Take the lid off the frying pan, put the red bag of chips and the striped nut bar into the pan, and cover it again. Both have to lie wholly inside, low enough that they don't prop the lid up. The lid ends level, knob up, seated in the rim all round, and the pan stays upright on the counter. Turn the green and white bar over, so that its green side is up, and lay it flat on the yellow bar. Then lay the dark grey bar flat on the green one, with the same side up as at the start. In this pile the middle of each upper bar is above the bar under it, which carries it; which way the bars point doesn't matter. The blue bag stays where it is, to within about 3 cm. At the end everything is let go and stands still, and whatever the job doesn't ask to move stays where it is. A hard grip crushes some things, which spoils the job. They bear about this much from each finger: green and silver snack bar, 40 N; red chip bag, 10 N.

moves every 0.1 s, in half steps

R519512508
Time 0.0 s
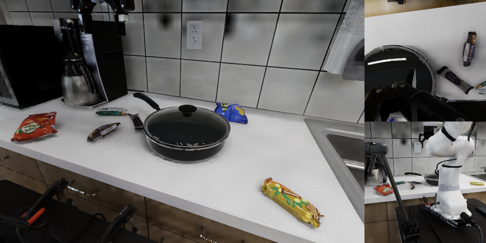C527 R459512355499600499409500542088e421427244

R538522517
R574542532
R607560543
R633572551
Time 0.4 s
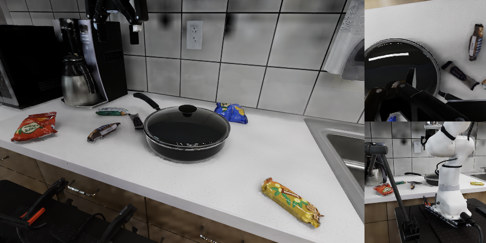C527 R467517359499600500410499543088e424425251

R645580557499498498500
R648582562
R648582565
R641578562
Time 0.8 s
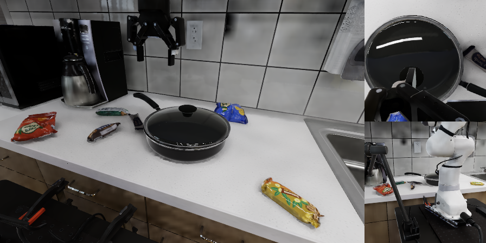C527 R487529367499600501410499543088e432423268

R637574560498498497500
R615562551
R596552546
R561530532
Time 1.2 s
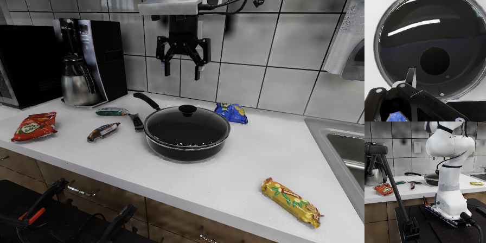C527 R503539374501600499410501543088e440424283

R536514521
R517502512
R509496506
R505496504
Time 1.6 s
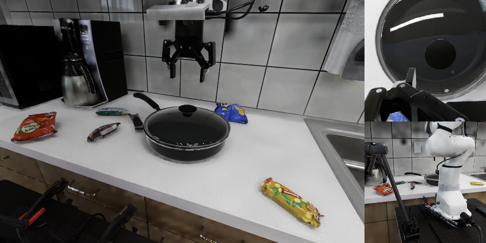C527 R506540376501600499410501543088e442425287

R504498499
hold
hold
hold
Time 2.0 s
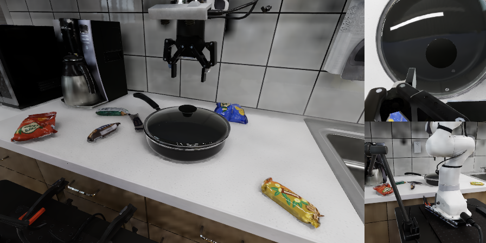C527 R506540376500600500409500542088e442425288

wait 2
R500526500
R502550499
R502586499
R503616498
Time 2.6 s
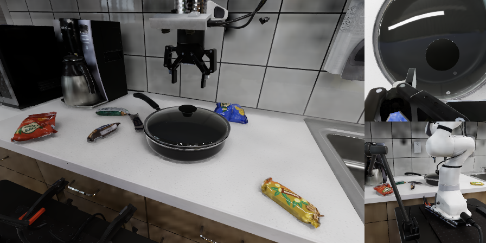C527 R507546376500600500409500542088e443426290

R502612496
R502598496
R500572497
R499552498
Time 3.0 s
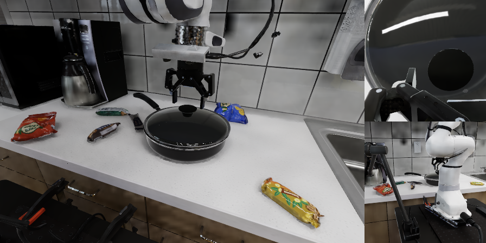C527 R507561376500600499410500543088e447429298

R498528497
R496514498
R495504496
R495500496
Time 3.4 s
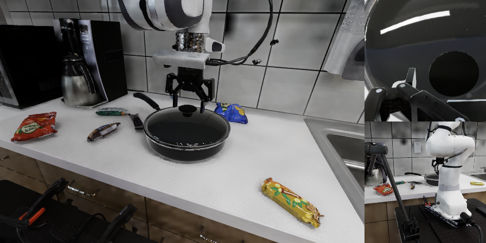C527 R508563376500600499410501543088e448430300

R495500496
R495500496
R495500496
R495500496
R493498498
R494496499
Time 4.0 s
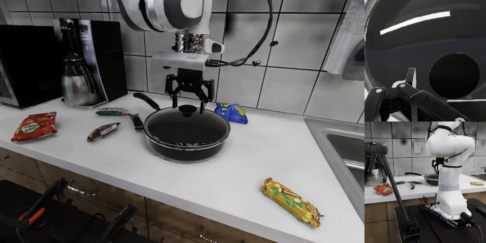C527 R507564376500600499409501543088e448430300

R494496499
R497496500
R497496500
hold
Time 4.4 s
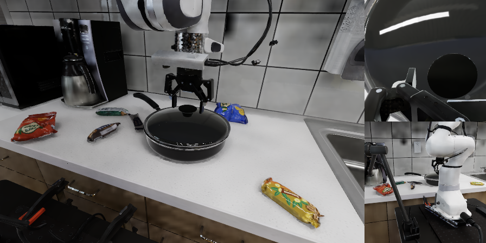C527 R507563376500600500409500542088e448430299

hold
hold
hold
hold
R500500500501500502460
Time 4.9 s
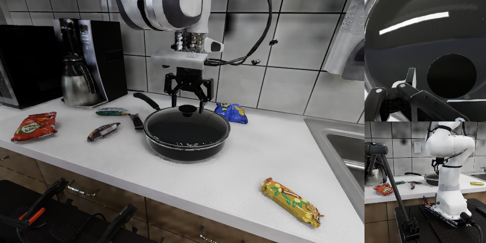C527 R507563376500600500409500542087e448430299

R500500500501500502460
R500500500500500500460
R502500499500498500460
R500500500500498500460
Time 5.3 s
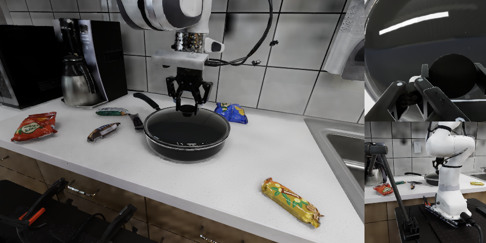C527 R507563376500600500410500543059e448430299

R500502500500498500460
R500502500500500500460
R500502500500500500460
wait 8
R500480500
R500458500
R502434499
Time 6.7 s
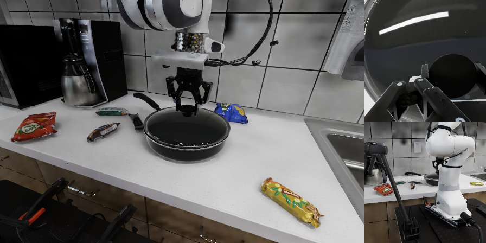C527 R507563376500600500409500542059e448430299

R503410500
R536398495
R571394492
R618418484
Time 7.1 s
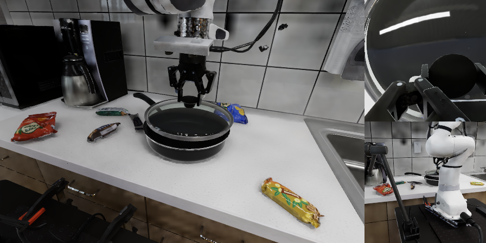C527 R510554375499600502409498542059e447428295

R652448477
R669474476
R676492482
R676500492
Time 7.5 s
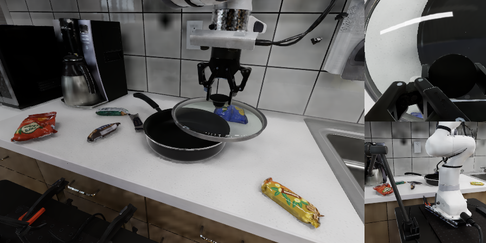C527 R532552368500600502409499542059e453431297

R675502497
R674500500
R677496500
R679494499
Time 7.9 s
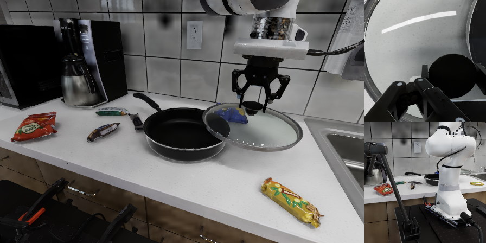C527 R555555365500600502410499543059e465439304

R680494498
R662522499
R642550504
R597580513
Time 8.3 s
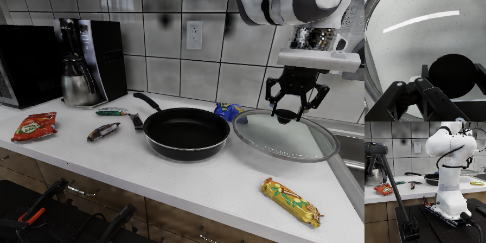C527 R577561361500600502410500543059e477450309

R557598520
R530582527
R520558530
R519530528
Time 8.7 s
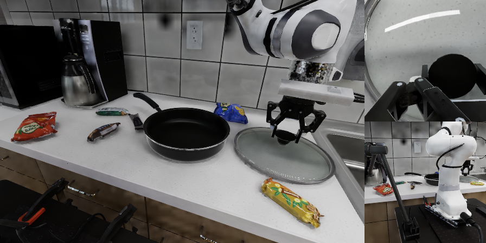C527 R580576361498600500409499543059e484460312

R521510524
R500500500500500500490
hold
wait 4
R498500501500500500520
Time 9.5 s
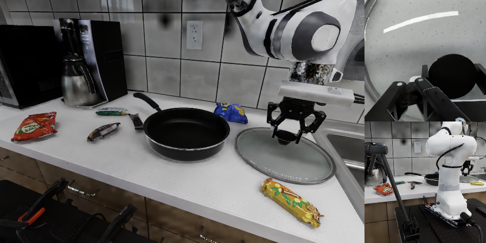C527 R580576361499600500409499542059e484460313

R498500501500500500520
R498500501500500500520
R498500501500500500513
hold
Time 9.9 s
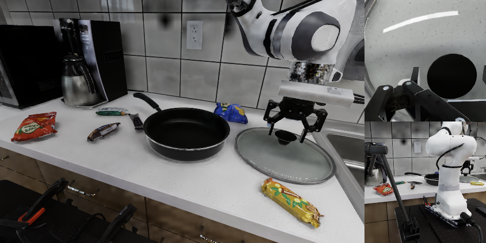C527 R580576361499600500409499542079e484460312

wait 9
R500472500
R500446500
R471410501500498500500
R438382501498494501500
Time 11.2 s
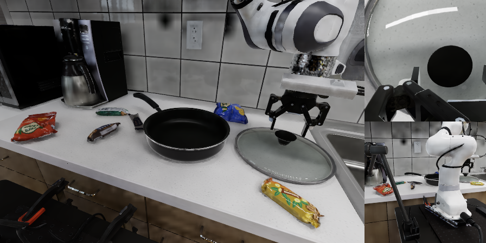C527 R580570362500600502409499542078e482457311

R382400503495490504500
R338428503495486504500
R308462503494484502500
R298484500494484502500
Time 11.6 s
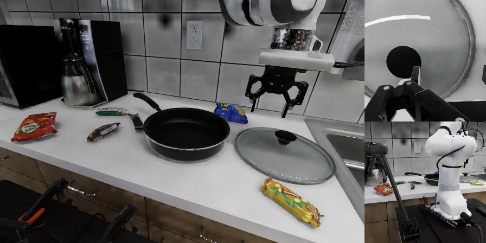C527 R561559366498600501406498535078e470444307

R300494496496486498500
R306494494496486498500
R311492494498486497500
R315488493499486496500
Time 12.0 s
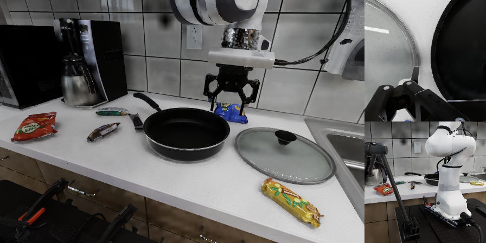C527 R535560368497600500404497527078e458435302

R319486495499486496500
R323486497499486496500
R326484500499486496500
R330486502502486496500
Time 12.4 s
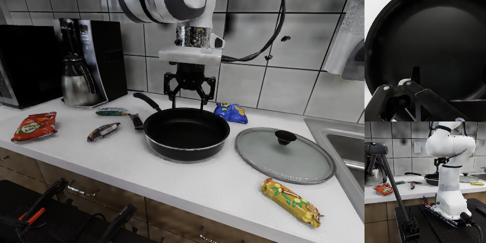C527 R503560370497600499401498516078e446428293

R331486504502488496500
R334486504502488496500
R335486506501488494500
R337484509501488494500
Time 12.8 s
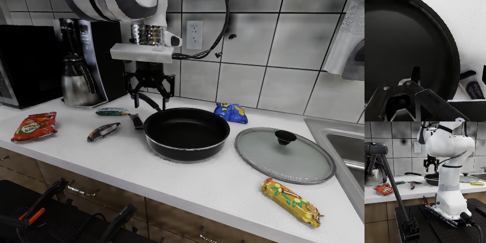C527 R475560371498600499400498508078e437424286

R338484513502488496500
R339486515502488496500
R339486518503488498500
R336486520503488498500
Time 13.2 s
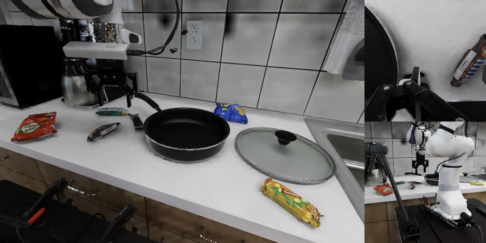C527 R449560373500600499400499498078e431423282

R334486521504488499500
R331486524503488500500
R329488525503490500500
R329488528501490502500
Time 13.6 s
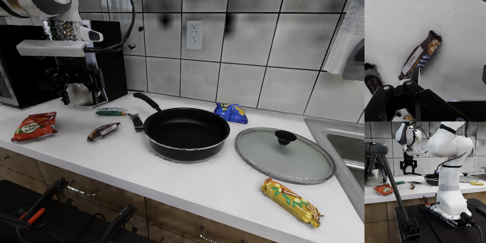C527 R423560374501600500401501489078e426423280

R327488532501490502500
R323488537501490504500
R325492540501490504500
R329496542498490504500
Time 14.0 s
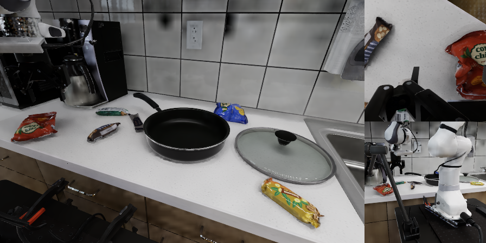C527 R398558375501600502402501480078e423424282

R355498540497492502500
R381500541497494502500
R426500535
R463498530
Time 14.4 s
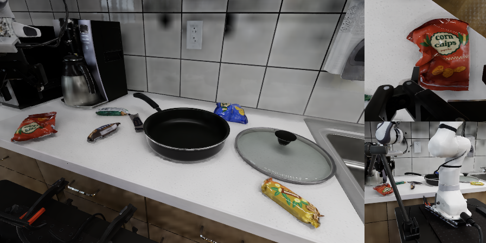C527 R381559377499600502403500475078e421425288

R485496526494504499500
R492494523496504498500
R496494521496504498500
R496494518496504498500
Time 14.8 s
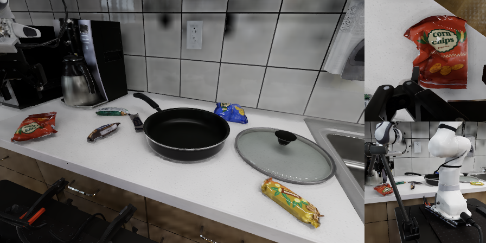C527 R380559379499600502403500476078e421425290

R496494518
R498496514
R499500508
hold
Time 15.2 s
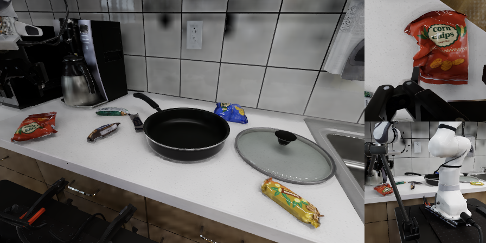C527 R380558381500600500403500477078e421426292

hold
R499500496
R500498497
R502498496
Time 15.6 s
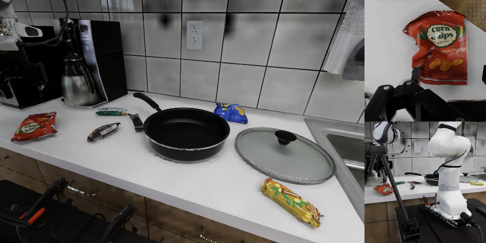C527 R379558381500600500403500477078e421426292

R503498498
R503498498
R503498498
R503498498
R503498498
R503498498
R503498498
R502498496
R502498496
R502500496
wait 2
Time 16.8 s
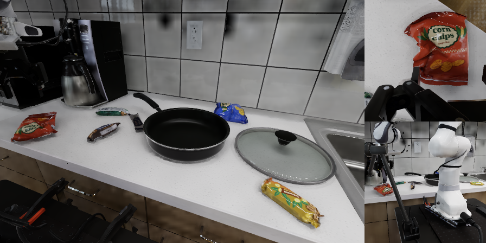C527 R380558380500600500403500477078e421426291

hold
hold
hold
R499524498500500500478
R499550496500498500478
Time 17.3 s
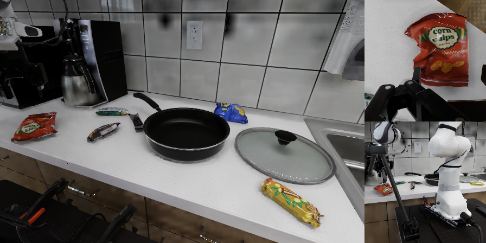C527 R380559380500600500403500477071e421426292

R501588494500498500480
R498618497501498502490
R496620501
R492610503
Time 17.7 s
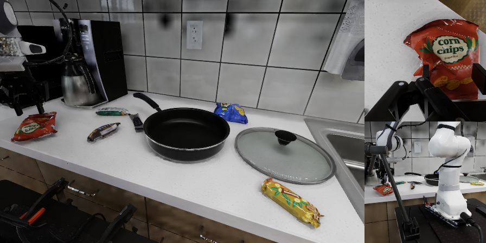C527 R381572378501600501403501475056e421428299

R490584507
R488564511
R490540513
R488524514
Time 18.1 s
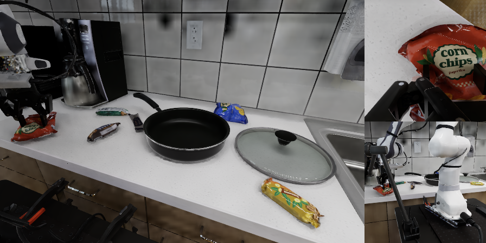C527 R382581377501600500403501475056e421432307

R489514516
R489510516
R489508516
R489510516
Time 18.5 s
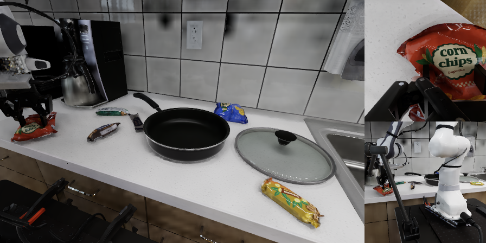C527 R381581377500600500403501475056e421432308

R492510513
R494510509
R496506505
hold
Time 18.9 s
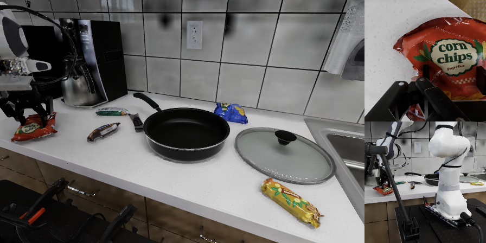C527 R380582379500600500403500476056e421433309

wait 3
R502498499
R502498499
R502498499
R502498499
R502498499
R502498499
R502498499
R502498499
R502498499
R502498499
R502498499
R502498499
R502498499500500500478
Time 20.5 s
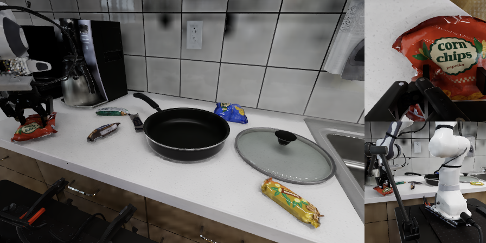C527 R380582379500600501403500476056e421433310

R502498496500500500478
R502498496500500500480
R502500496500500500490
R502500496
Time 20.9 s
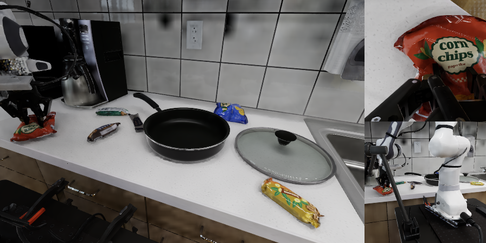C527 R380582379500600501403500476034e421433310

R502500496
hold
hold
hold
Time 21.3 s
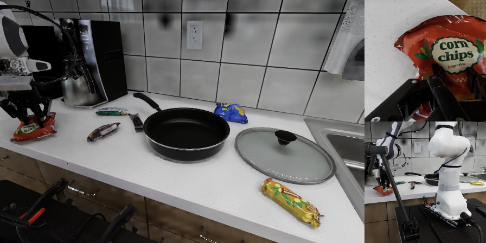C527 R380582379500600501403500475034e421433309

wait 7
R498474501
R498448501
R502398499
R505358494
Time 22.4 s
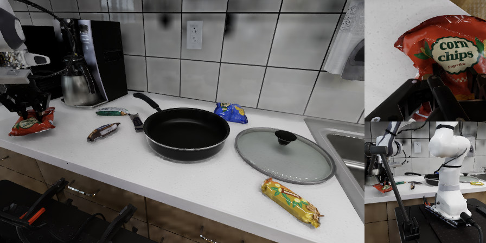C527 R380575380499600502403499477034e421430304

R542344489
R576344488
R622390484
R654436480
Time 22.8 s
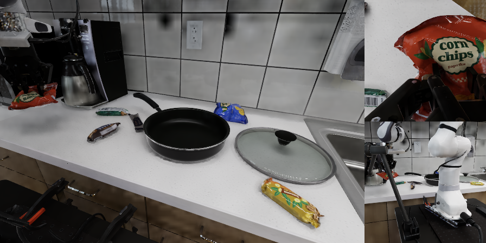C527 R391554381500600503403501477034e423424286

R673476478
R678496478496498501500
R673502478494496502500
R668500482496496501500
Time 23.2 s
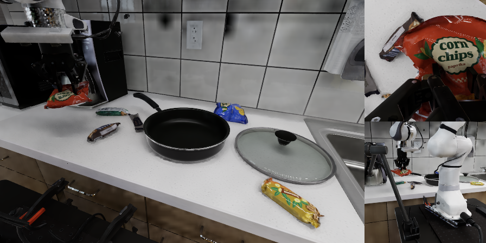C527 R416553379501600502403501478034e425423279

R666498486
R666496489
R670496491498494501500
R673496491497494500500
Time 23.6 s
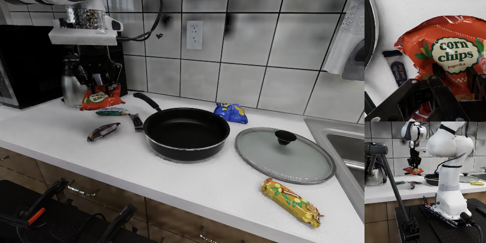C527 R445553377500600502402500478034e429423278

R675496494497494500500
R676498499497494500500
R676500506497494500500
R680504508494494499500
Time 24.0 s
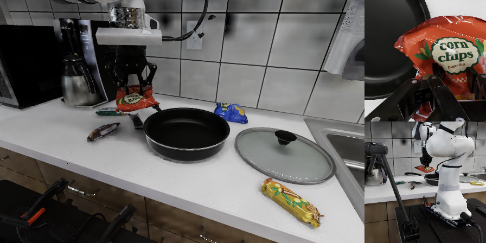C527 R471552374500600503402501479034e434423279

R682508510493494500500
R684512510493494500500
R677528510493492500500
R670542511491494502500
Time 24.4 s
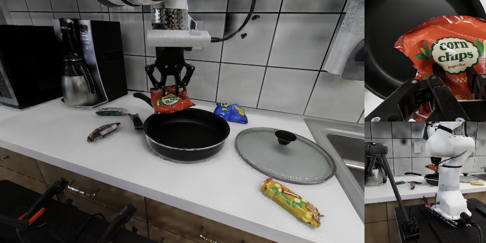C527 R497552373501600504402502478034e440425286

R637554513492494503500
R609560516492494503500
R566548518495494504500
R536534521497494502500
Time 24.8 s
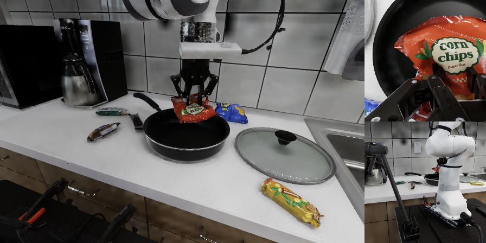C527 R511558372501600500403501478034e447428295

R518520521
R513510520
R510506517
R509508516
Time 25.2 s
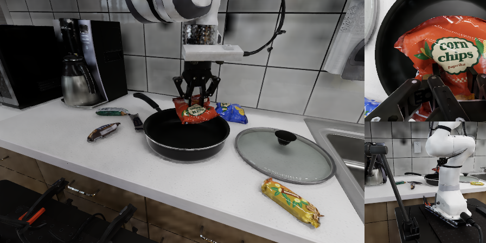C527 R512559373501600500403501477034e448429296

R507510512
R504510509
R502506506
hold
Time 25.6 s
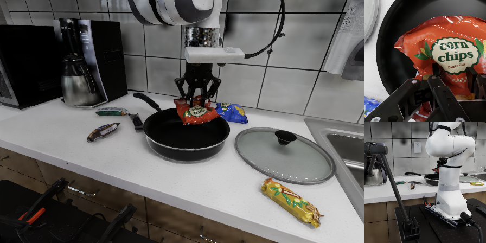C527 R514560375501600500403501476034e449430299

hold
R496496498
R496496498
R495496496
R496496495
R496496495
R496496495
R496496495
R496496495
R498498497
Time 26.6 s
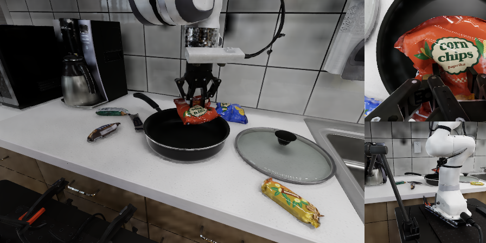C527 R514560375501600500403501475034e450430299

R498498497
hold
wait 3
R499526498
R499550498
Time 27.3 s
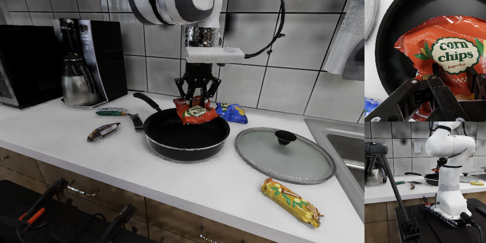C527 R513561374500600500403500476034e450431299

R500580500
R506606505
R510604510
R513592510
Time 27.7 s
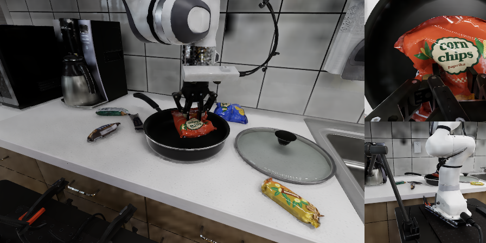C527 R511571373499600499403499476034e452433303

R514568512
R515552514
R515532514
R515520514
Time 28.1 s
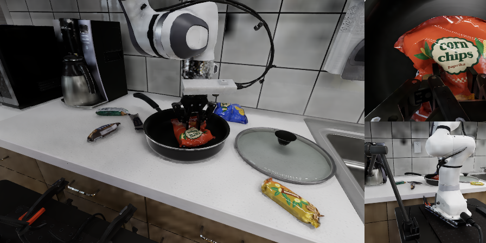C527 R511579373499600499403499476034e455436307

R515514514
R515512514
R514512515
R512512513
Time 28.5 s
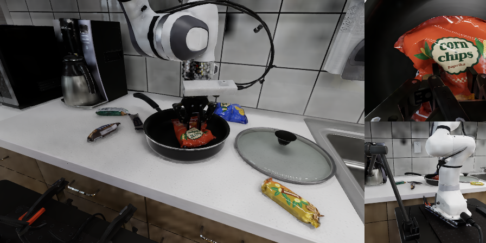C527 R512579374500600500403500476034e455436308

R510510510
R508506507
R504502505
hold
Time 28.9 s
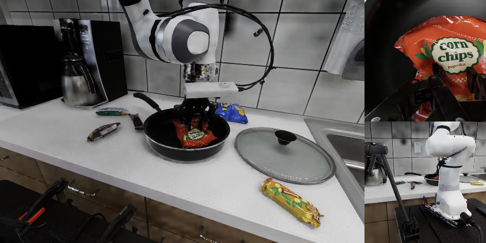C527 R513581375501600500403501476034e456437309

hold
hold
hold
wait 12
R498498497500502503526
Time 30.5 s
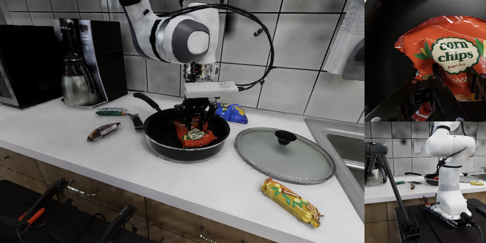C527 R513581375501600500403501476035e456437309

R498498497500502503526
R498498497500500503524
R498498497498500501515
R500498497500500500506
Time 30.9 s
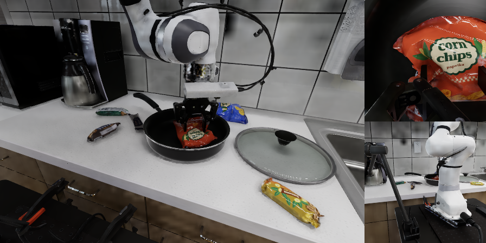C527 R513581375500600500403500476061e456437309

hold
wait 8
R499474498
R500450500
R476412501500506500500
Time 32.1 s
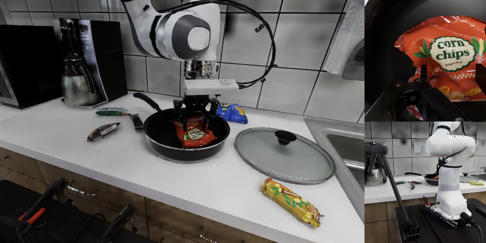C527 R513577375499600501403500476061e454436307

R451384501500514500500
R402402503499530498500
R360430502498542497500
R330468502498548497500
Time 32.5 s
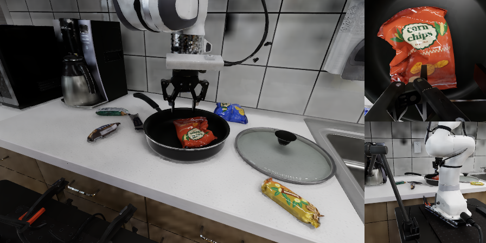C527 R504564377498600501401499487061e448430299

R320490499498552497500
R324500498498554497500
R332500503501556494500
R338498506502556493500
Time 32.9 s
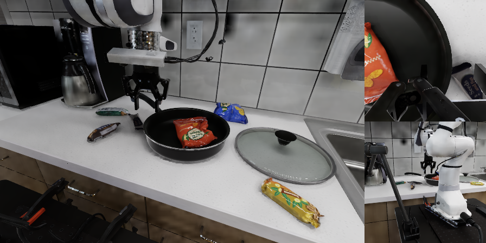C527 R472563377498600499401498515061e438426292

R340498509502556493500
R346496510504554495500
R352496513504552495500
R378496514504546495500
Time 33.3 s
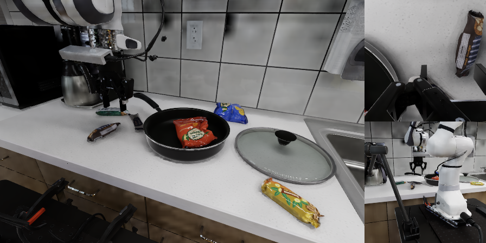C527 R447563378498600498408499539061e433424288

R401498514505538496500
R442498513505526496500
R474500512505516496500
R494500512505510496500
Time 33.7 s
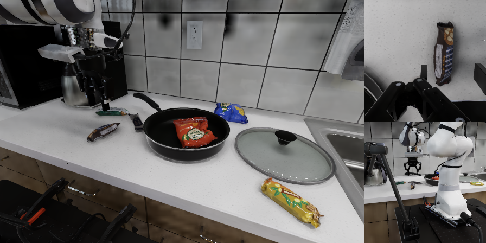C527 R437563378499600498413500549061e430424287

R500500513505508496500
R500500513505506496500
R500500513505506496500
R499500508
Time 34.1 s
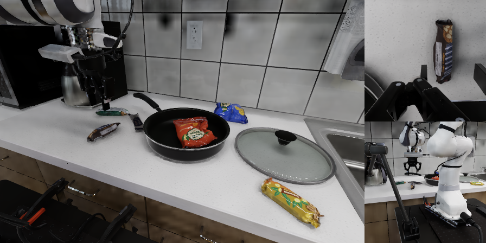C527 R438563379500600499414500551061e430424287

R499502506
hold
hold
hold
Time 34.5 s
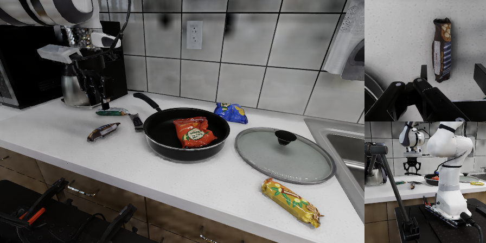C527 R437563379501600500415500553061e430424287

hold
hold
hold
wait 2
R500526503500500500494
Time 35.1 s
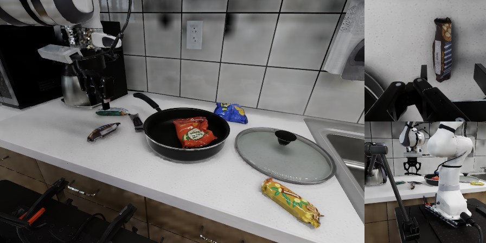C527 R437563379501600500415500553060e431424288

R500550503500502500494
R498588504498502501495
R499616506498504501500
R499614506
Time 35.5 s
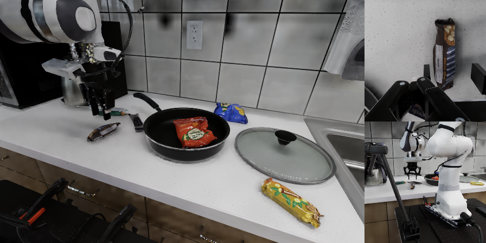C527 R437574379501600501415500553055e432427295

R500602507
R500576507
R500554510
R501530514
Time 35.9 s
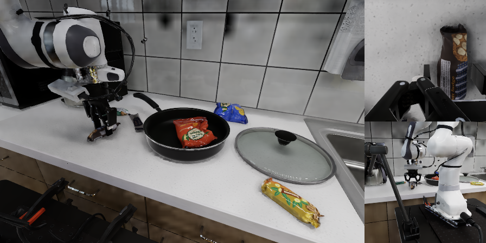C527 R437586378500600500416500553055e434431306

R501514514
R501504514
R502500513
R501500512
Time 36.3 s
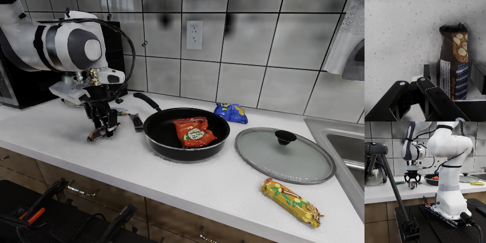C527 R437587379500600500416500554055e434432308

R500500510
R500502507
R501502504
hold
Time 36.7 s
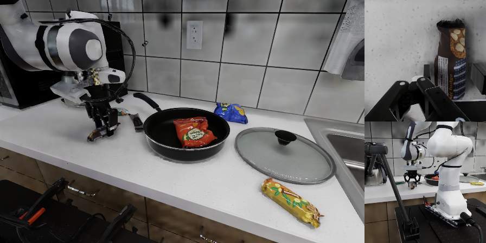C527 R437587380500600501416500554055e434432308

hold
hold
hold
hold
hold
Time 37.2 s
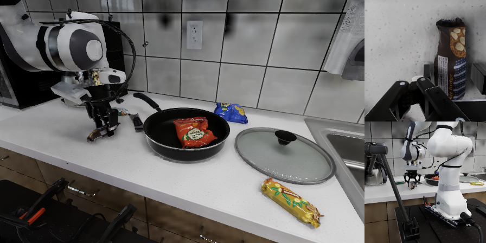C527 R437587380500600501416500554055e434432309

R500498497498500501460
R500498497500500500460
R500498500500500500460
R500498500500500500460
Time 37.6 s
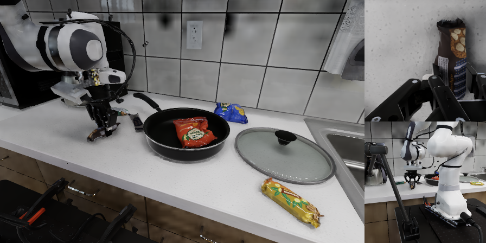C527 R437587380500600500416500554029e434432309

R500498500500500500467
R500498500500500500476
R499498498500500500483
R499498498500500500484
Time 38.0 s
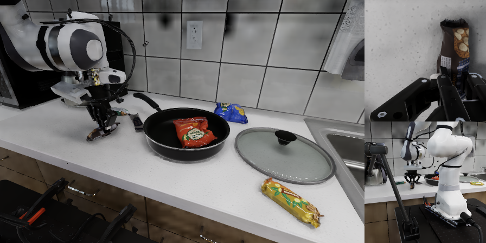C527 R437587380500600500416500554017e434432309

R499498498500500500484
hold
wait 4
R499500498500500500485
R499500498500500500488
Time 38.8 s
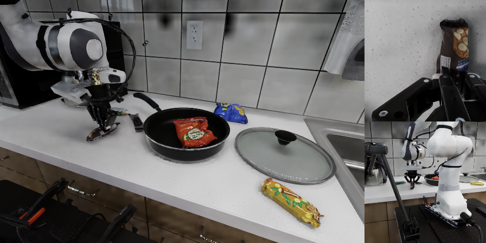C527 R437587380500600500416500554013e434432308

R499500498500500500488
R499474498500500500488
R499446498
R510398497501494502490
R520358497503488500490
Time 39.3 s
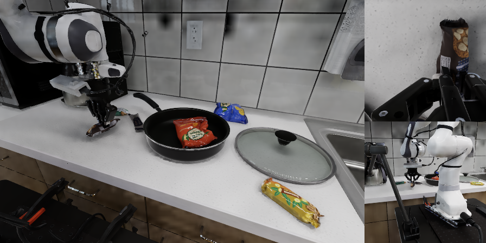C527 R438580380501600499415501553013e434430303

R567366490504464502490
R610390480502440503490
R650436471502422503490
R671474465501412504490
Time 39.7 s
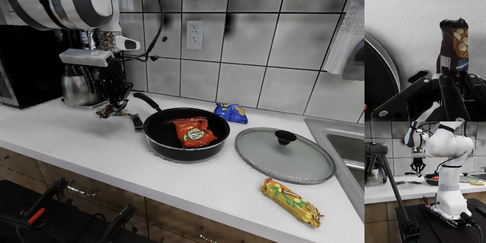C527 R454564378502600500404502527013e434425289

R675498464501410504490
R673508468501408504490
R663526478501428504490
R656546489501446504490
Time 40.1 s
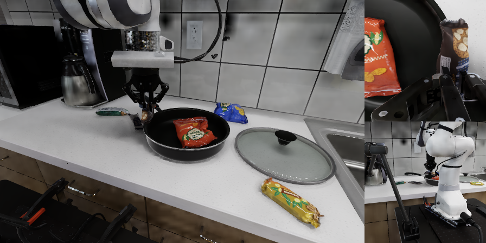C527 R480564370501600500401501487013e439425289

R612584499500468503490
R573616511501482502490
R537616520503490500490
R520604523503492500490
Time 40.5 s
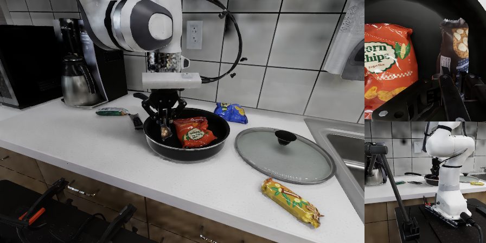C527 R490576368500600498403499478013e445429298

R515578524504494499490
R515558526506496501490
R513536525507498500490
R512522523507498500490
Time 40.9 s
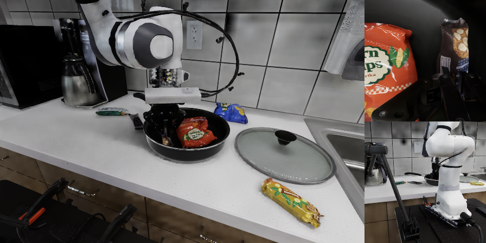C527 R490584369500600497403499477013e448433305

R513514520507498500490
R512510519507498500490
R510510517507498500490
R510510517507498500490
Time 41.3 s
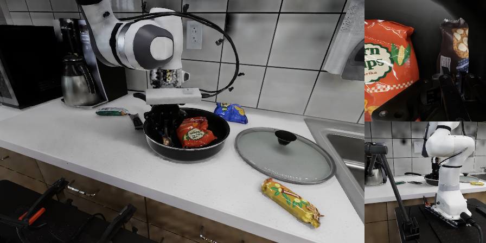C527 R490584370500600499403499477013e448433306

R510510513
R508508507
R505506504
hold
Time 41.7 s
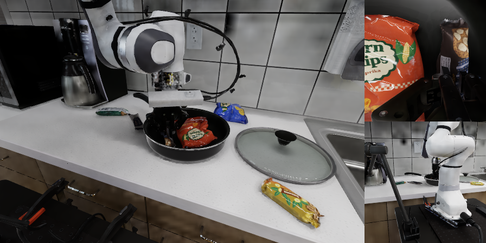C527 R492586371500600500403500476013e449434307

hold
hold
hold
R499500498500500500540
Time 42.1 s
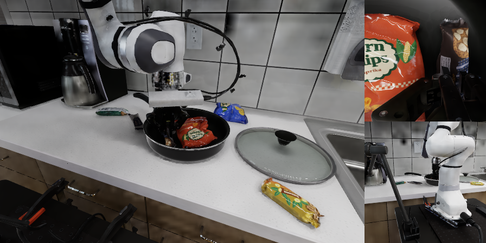C527 R492586371500600501403500476014e449434307

R499500498500500500540
R499500498500500500540
R499500498498500501539
R499500498500500500531
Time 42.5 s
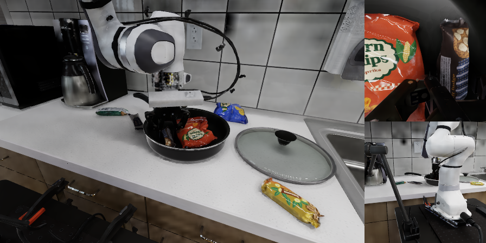C527 R492586371500600501403500476045e449434307

R499498498500500500522
R499498498500500500513
hold
hold
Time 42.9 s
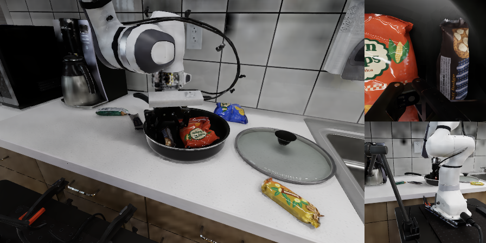C527 R492586371500600501403500476063e449434306

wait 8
R499470498
R499442498
R508392497
R514350492497504500500
R561350482497514500500
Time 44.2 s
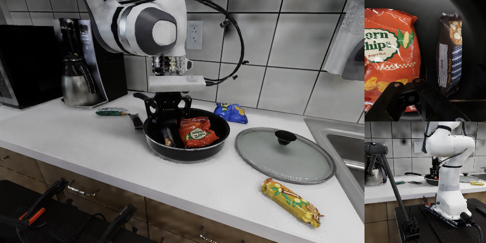C527 R493573372499600502403500476063e447430300

R606364476496524498500
R651414468496534498500
R677458466494540499500
R689490469493542500500
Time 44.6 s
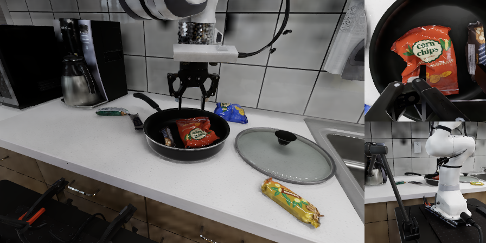C527 R513557368500600504400501491063e447428292

R692508477491542502500
R692514487491544502500
R693516491492544503500
R695514494492544503500
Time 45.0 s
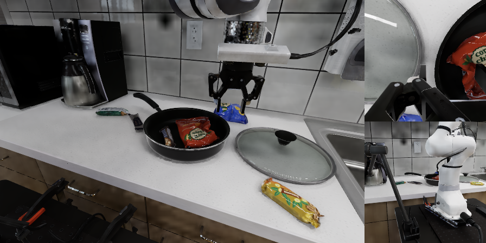C527 R540557363501600503401500512063e457433299

R697514493492544503500
R692514494494544502500
R688514495494542502500
R660516498494536502500
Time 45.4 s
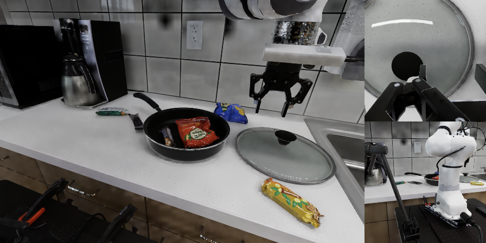C527 R566556360501600503405500532063e469442305

R636516501492530503500
R588516507492520503500
R552514509494512502500
R526512511494508502500
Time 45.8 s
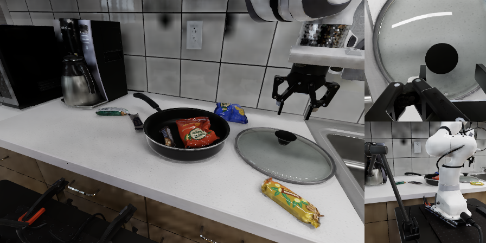C527 R579557360501600503408499540063e477450308

R510510507494506502500
R506508505494506502500
R504508502494504502500
R506508501496504501500
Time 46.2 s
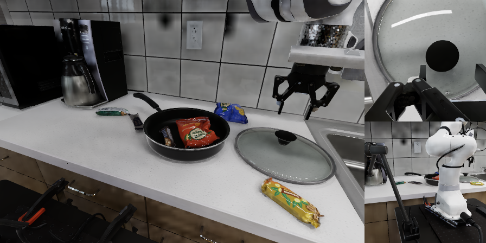C527 R580557361500600502409499542063e478452309

R504508499
R503506498
hold
hold
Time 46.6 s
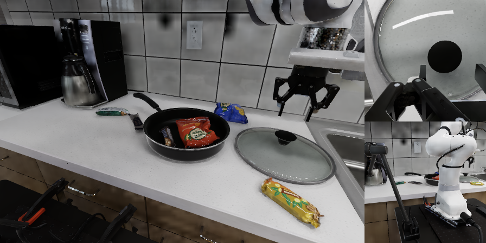C527 R581559361500600501410499543063e479453310

R497496500
R497496500
R498498497
R498498497
R498498497
R496498498
R496498498
R496498498
R496498498
R496498498
R496498498
R496498498
R496498498
R496500498
R496500498
hold
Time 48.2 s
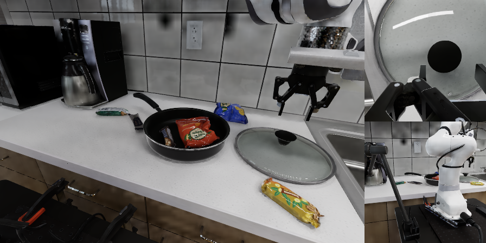C527 R580558361500600501410500543063e479453310

hold
hold
hold
hold
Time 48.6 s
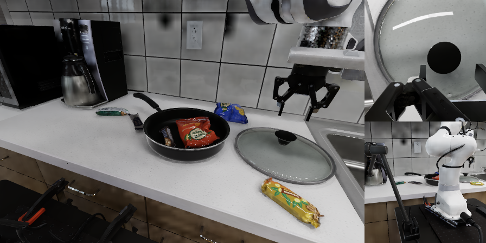C527 R580558360500600500410500543063e478452310

R501520502499500498526
R501540502499500498526
R504568502499500496524
R509590506498500494514
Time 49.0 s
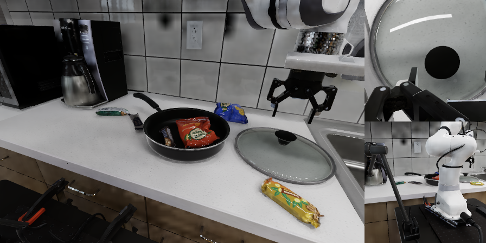C527 R579562360499600500409500542086e479453311

R514590505498500494505
R515582506
R518564507
R518548507
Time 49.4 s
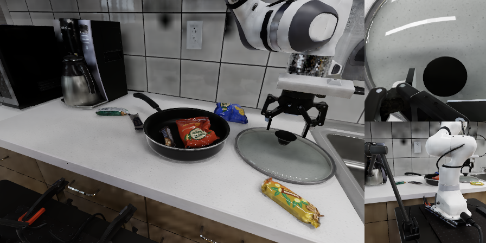C527 R578573360500600498409501542088e481457313

R518532507
R518520507
R518514507
R518512507
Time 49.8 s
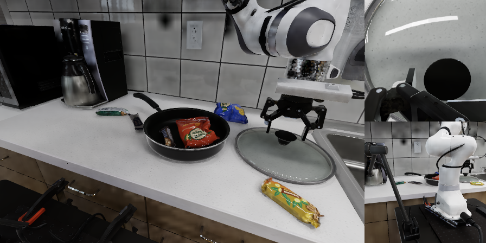C527 R579575360501600498409502542088e481458314

R515512506
R512510506
R509506506
R508502507
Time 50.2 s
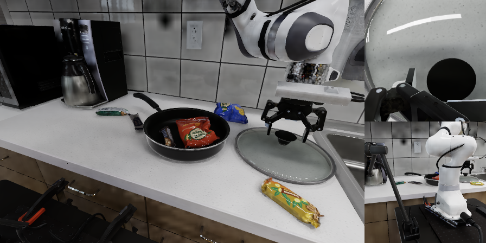C527 R580577360502600498409503542088e482459314

R506498505
R504498505
hold
hold
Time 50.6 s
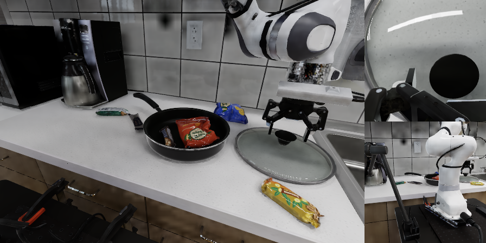C527 R581576361502600499410503543088e482460314

hold
R496500498
R496500498
R496498498
R496498498
R496498498
R496498498
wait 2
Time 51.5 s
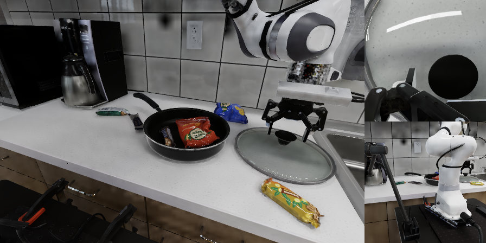C527 R580577361502600499410502543088e482460314

hold
R500498500500500500460
R500498500500500500460
R500498500500500500460
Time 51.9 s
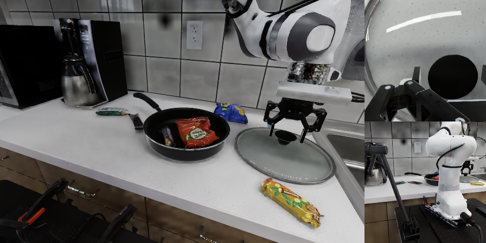C527 R580576361502600499410502543077e482460314

R499498498500500500460
R499498498500500500460
R499498498500500500460
R499498498500500500460
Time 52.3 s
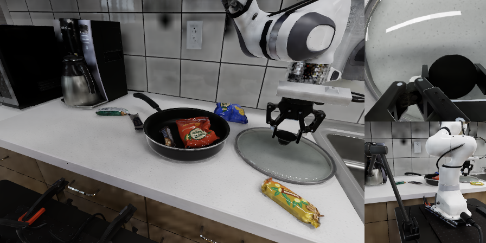C527 R580576361502600499410502543059e482459314

R499498498500500500460
R499498498
R499498498
R499498498
R499498498
R499498498
R499498498
R499498498
R499498498
R499478498
R499456498
R500426500501500502490
R503398500
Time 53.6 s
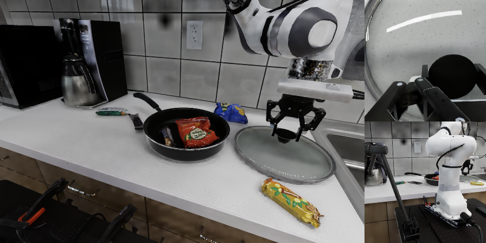C527 R579575361500600499410501543059e482459314

R501362502
R497338502502498499490
R454362512
R411394521
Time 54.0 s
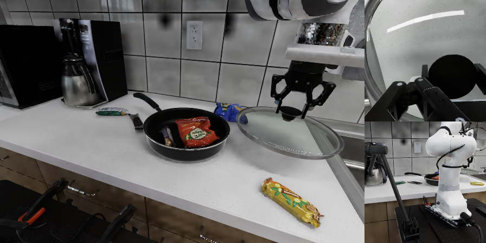C527 R577555362499600502409498542059e476450309

R371440528
R341472531
R333486530498502494490
R336488527501502492490
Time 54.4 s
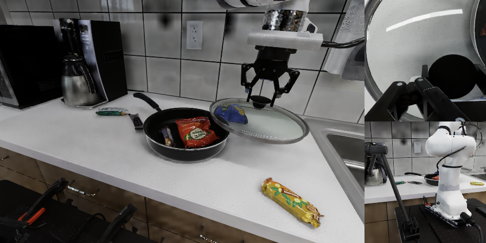C527 R555551368496600500409497541059e465440306

R339484525503502490490
R344478524503502490490
R346476527504502489490
R348474531504502489490
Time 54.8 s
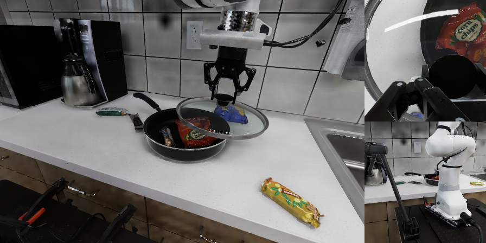C527 R530552373496600499409497541059e454433301

R355482530507502490490
R361488531509502488490
R404510519512502486490
R446530511516502485490
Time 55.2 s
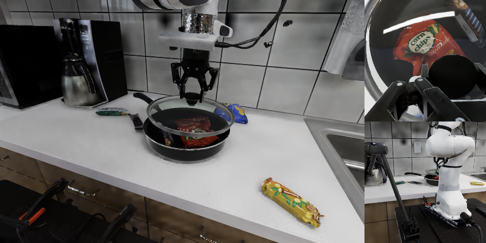C527 R508554377498600501409497541059e447428296

R485522504513504488490
R507508502510504490490
R514488509508504491490
R518478517508504491490
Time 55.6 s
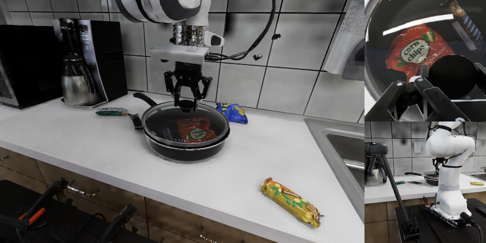C527 R506559375499600503409498541059e446428295

R519474518508504491490
R518476517507504492490
R514478512505502494490
R509484506
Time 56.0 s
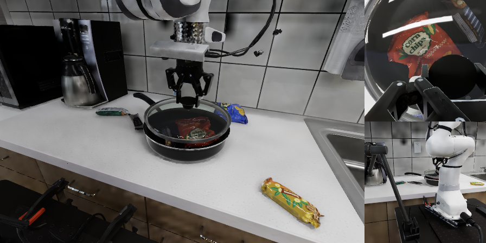C527 R507557377502600506409499542059e445428294

R507492502
R503498500
hold
R502504499
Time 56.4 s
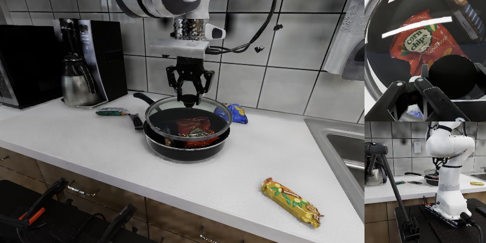C527 R508556377503600507409500542059e445427294

R502504499
R500518500
R500530500
R500532497
R500530497
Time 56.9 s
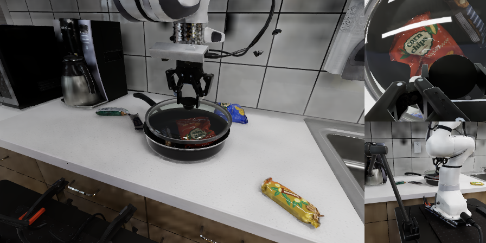C527 R508558376503600506409500542059e445428294

R498520494
R496512491
R493508488
R492506486
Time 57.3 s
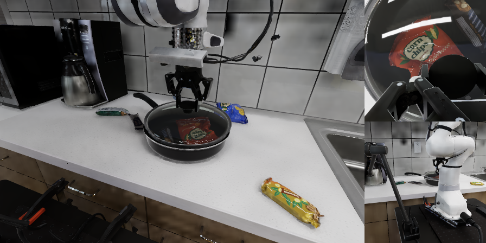C527 R507560375503600506409501542059e446428295

R492504486
R492502486500500503490
R494504489497500502490
R496510491494500505490
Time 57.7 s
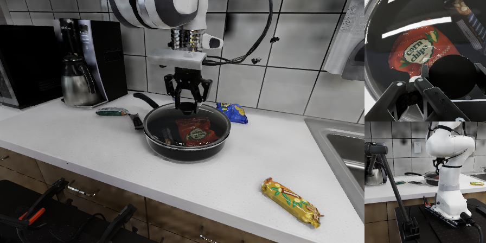C527 R507561374503600506410501543059e446428295

R497514492492500506490
R496520495488500507490
R499522498488500507490
R502524503488500507490
R502520506492498506490
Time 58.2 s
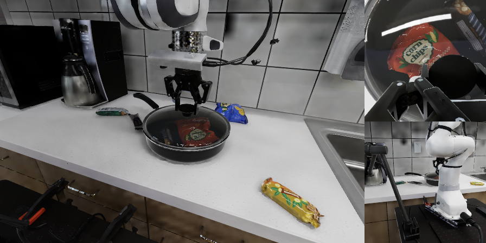C527 R506562374502600503410501543059e446428296

R501518504492500506490
R500514503494500505490
R500512503494500505490
R498512501494500505490
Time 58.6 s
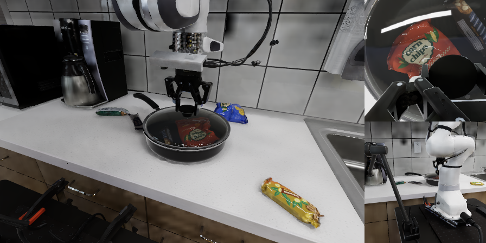C527 R507563374502600503409501543059e447429297

R498512501494500505490
R498512501495500504490
R498512501
R497512500
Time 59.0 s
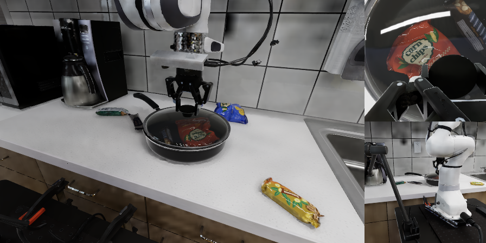C527 R507563374501600501409500542059e447429298

R497510500
R499510498
R499508498
R499508498
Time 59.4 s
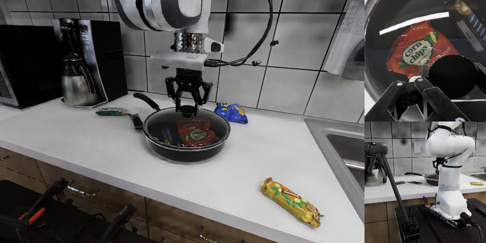C527 R507563374501600500409500542059e447429298

R499508498498500501520
R499508498498500501520
R499508498500500500520
R500506500500500500513
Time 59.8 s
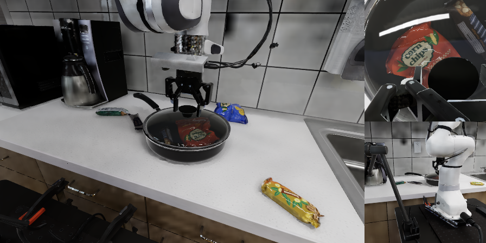C527 R507565374500600499409500542077e448430299

R500498503502500499505
R501492504
R500492503
R498494501
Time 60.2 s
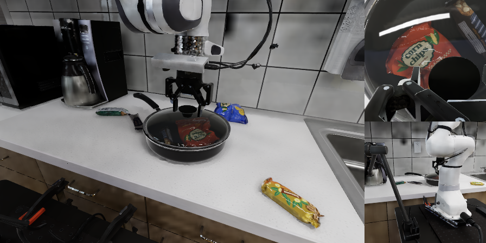C527 R507565374500600499409500542078e448430299

R498494501
R497494500
R497496500
R496496498
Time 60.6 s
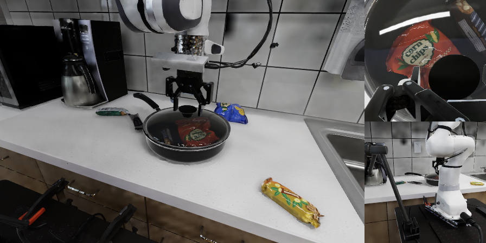C527 R507565375501600500409501542078e448430299

R495498496
R495500496
R496480495
R496460495
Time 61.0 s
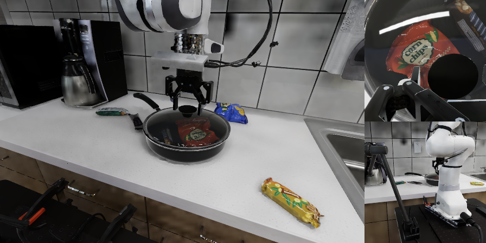C527 R507563375501600501409500542078e447429298

R484428505500506503500
R467406509498512504500
R426418535500528507500
R394440559500542507500
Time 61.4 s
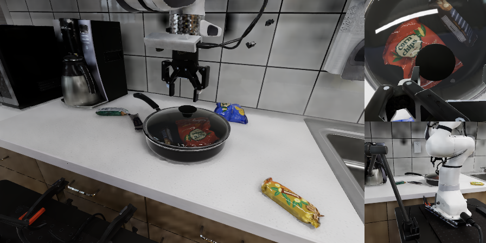C527 R502552379500600503414498550078e443427293

R366470575502554509500
R354492581501560512500
R351504581502562513500
R356506582504564512500
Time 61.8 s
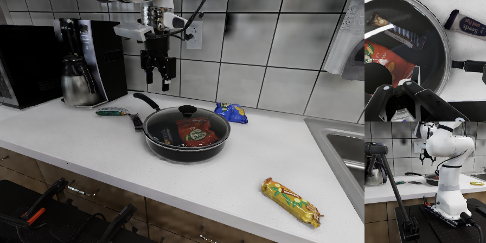C527 R479549391496600506432493573078e439426292

R363506584507564510500
R364508586509566508500
R364512589508566507500
R362514590508566507500
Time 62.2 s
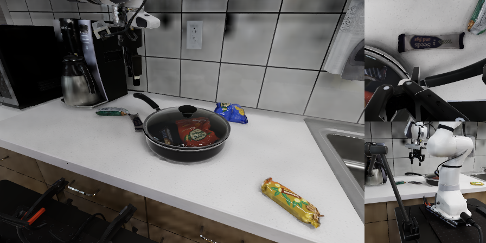C527 R457548404496599513460486591078e435426294

R365520593508562507500
R368526598508560504500
R388554591504546502500
R403582584502532499500
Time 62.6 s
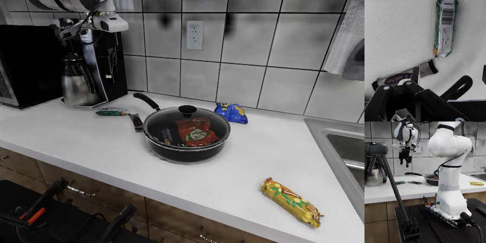C527 R436550415497598519487480597078e432428300

R434596569499518498500
R456596558497510500500
R481570544
R495544534
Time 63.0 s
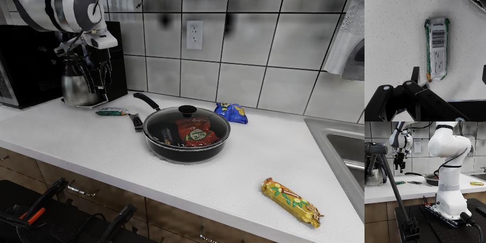C527 R428561420498598520493480598078e430433310

R503522525
R504512519
R504510515
R504512512
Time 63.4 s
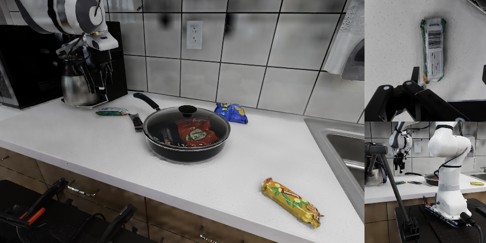C527 R428562422498598520493480598078e430434312

R504512509
R505512506
R504508502
R503502500
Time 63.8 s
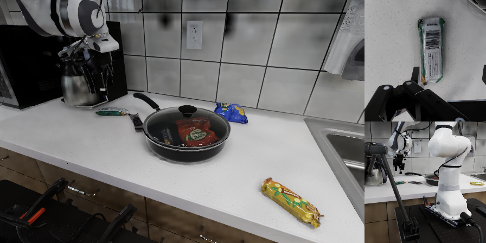C527 R428564424498598519493480598078e430435314

R503498498
R502496496
R501496494
R501498494
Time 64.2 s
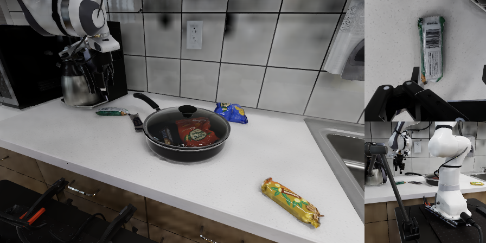C527 R428564424498598519493481598078e430435314

R499498496
R499496496
R499496496
R499496496
R499496496
R499496496
R499498496
R499498496
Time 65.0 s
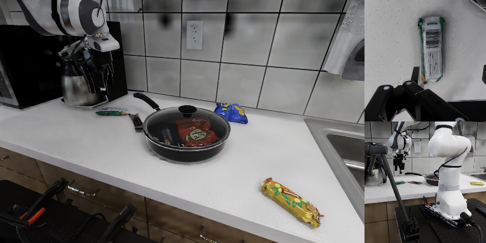C527 R428564424499598519493481598078e430435314

R499500496
R499500496
R500502497
hold
hold
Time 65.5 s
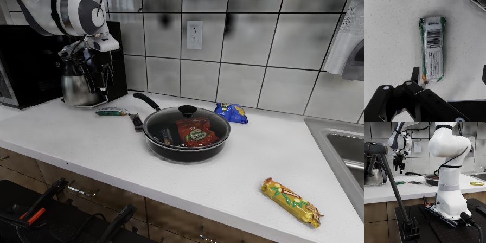C527 R428564424499598518493481598078e430435314

hold
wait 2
R489522498502500499488
R479546498502502499488
R467584499502502499490
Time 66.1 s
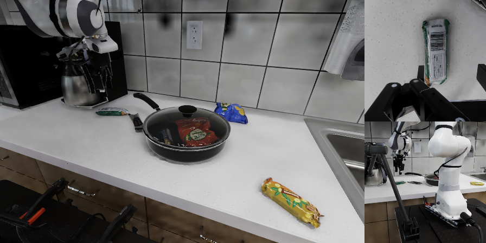C527 R427566422499598518493482598067e429436315

R462616503
R473620510
R485612514
R497586520
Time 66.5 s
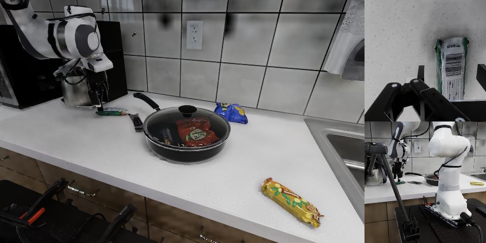C527 R422581420499599517494483598067e427441322

R504564522
R503540525
R500524527
R499514526
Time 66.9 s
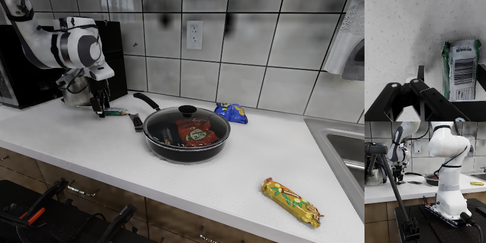C527 R423586420499599517494483598067e427444325

R499510526
R498510524
R498512521
R499512518
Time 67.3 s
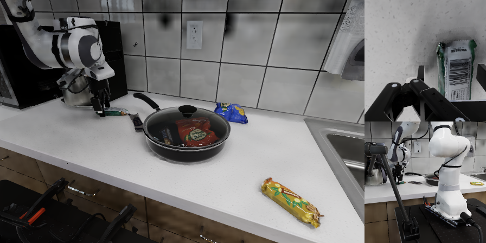C527 R422586421499598518494482598067e427444326

R500512513
R500508507
R501502504
hold
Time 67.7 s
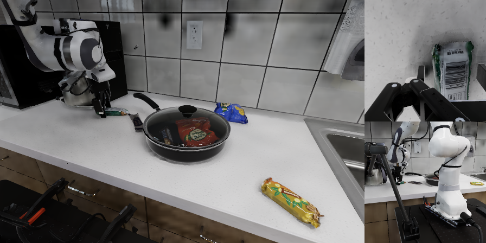C527 R422588423499598519494481598067e427446327

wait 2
R500498497
R500498497
R500498497
R500498497
R500498497
R500498497
R500498497
R500498497
R500498497
R500498497
R500498497
R500498497
R499498496500502500460
R500498497500502500460
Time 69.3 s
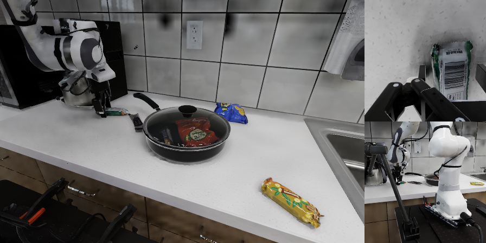C527 R422587423499598519494481598060e427446327

R499498496500502500460
R500498493498502501460
R501498492497500500460
R500498493497500500464
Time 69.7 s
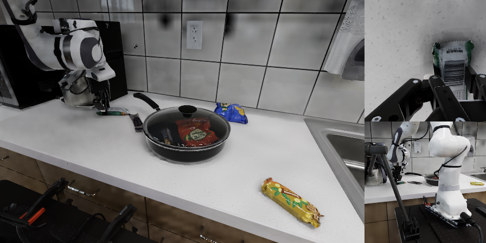C527 R422587424499598520494480598032e427446327

R501498492497500500469
R500498493497500500469
R498498491497500500469
R498498491
R500498493
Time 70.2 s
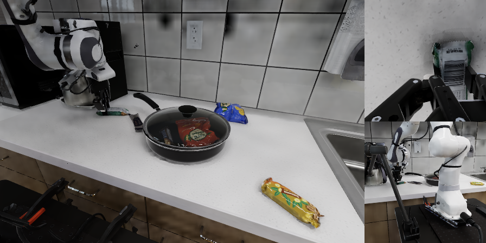C527 R422587423499598519494481598032e427445327

R500498493
R499498496
hold
hold
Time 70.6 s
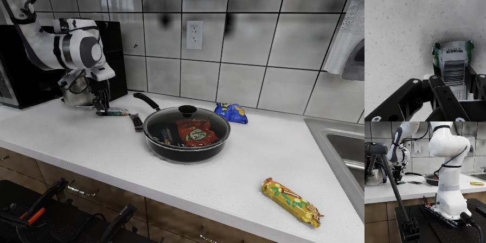C527 R422587423499598518494482598032e427445327

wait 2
R500474500
R500446500
R489418466498486511490
R479398431494474522490
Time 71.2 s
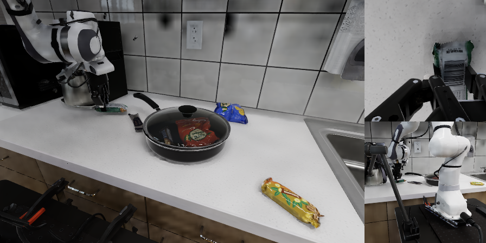C527 R421580421497598517492483598032e428441322

R465408386489456536490
R463422356485444544490
R461438340482436546490
R458446337479432546490
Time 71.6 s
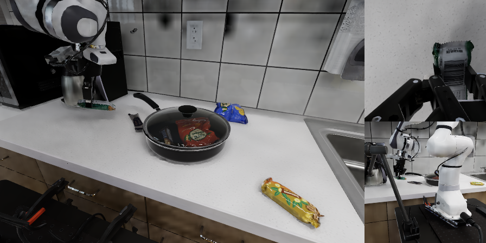C527 R416570400474597502470490595032e433432308

R455452342476430545490
R449456348475432543490
R447470355471432541490
R447484358470432540490
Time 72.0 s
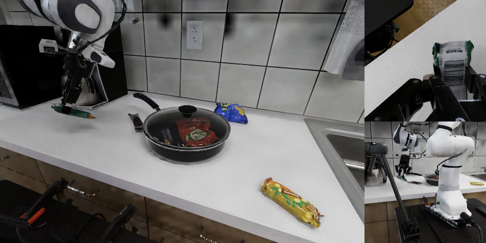C527 R409564374460587472440498580032e434429301

R447496362466432538490
R452504361463430535490
R454512365461430531490
R454518367457430529490
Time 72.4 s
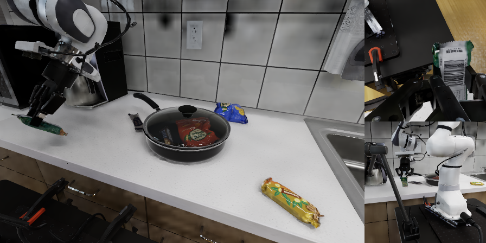C527 R403564348463571440416503554032e434430304

R452546389468444524490
R453574410477458520490
R469584461489476516490
R484586505497488512490
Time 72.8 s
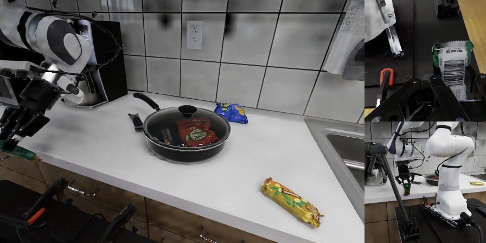C527 R398571332475559423406505535032e434435313

R500564557503496510490
R509542593506500511490
R516526615506500511490
R519516623506500511490
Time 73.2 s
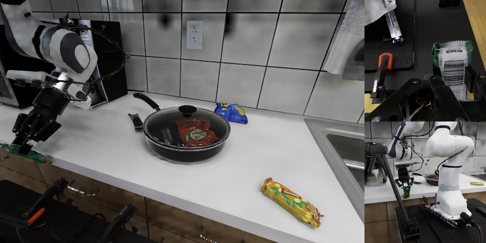C527 R401576338475559423406504534031e437440321

R520512620503500510490
R521516626504500509471
R524522629506502508472
R523526632506502508472
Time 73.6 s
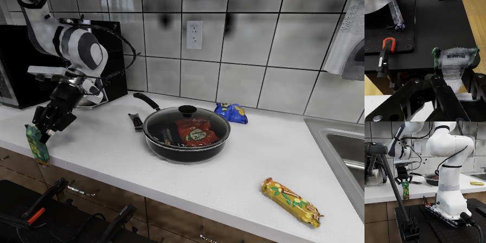C527 R405576351475559423406504533029e439445326

R524532629505502506472
R521538626503502508490
R521544626503500508490
R523548628505500506490
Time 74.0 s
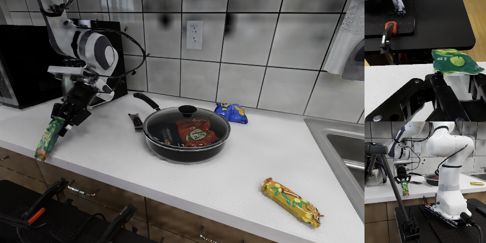C527 R410578363474558423406503533029e441453333

R523550632505502506490
R523554628505502506490
R514548596504502505490
R506544568
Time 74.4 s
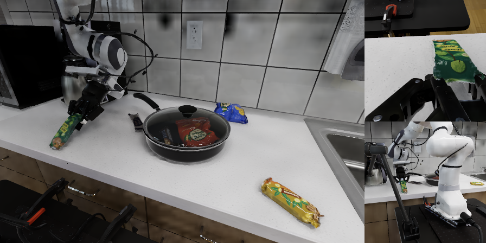C527 R414580375474558423406502534029e443461339

R499540546
R495534536
R493530530
R493528528505500504490
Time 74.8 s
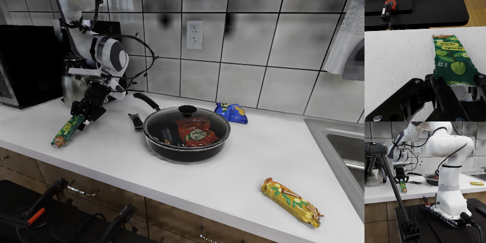C527 R414582378474558423406502533029e443465341

R495524524
R498520517
R498514511
R499508506
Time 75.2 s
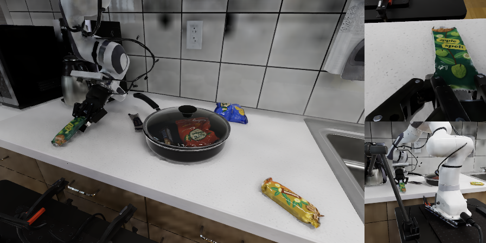C527 R413585380473558423406501534029e443468342

hold
hold
hold
R500496497
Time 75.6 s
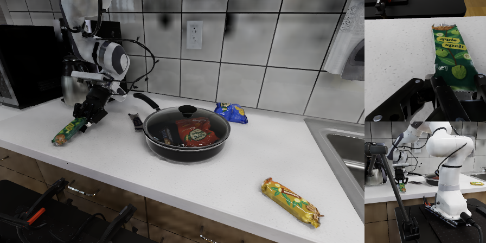C527 R413586381473559424406500534029e443468342

R500496497
R499496496
R499494496
R501494494
R501494494
R501494494
R501494494
R500494493
R501496494
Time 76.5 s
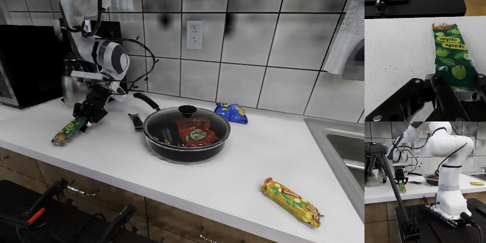C527 R413585381473559424406500533029e443468342

R499496496
hold
hold
hold
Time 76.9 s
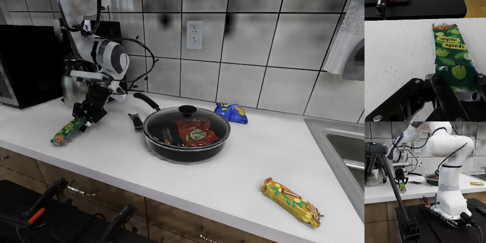C527 R413585380473559424406500533029e443467342

hold
hold
R500500500500502500538
R500500500500502500538
R500500500500502500538
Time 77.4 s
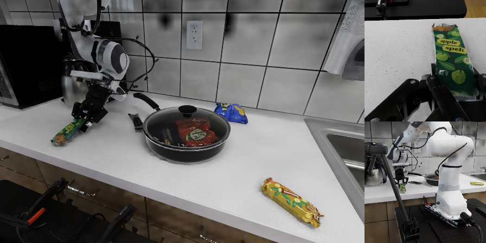C527 R413585380473559424406500533041e443467342

R500500500500502500530
R498500501500502500521
R498500501498502501512
hold
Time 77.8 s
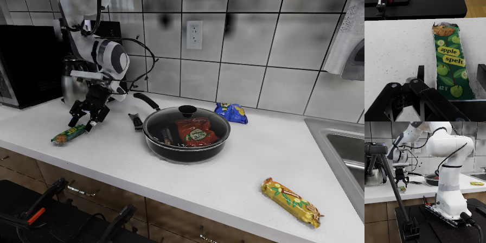C527 R413585380473559424406500533067e443467342

hold
hold
hold
hold
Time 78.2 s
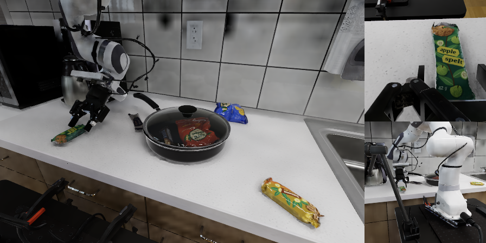C527 R413585380473559424406500534067e443467342

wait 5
R499500498514500495500
R498500497526500491500
R497496490550500480500
R497486480568498474500
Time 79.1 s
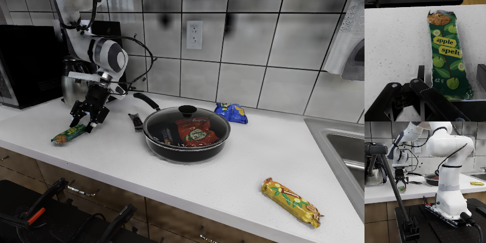C527 R413588382473567431407499536067e443463340

R498478467581496468500
R499478456589496462500
R503482443587494460500
R505488434585494460500
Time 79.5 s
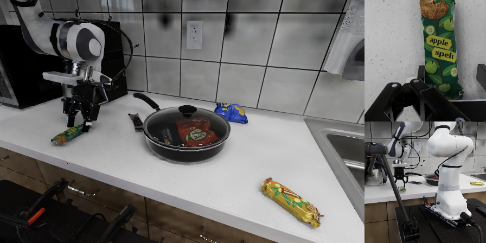C527 R411588383486594469407498537067e435441322

R506490438572494466500
R506488451561494472500
R506484468540496483500
R504482485523496490500
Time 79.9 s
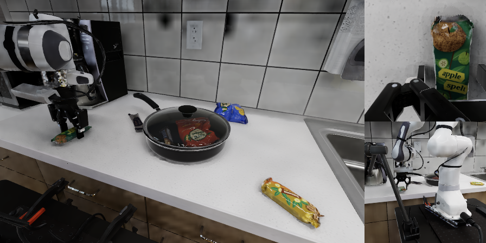C527 R411589376498600495407500536067e430433310

R502482499514496495500
R503484508509496496500
R500486507508494497500
R496488505506494498500
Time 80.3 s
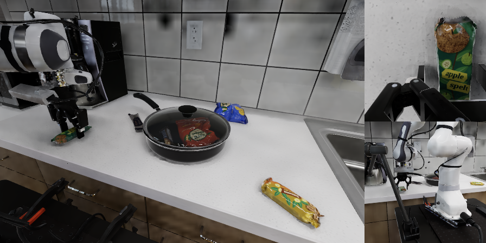C527 R412588376499600498406500535067e429432308

R495488504506496498500
R497490500
R499494498
hold
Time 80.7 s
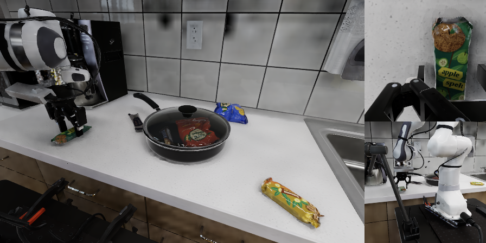C527 R411586376500600501406500534067e428431307

hold
hold
hold
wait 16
R500500503500500500460
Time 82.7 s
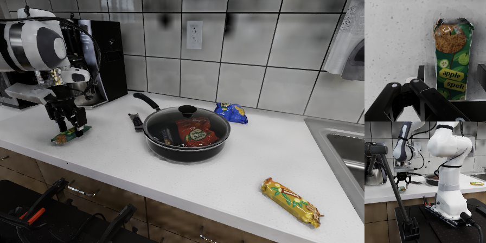C527 R411587376500600501406500534066e428431307

R500500503500500500460
R500500503500500500460
R500500503500500500460
R501500502500500500460
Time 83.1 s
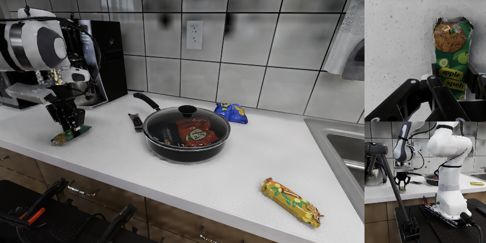C527 R411587376500600501406500534035e428431307

R500500500500500500465
R502500499499500498467
R502500499499500498467
R502500499500500500467
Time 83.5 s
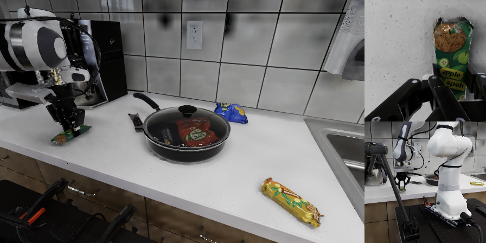C527 R411587376500600501406500534034e428431307

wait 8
R502472499
R500444500
R505390496498498501490
R505344494
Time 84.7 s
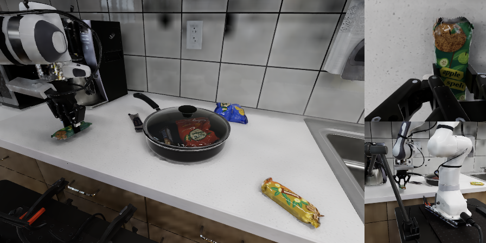C527 R412581377499600500406499535033e428429302

R543332471499486498490
R579340449500478497490
R622388422502470499490
R649436402502466499490
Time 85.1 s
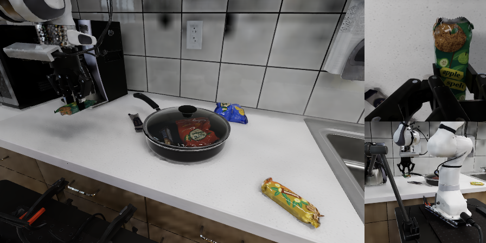C527 R424561374501600500403501526033e427423281

R662472392501464502490
R659488392501462502490
R655490397501462502490
R654488403502460499490
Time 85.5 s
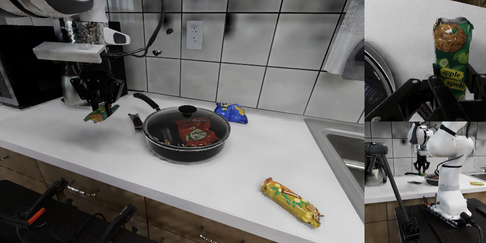C527 R450560360500600500400500509033e428423269

R654488405502460499490
R655488407502458499490
R655488410503458500490
R653488411501458502490
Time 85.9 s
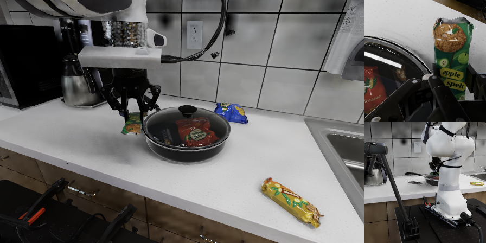C527 R476560346500600500400500491033e431423264

R654488413500458500490
R656488419500458500490
R662488422500460500490
R666492424497460500490
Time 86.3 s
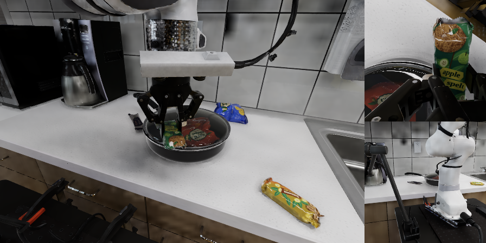C527 R496559334500600502403500475033e434423263

R671496425497458500490
R671498425494458499490
R672500427496458501490
R672502429496460501490
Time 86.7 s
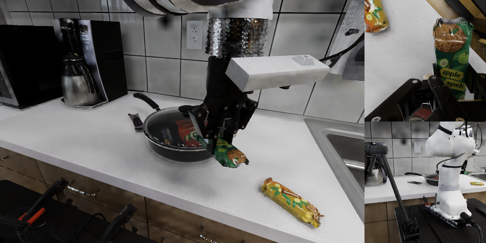C527 R524558320501600502411502455033e442424270

R668512435497464502490
R665522437496468501490
R639534452494478502490
R613542464494484502490
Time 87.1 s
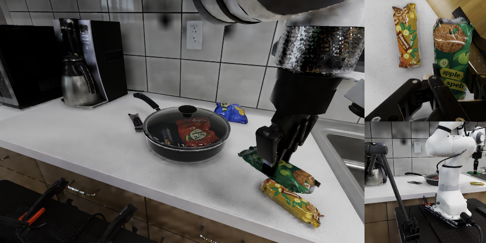C527 R546561308501600501417502444033e452427282

R572534486497490502490
R540520503498492504490
R518506514501494502490
R507496520504496502490
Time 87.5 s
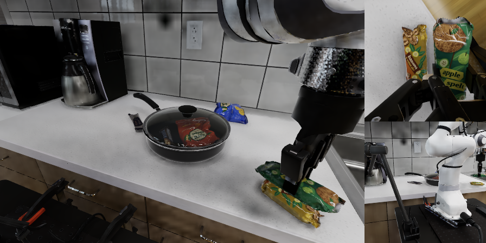C527 R553565305501600498419499442033e459430290

R503490520505496504490
R500490520505496504490
R500492517
R500496510
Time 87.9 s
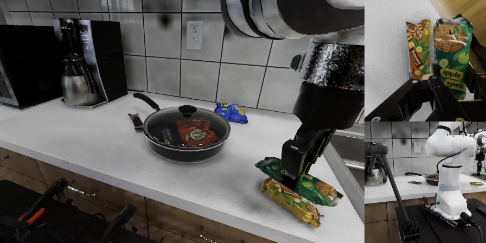C527 R553564307500600500419500441033e459431290

R498498504
hold
hold
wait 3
R514514512
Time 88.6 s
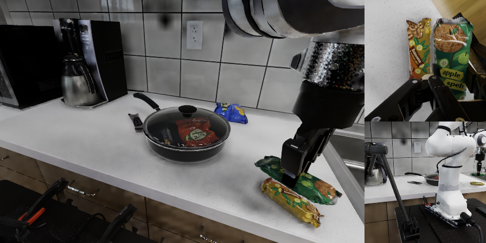C527 R553564308499600500420499441033e459431290

R527528523
R540546530
R549564533
R544564522
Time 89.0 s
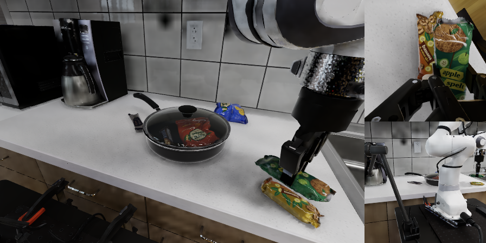C527 R556569313498600502419500441033e463434294

R537560513
R528550504496498495490
R523540500498498494490
R519534498498500494490
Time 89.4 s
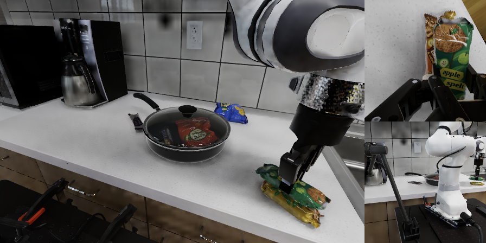C527 R558576314497600501420498440033e468438299

R516530498
R515522496
R515516496
R515510496
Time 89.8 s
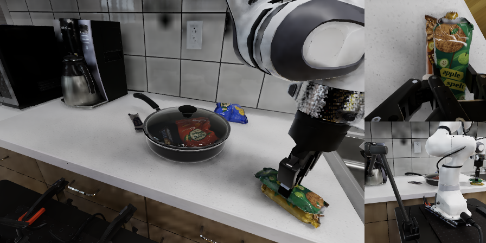C527 R559578314497600501420498441033e469439300

R513508498
R513506498
R513508498
R509508498
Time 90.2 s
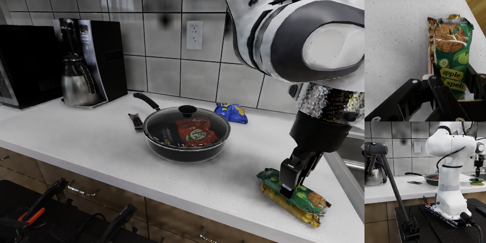C527 R560578314499600501420499441033e469440301

R506506498
R502504499
R502500499
hold
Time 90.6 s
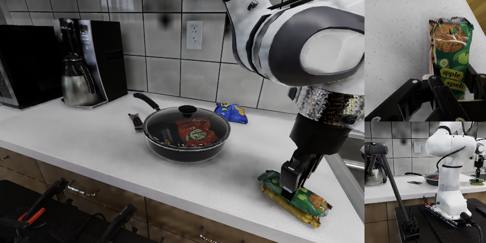C527 R560579314500600500420500441033e470440301

hold
hold
R498498501500500500529
R498498501500500500529
R498498501500500500529
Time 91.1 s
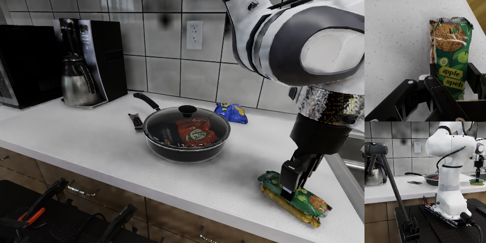C527 R561579314500600500420500440045e470440301

R498498501500500500522
R498498501500500500513
hold
hold
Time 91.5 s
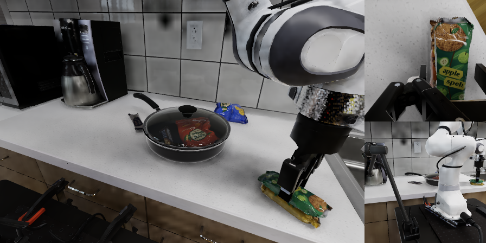C527 R561579314500600500420500440063e470440301

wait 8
R497472500
R497444500
R490394503
R481354504
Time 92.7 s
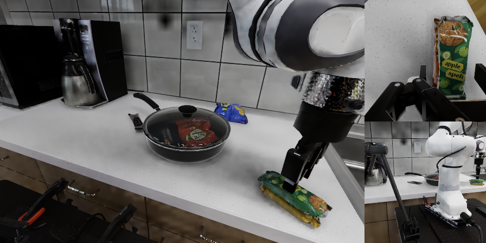C527 R562574315501600501420501440063e468438299

R444354532500504503500
R409370558501508504500
R371420581500510503500
R346464595498512504500
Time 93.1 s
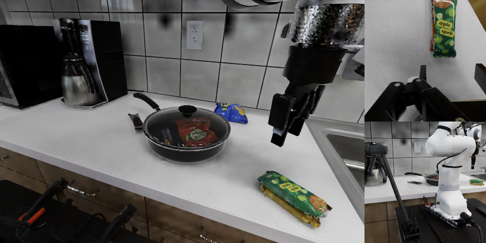C527 R552553326501600501419502441063e455429288

R336494597498512504500
R337504599498512504500
R346504597498512501500
R353502597499512498500
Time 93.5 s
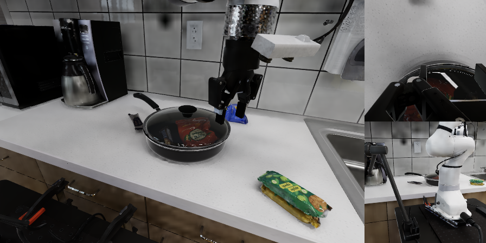C527 R528552344498600501417499445063e447425283

R357500596498512497500
R360502597498514497500
R362502600499514496500
R365504600499514496500
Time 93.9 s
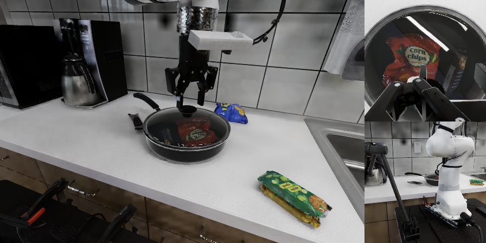C527 R505552361498600501414499449063e442424283

R368504601499514496500
R370504599498514497500
R371510601499512498500
R374514606499512498500
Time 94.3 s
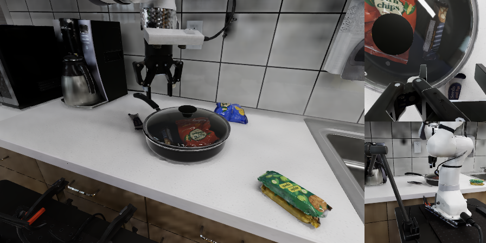C527 R483551377499600501412500452063e438424286

R384538606499512498500
R394562606499512498500
R420580587497510500500
R444588569496508501500
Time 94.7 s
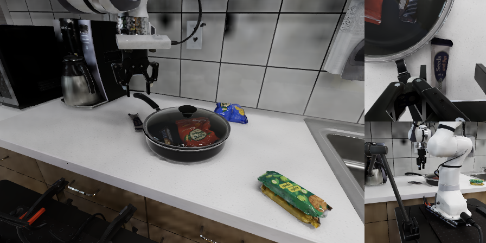C527 R465557390500600502411501454063e436426294

R476568545496508501500
R497546530497508500500
R506524518497506500500
R507514512500506500500
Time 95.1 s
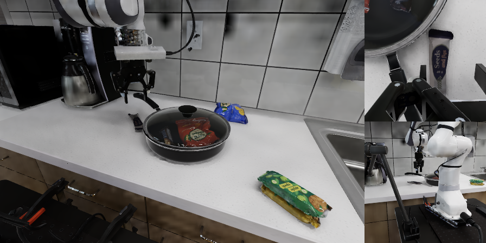C527 R463563393500600501411500455063e436429301

R506510508
R505510506
R505512504
R505510504
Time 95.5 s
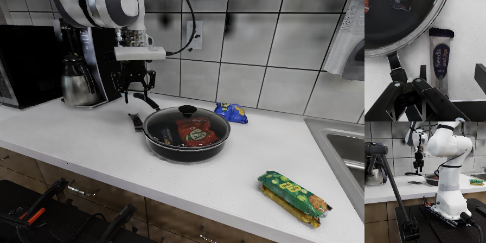C527 R463563394500600501410500457063e436429301

R505508504
R504504502
hold
hold
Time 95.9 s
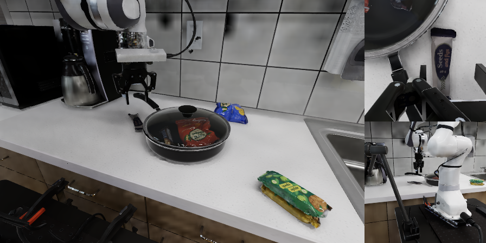C527 R463564395500600501409500458063e437430303

hold
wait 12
R497522500500508500490
R498548501500516500490
R498586504500522500492
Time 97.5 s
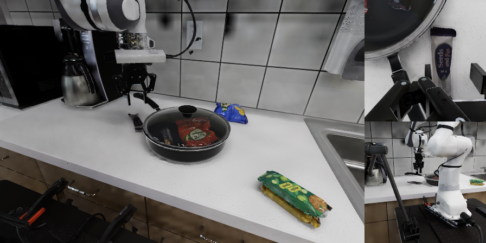C527 R463566395500600501408500461052e437430304

R498620504497526500500
R498624504497520500500
R499614506497512500500
R500588507497506500500
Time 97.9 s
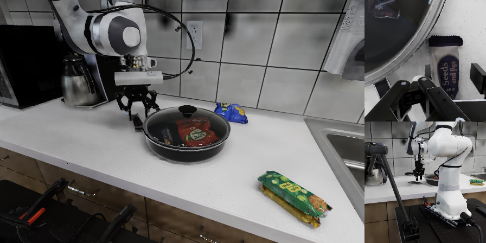C527 R463581394500600500405500469052e437435313

R498564511
R498540514
R496524515
R495516514
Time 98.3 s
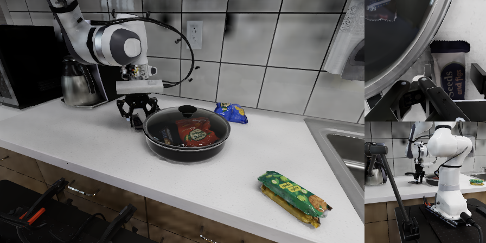C527 R464586394501600500405500469052e438438317

R494512512
R494512509
R496512508
R499510506
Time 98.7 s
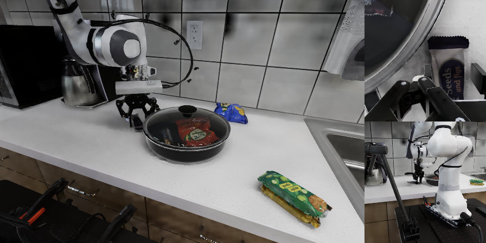C527 R462587395500600500405500470052e438439318

R502506503
R503502500
R503500500
R502498499
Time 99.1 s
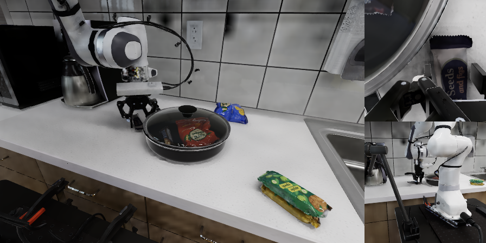C527 R463588396500600500405500470052e438439319

hold
hold
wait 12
R499498498502500499460
R499498498502500499460
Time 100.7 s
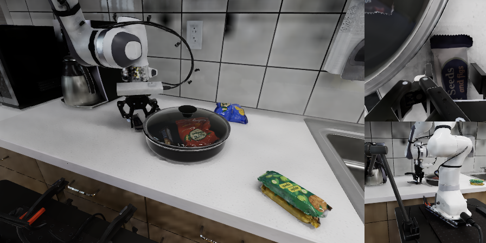C527 R463588396500600500405500470045e439439319

R499498496500500500460
R499498496500500500460
R499498496500500500469
R499498496500500500473
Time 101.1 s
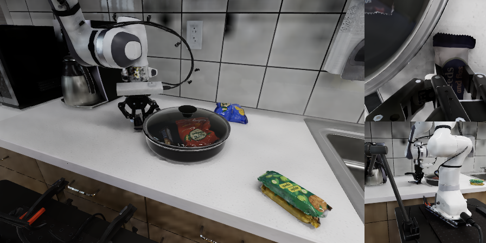C527 R463588396500600500404500470028e438439319

R499498496500500500473
R499498498500500500473
hold
hold
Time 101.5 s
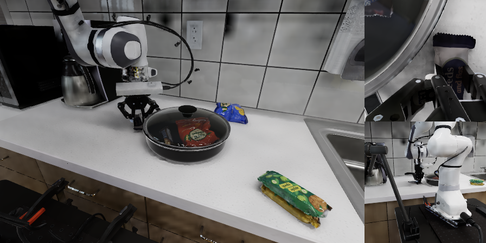C527 R463588395500600500405500470028e438439318

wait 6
R483490498
R465478496
R455450493
R452426489
R466382485
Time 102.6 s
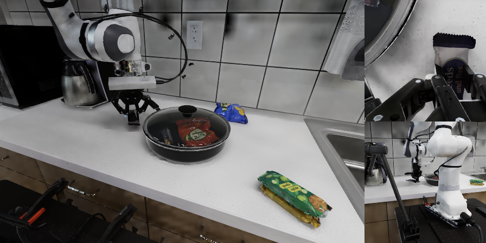C527 R457582397500600502405500469028e436436314

R482350483
R505328474
R523322463497500500490
R562368429497496500490
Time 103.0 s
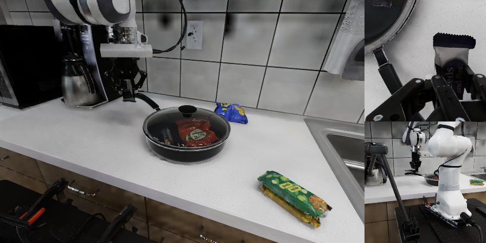C527 R457558395499600502405500469028e435428298

R595418400496494498490
R620466373496490498490
R632494362494486499490
R632500362496484501490
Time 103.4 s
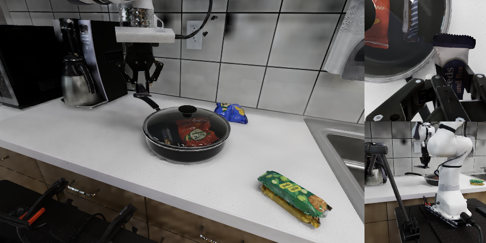C527 R474552379500600501406500465028e437424285

R629498369498484501490
R629494375500484500490
R628492377500484500490
R628492380502484499490
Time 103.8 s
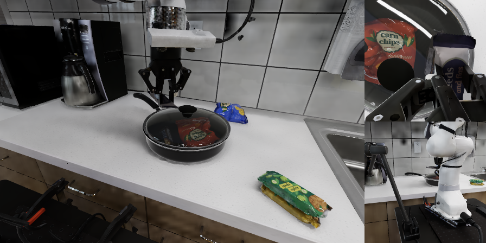C527 R494552360499600500409499459028e439423276

R629492382502484499490
R630494381500484497490
R633494381499484498490
R633494381499482498490
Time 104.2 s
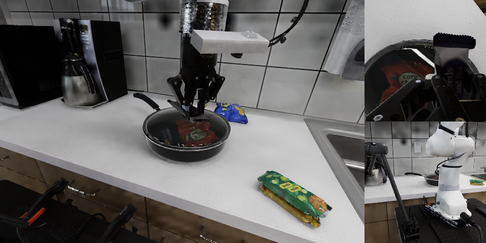C527 R512552342499600501412499453028e441423272

R637492383499482498490
R644492385499484498490
R651492385498484497490
R652496387496484498490
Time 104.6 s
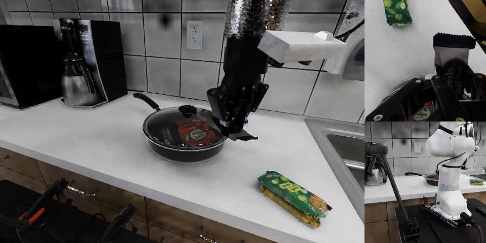C527 R530551324500600502416501446028e444424271

R652500387496486498490
R647518393494488499490
R640536396493490500490
R618550417493492500490
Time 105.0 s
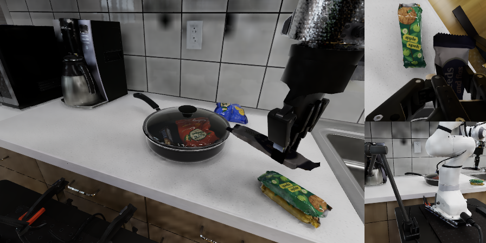C527 R547553307500600504419502442028e450426277

R599558436493494500490
R573544463493496500490
R552528483494496499490
R540510497
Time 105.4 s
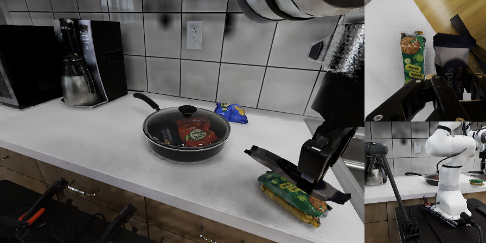C527 R554560300498600501419499441028e457429286

R532500503
R528496504
R525496504
R521498502
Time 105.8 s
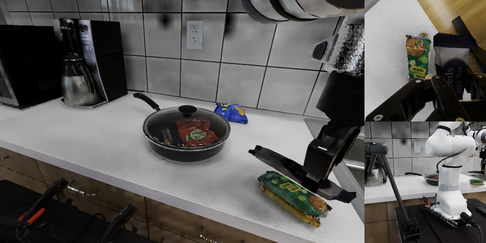C527 R557559301499600501420500440028e458430287

R514500499
R507502500
hold
hold
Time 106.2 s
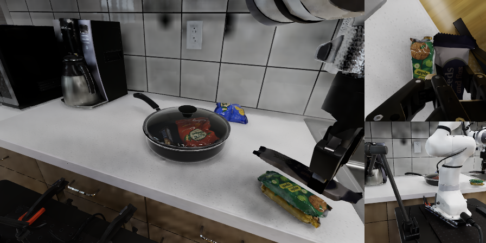C527 R559560301500600500420500440027e459430289

R496500501
R496498501
R496498501
R496498501
R496498501
R496498501
R496498501
R497498500
R497496500
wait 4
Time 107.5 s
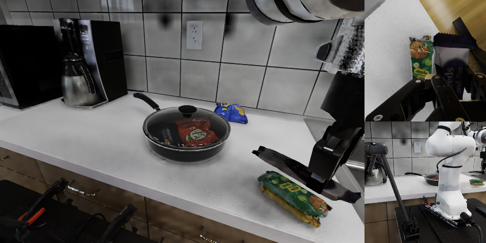C527 R558560301499600500420500440028e459430289

hold
hold
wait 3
R514516509
R529528519
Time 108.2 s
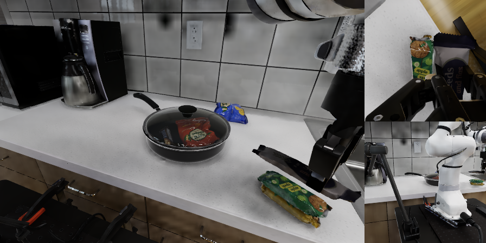C527 R558559301499600501420500440028e460431289

R545548527
R560566530
R555568524
R548566514493498498490
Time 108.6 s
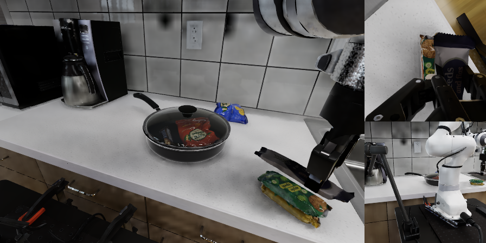C527 R562565305498600502420500440027e465434294

R538556507495498496490
R531548505
R527542503
R524540502
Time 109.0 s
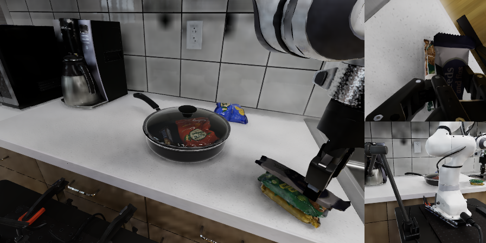C527 R564571306498600501420499440027e468438298

R521532502
R520524503
R520518503
R520516503
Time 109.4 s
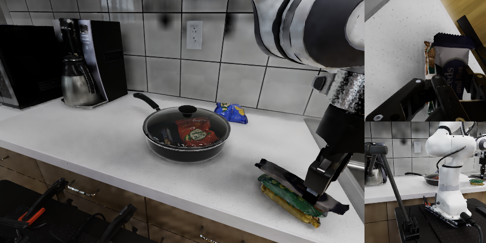C527 R564572306498600501420499440027e469438298

R520514503
R520516503
R516514501
R510512500
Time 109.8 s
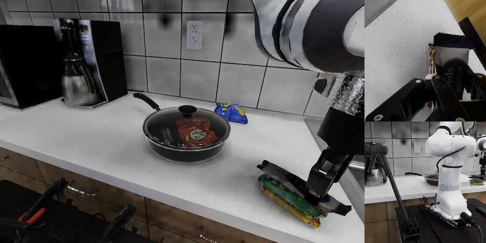C527 R566573306499600501420500440027e470439299

R506506501
hold
hold
R498496501
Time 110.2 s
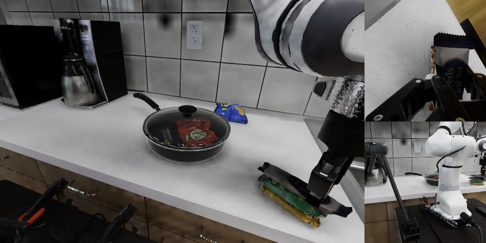C527 R567574306500600500420500440027e471440300

R497496500
R497498500
R497498500
R497498500
R496498501
R496498501
R496498501
R496498501
R496498501
R496498501
R496498501
R496498501
R496498501
R496500501
R494500499
R496500498500500500535
R497500500500500500535
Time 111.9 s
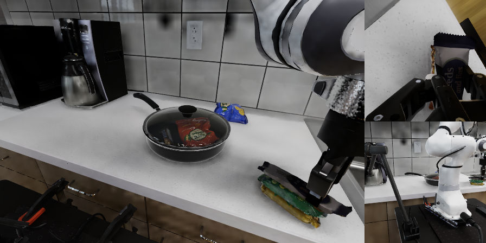C527 R566574306500600501420500440032e471440300

R500500500500500500535
R500500500500500500527
R502500499500500500518
R502502499498500501509
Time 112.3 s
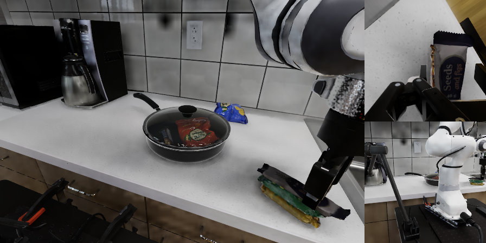C527 R566574306500600501420500440062e471440299

hold
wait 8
R502474499
R503448498
R502406499
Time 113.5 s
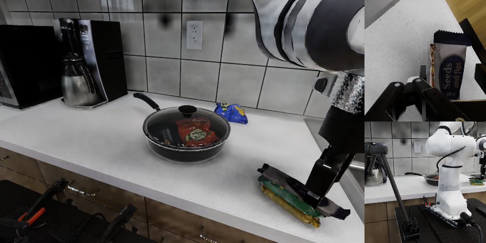C527 R567572306499600500421499439063e470439298

R500370500
R496364501
R492374503
R488418501
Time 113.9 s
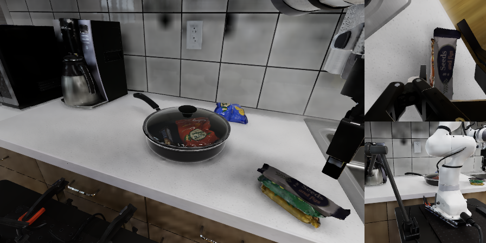C527 R568554306499600500421500439063e464433292

R488458501
R488486501
R490500500
R490502500
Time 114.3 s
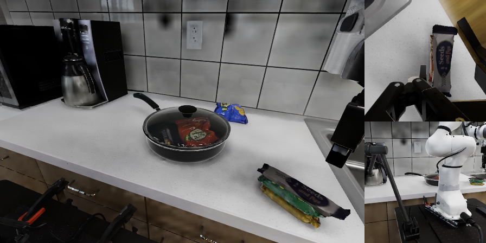C527 R567550306499600501421500439063e462432290

R492500499
R494500499
R494500499
hold
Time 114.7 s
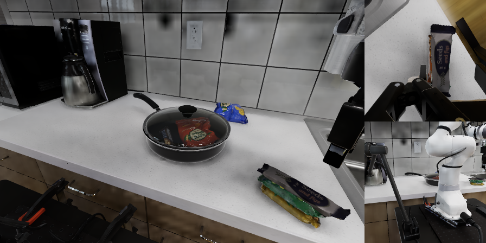C527 R566551306499600500420499440063e461432290

hold
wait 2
R501496502
hold
hold
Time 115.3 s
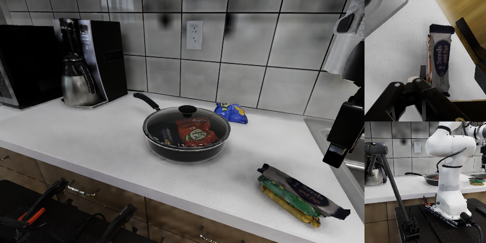C527 R566550306499600500420499440063e461432290

hold
hold
hold
hold
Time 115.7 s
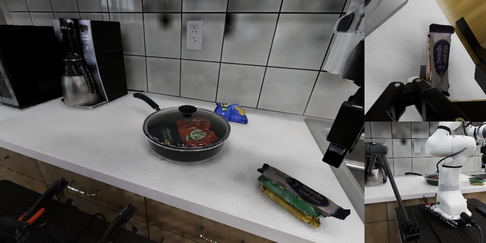C527 R566550306499600500420499440063e461431290

hold
hold
hold
hold
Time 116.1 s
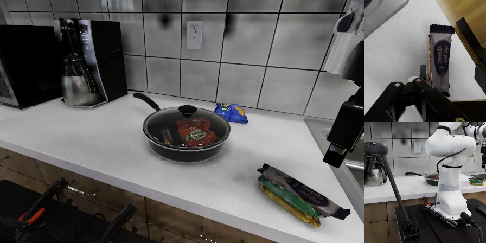C527 R566550306499600500420500440063e461431290

hold
hold
hold
hold
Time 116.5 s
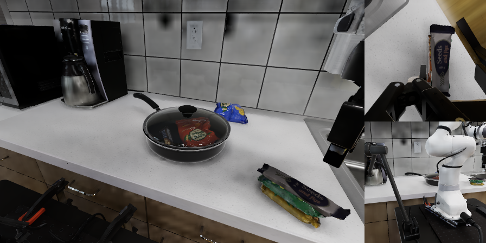C527 R566550306500600500420500440063e461431290

done
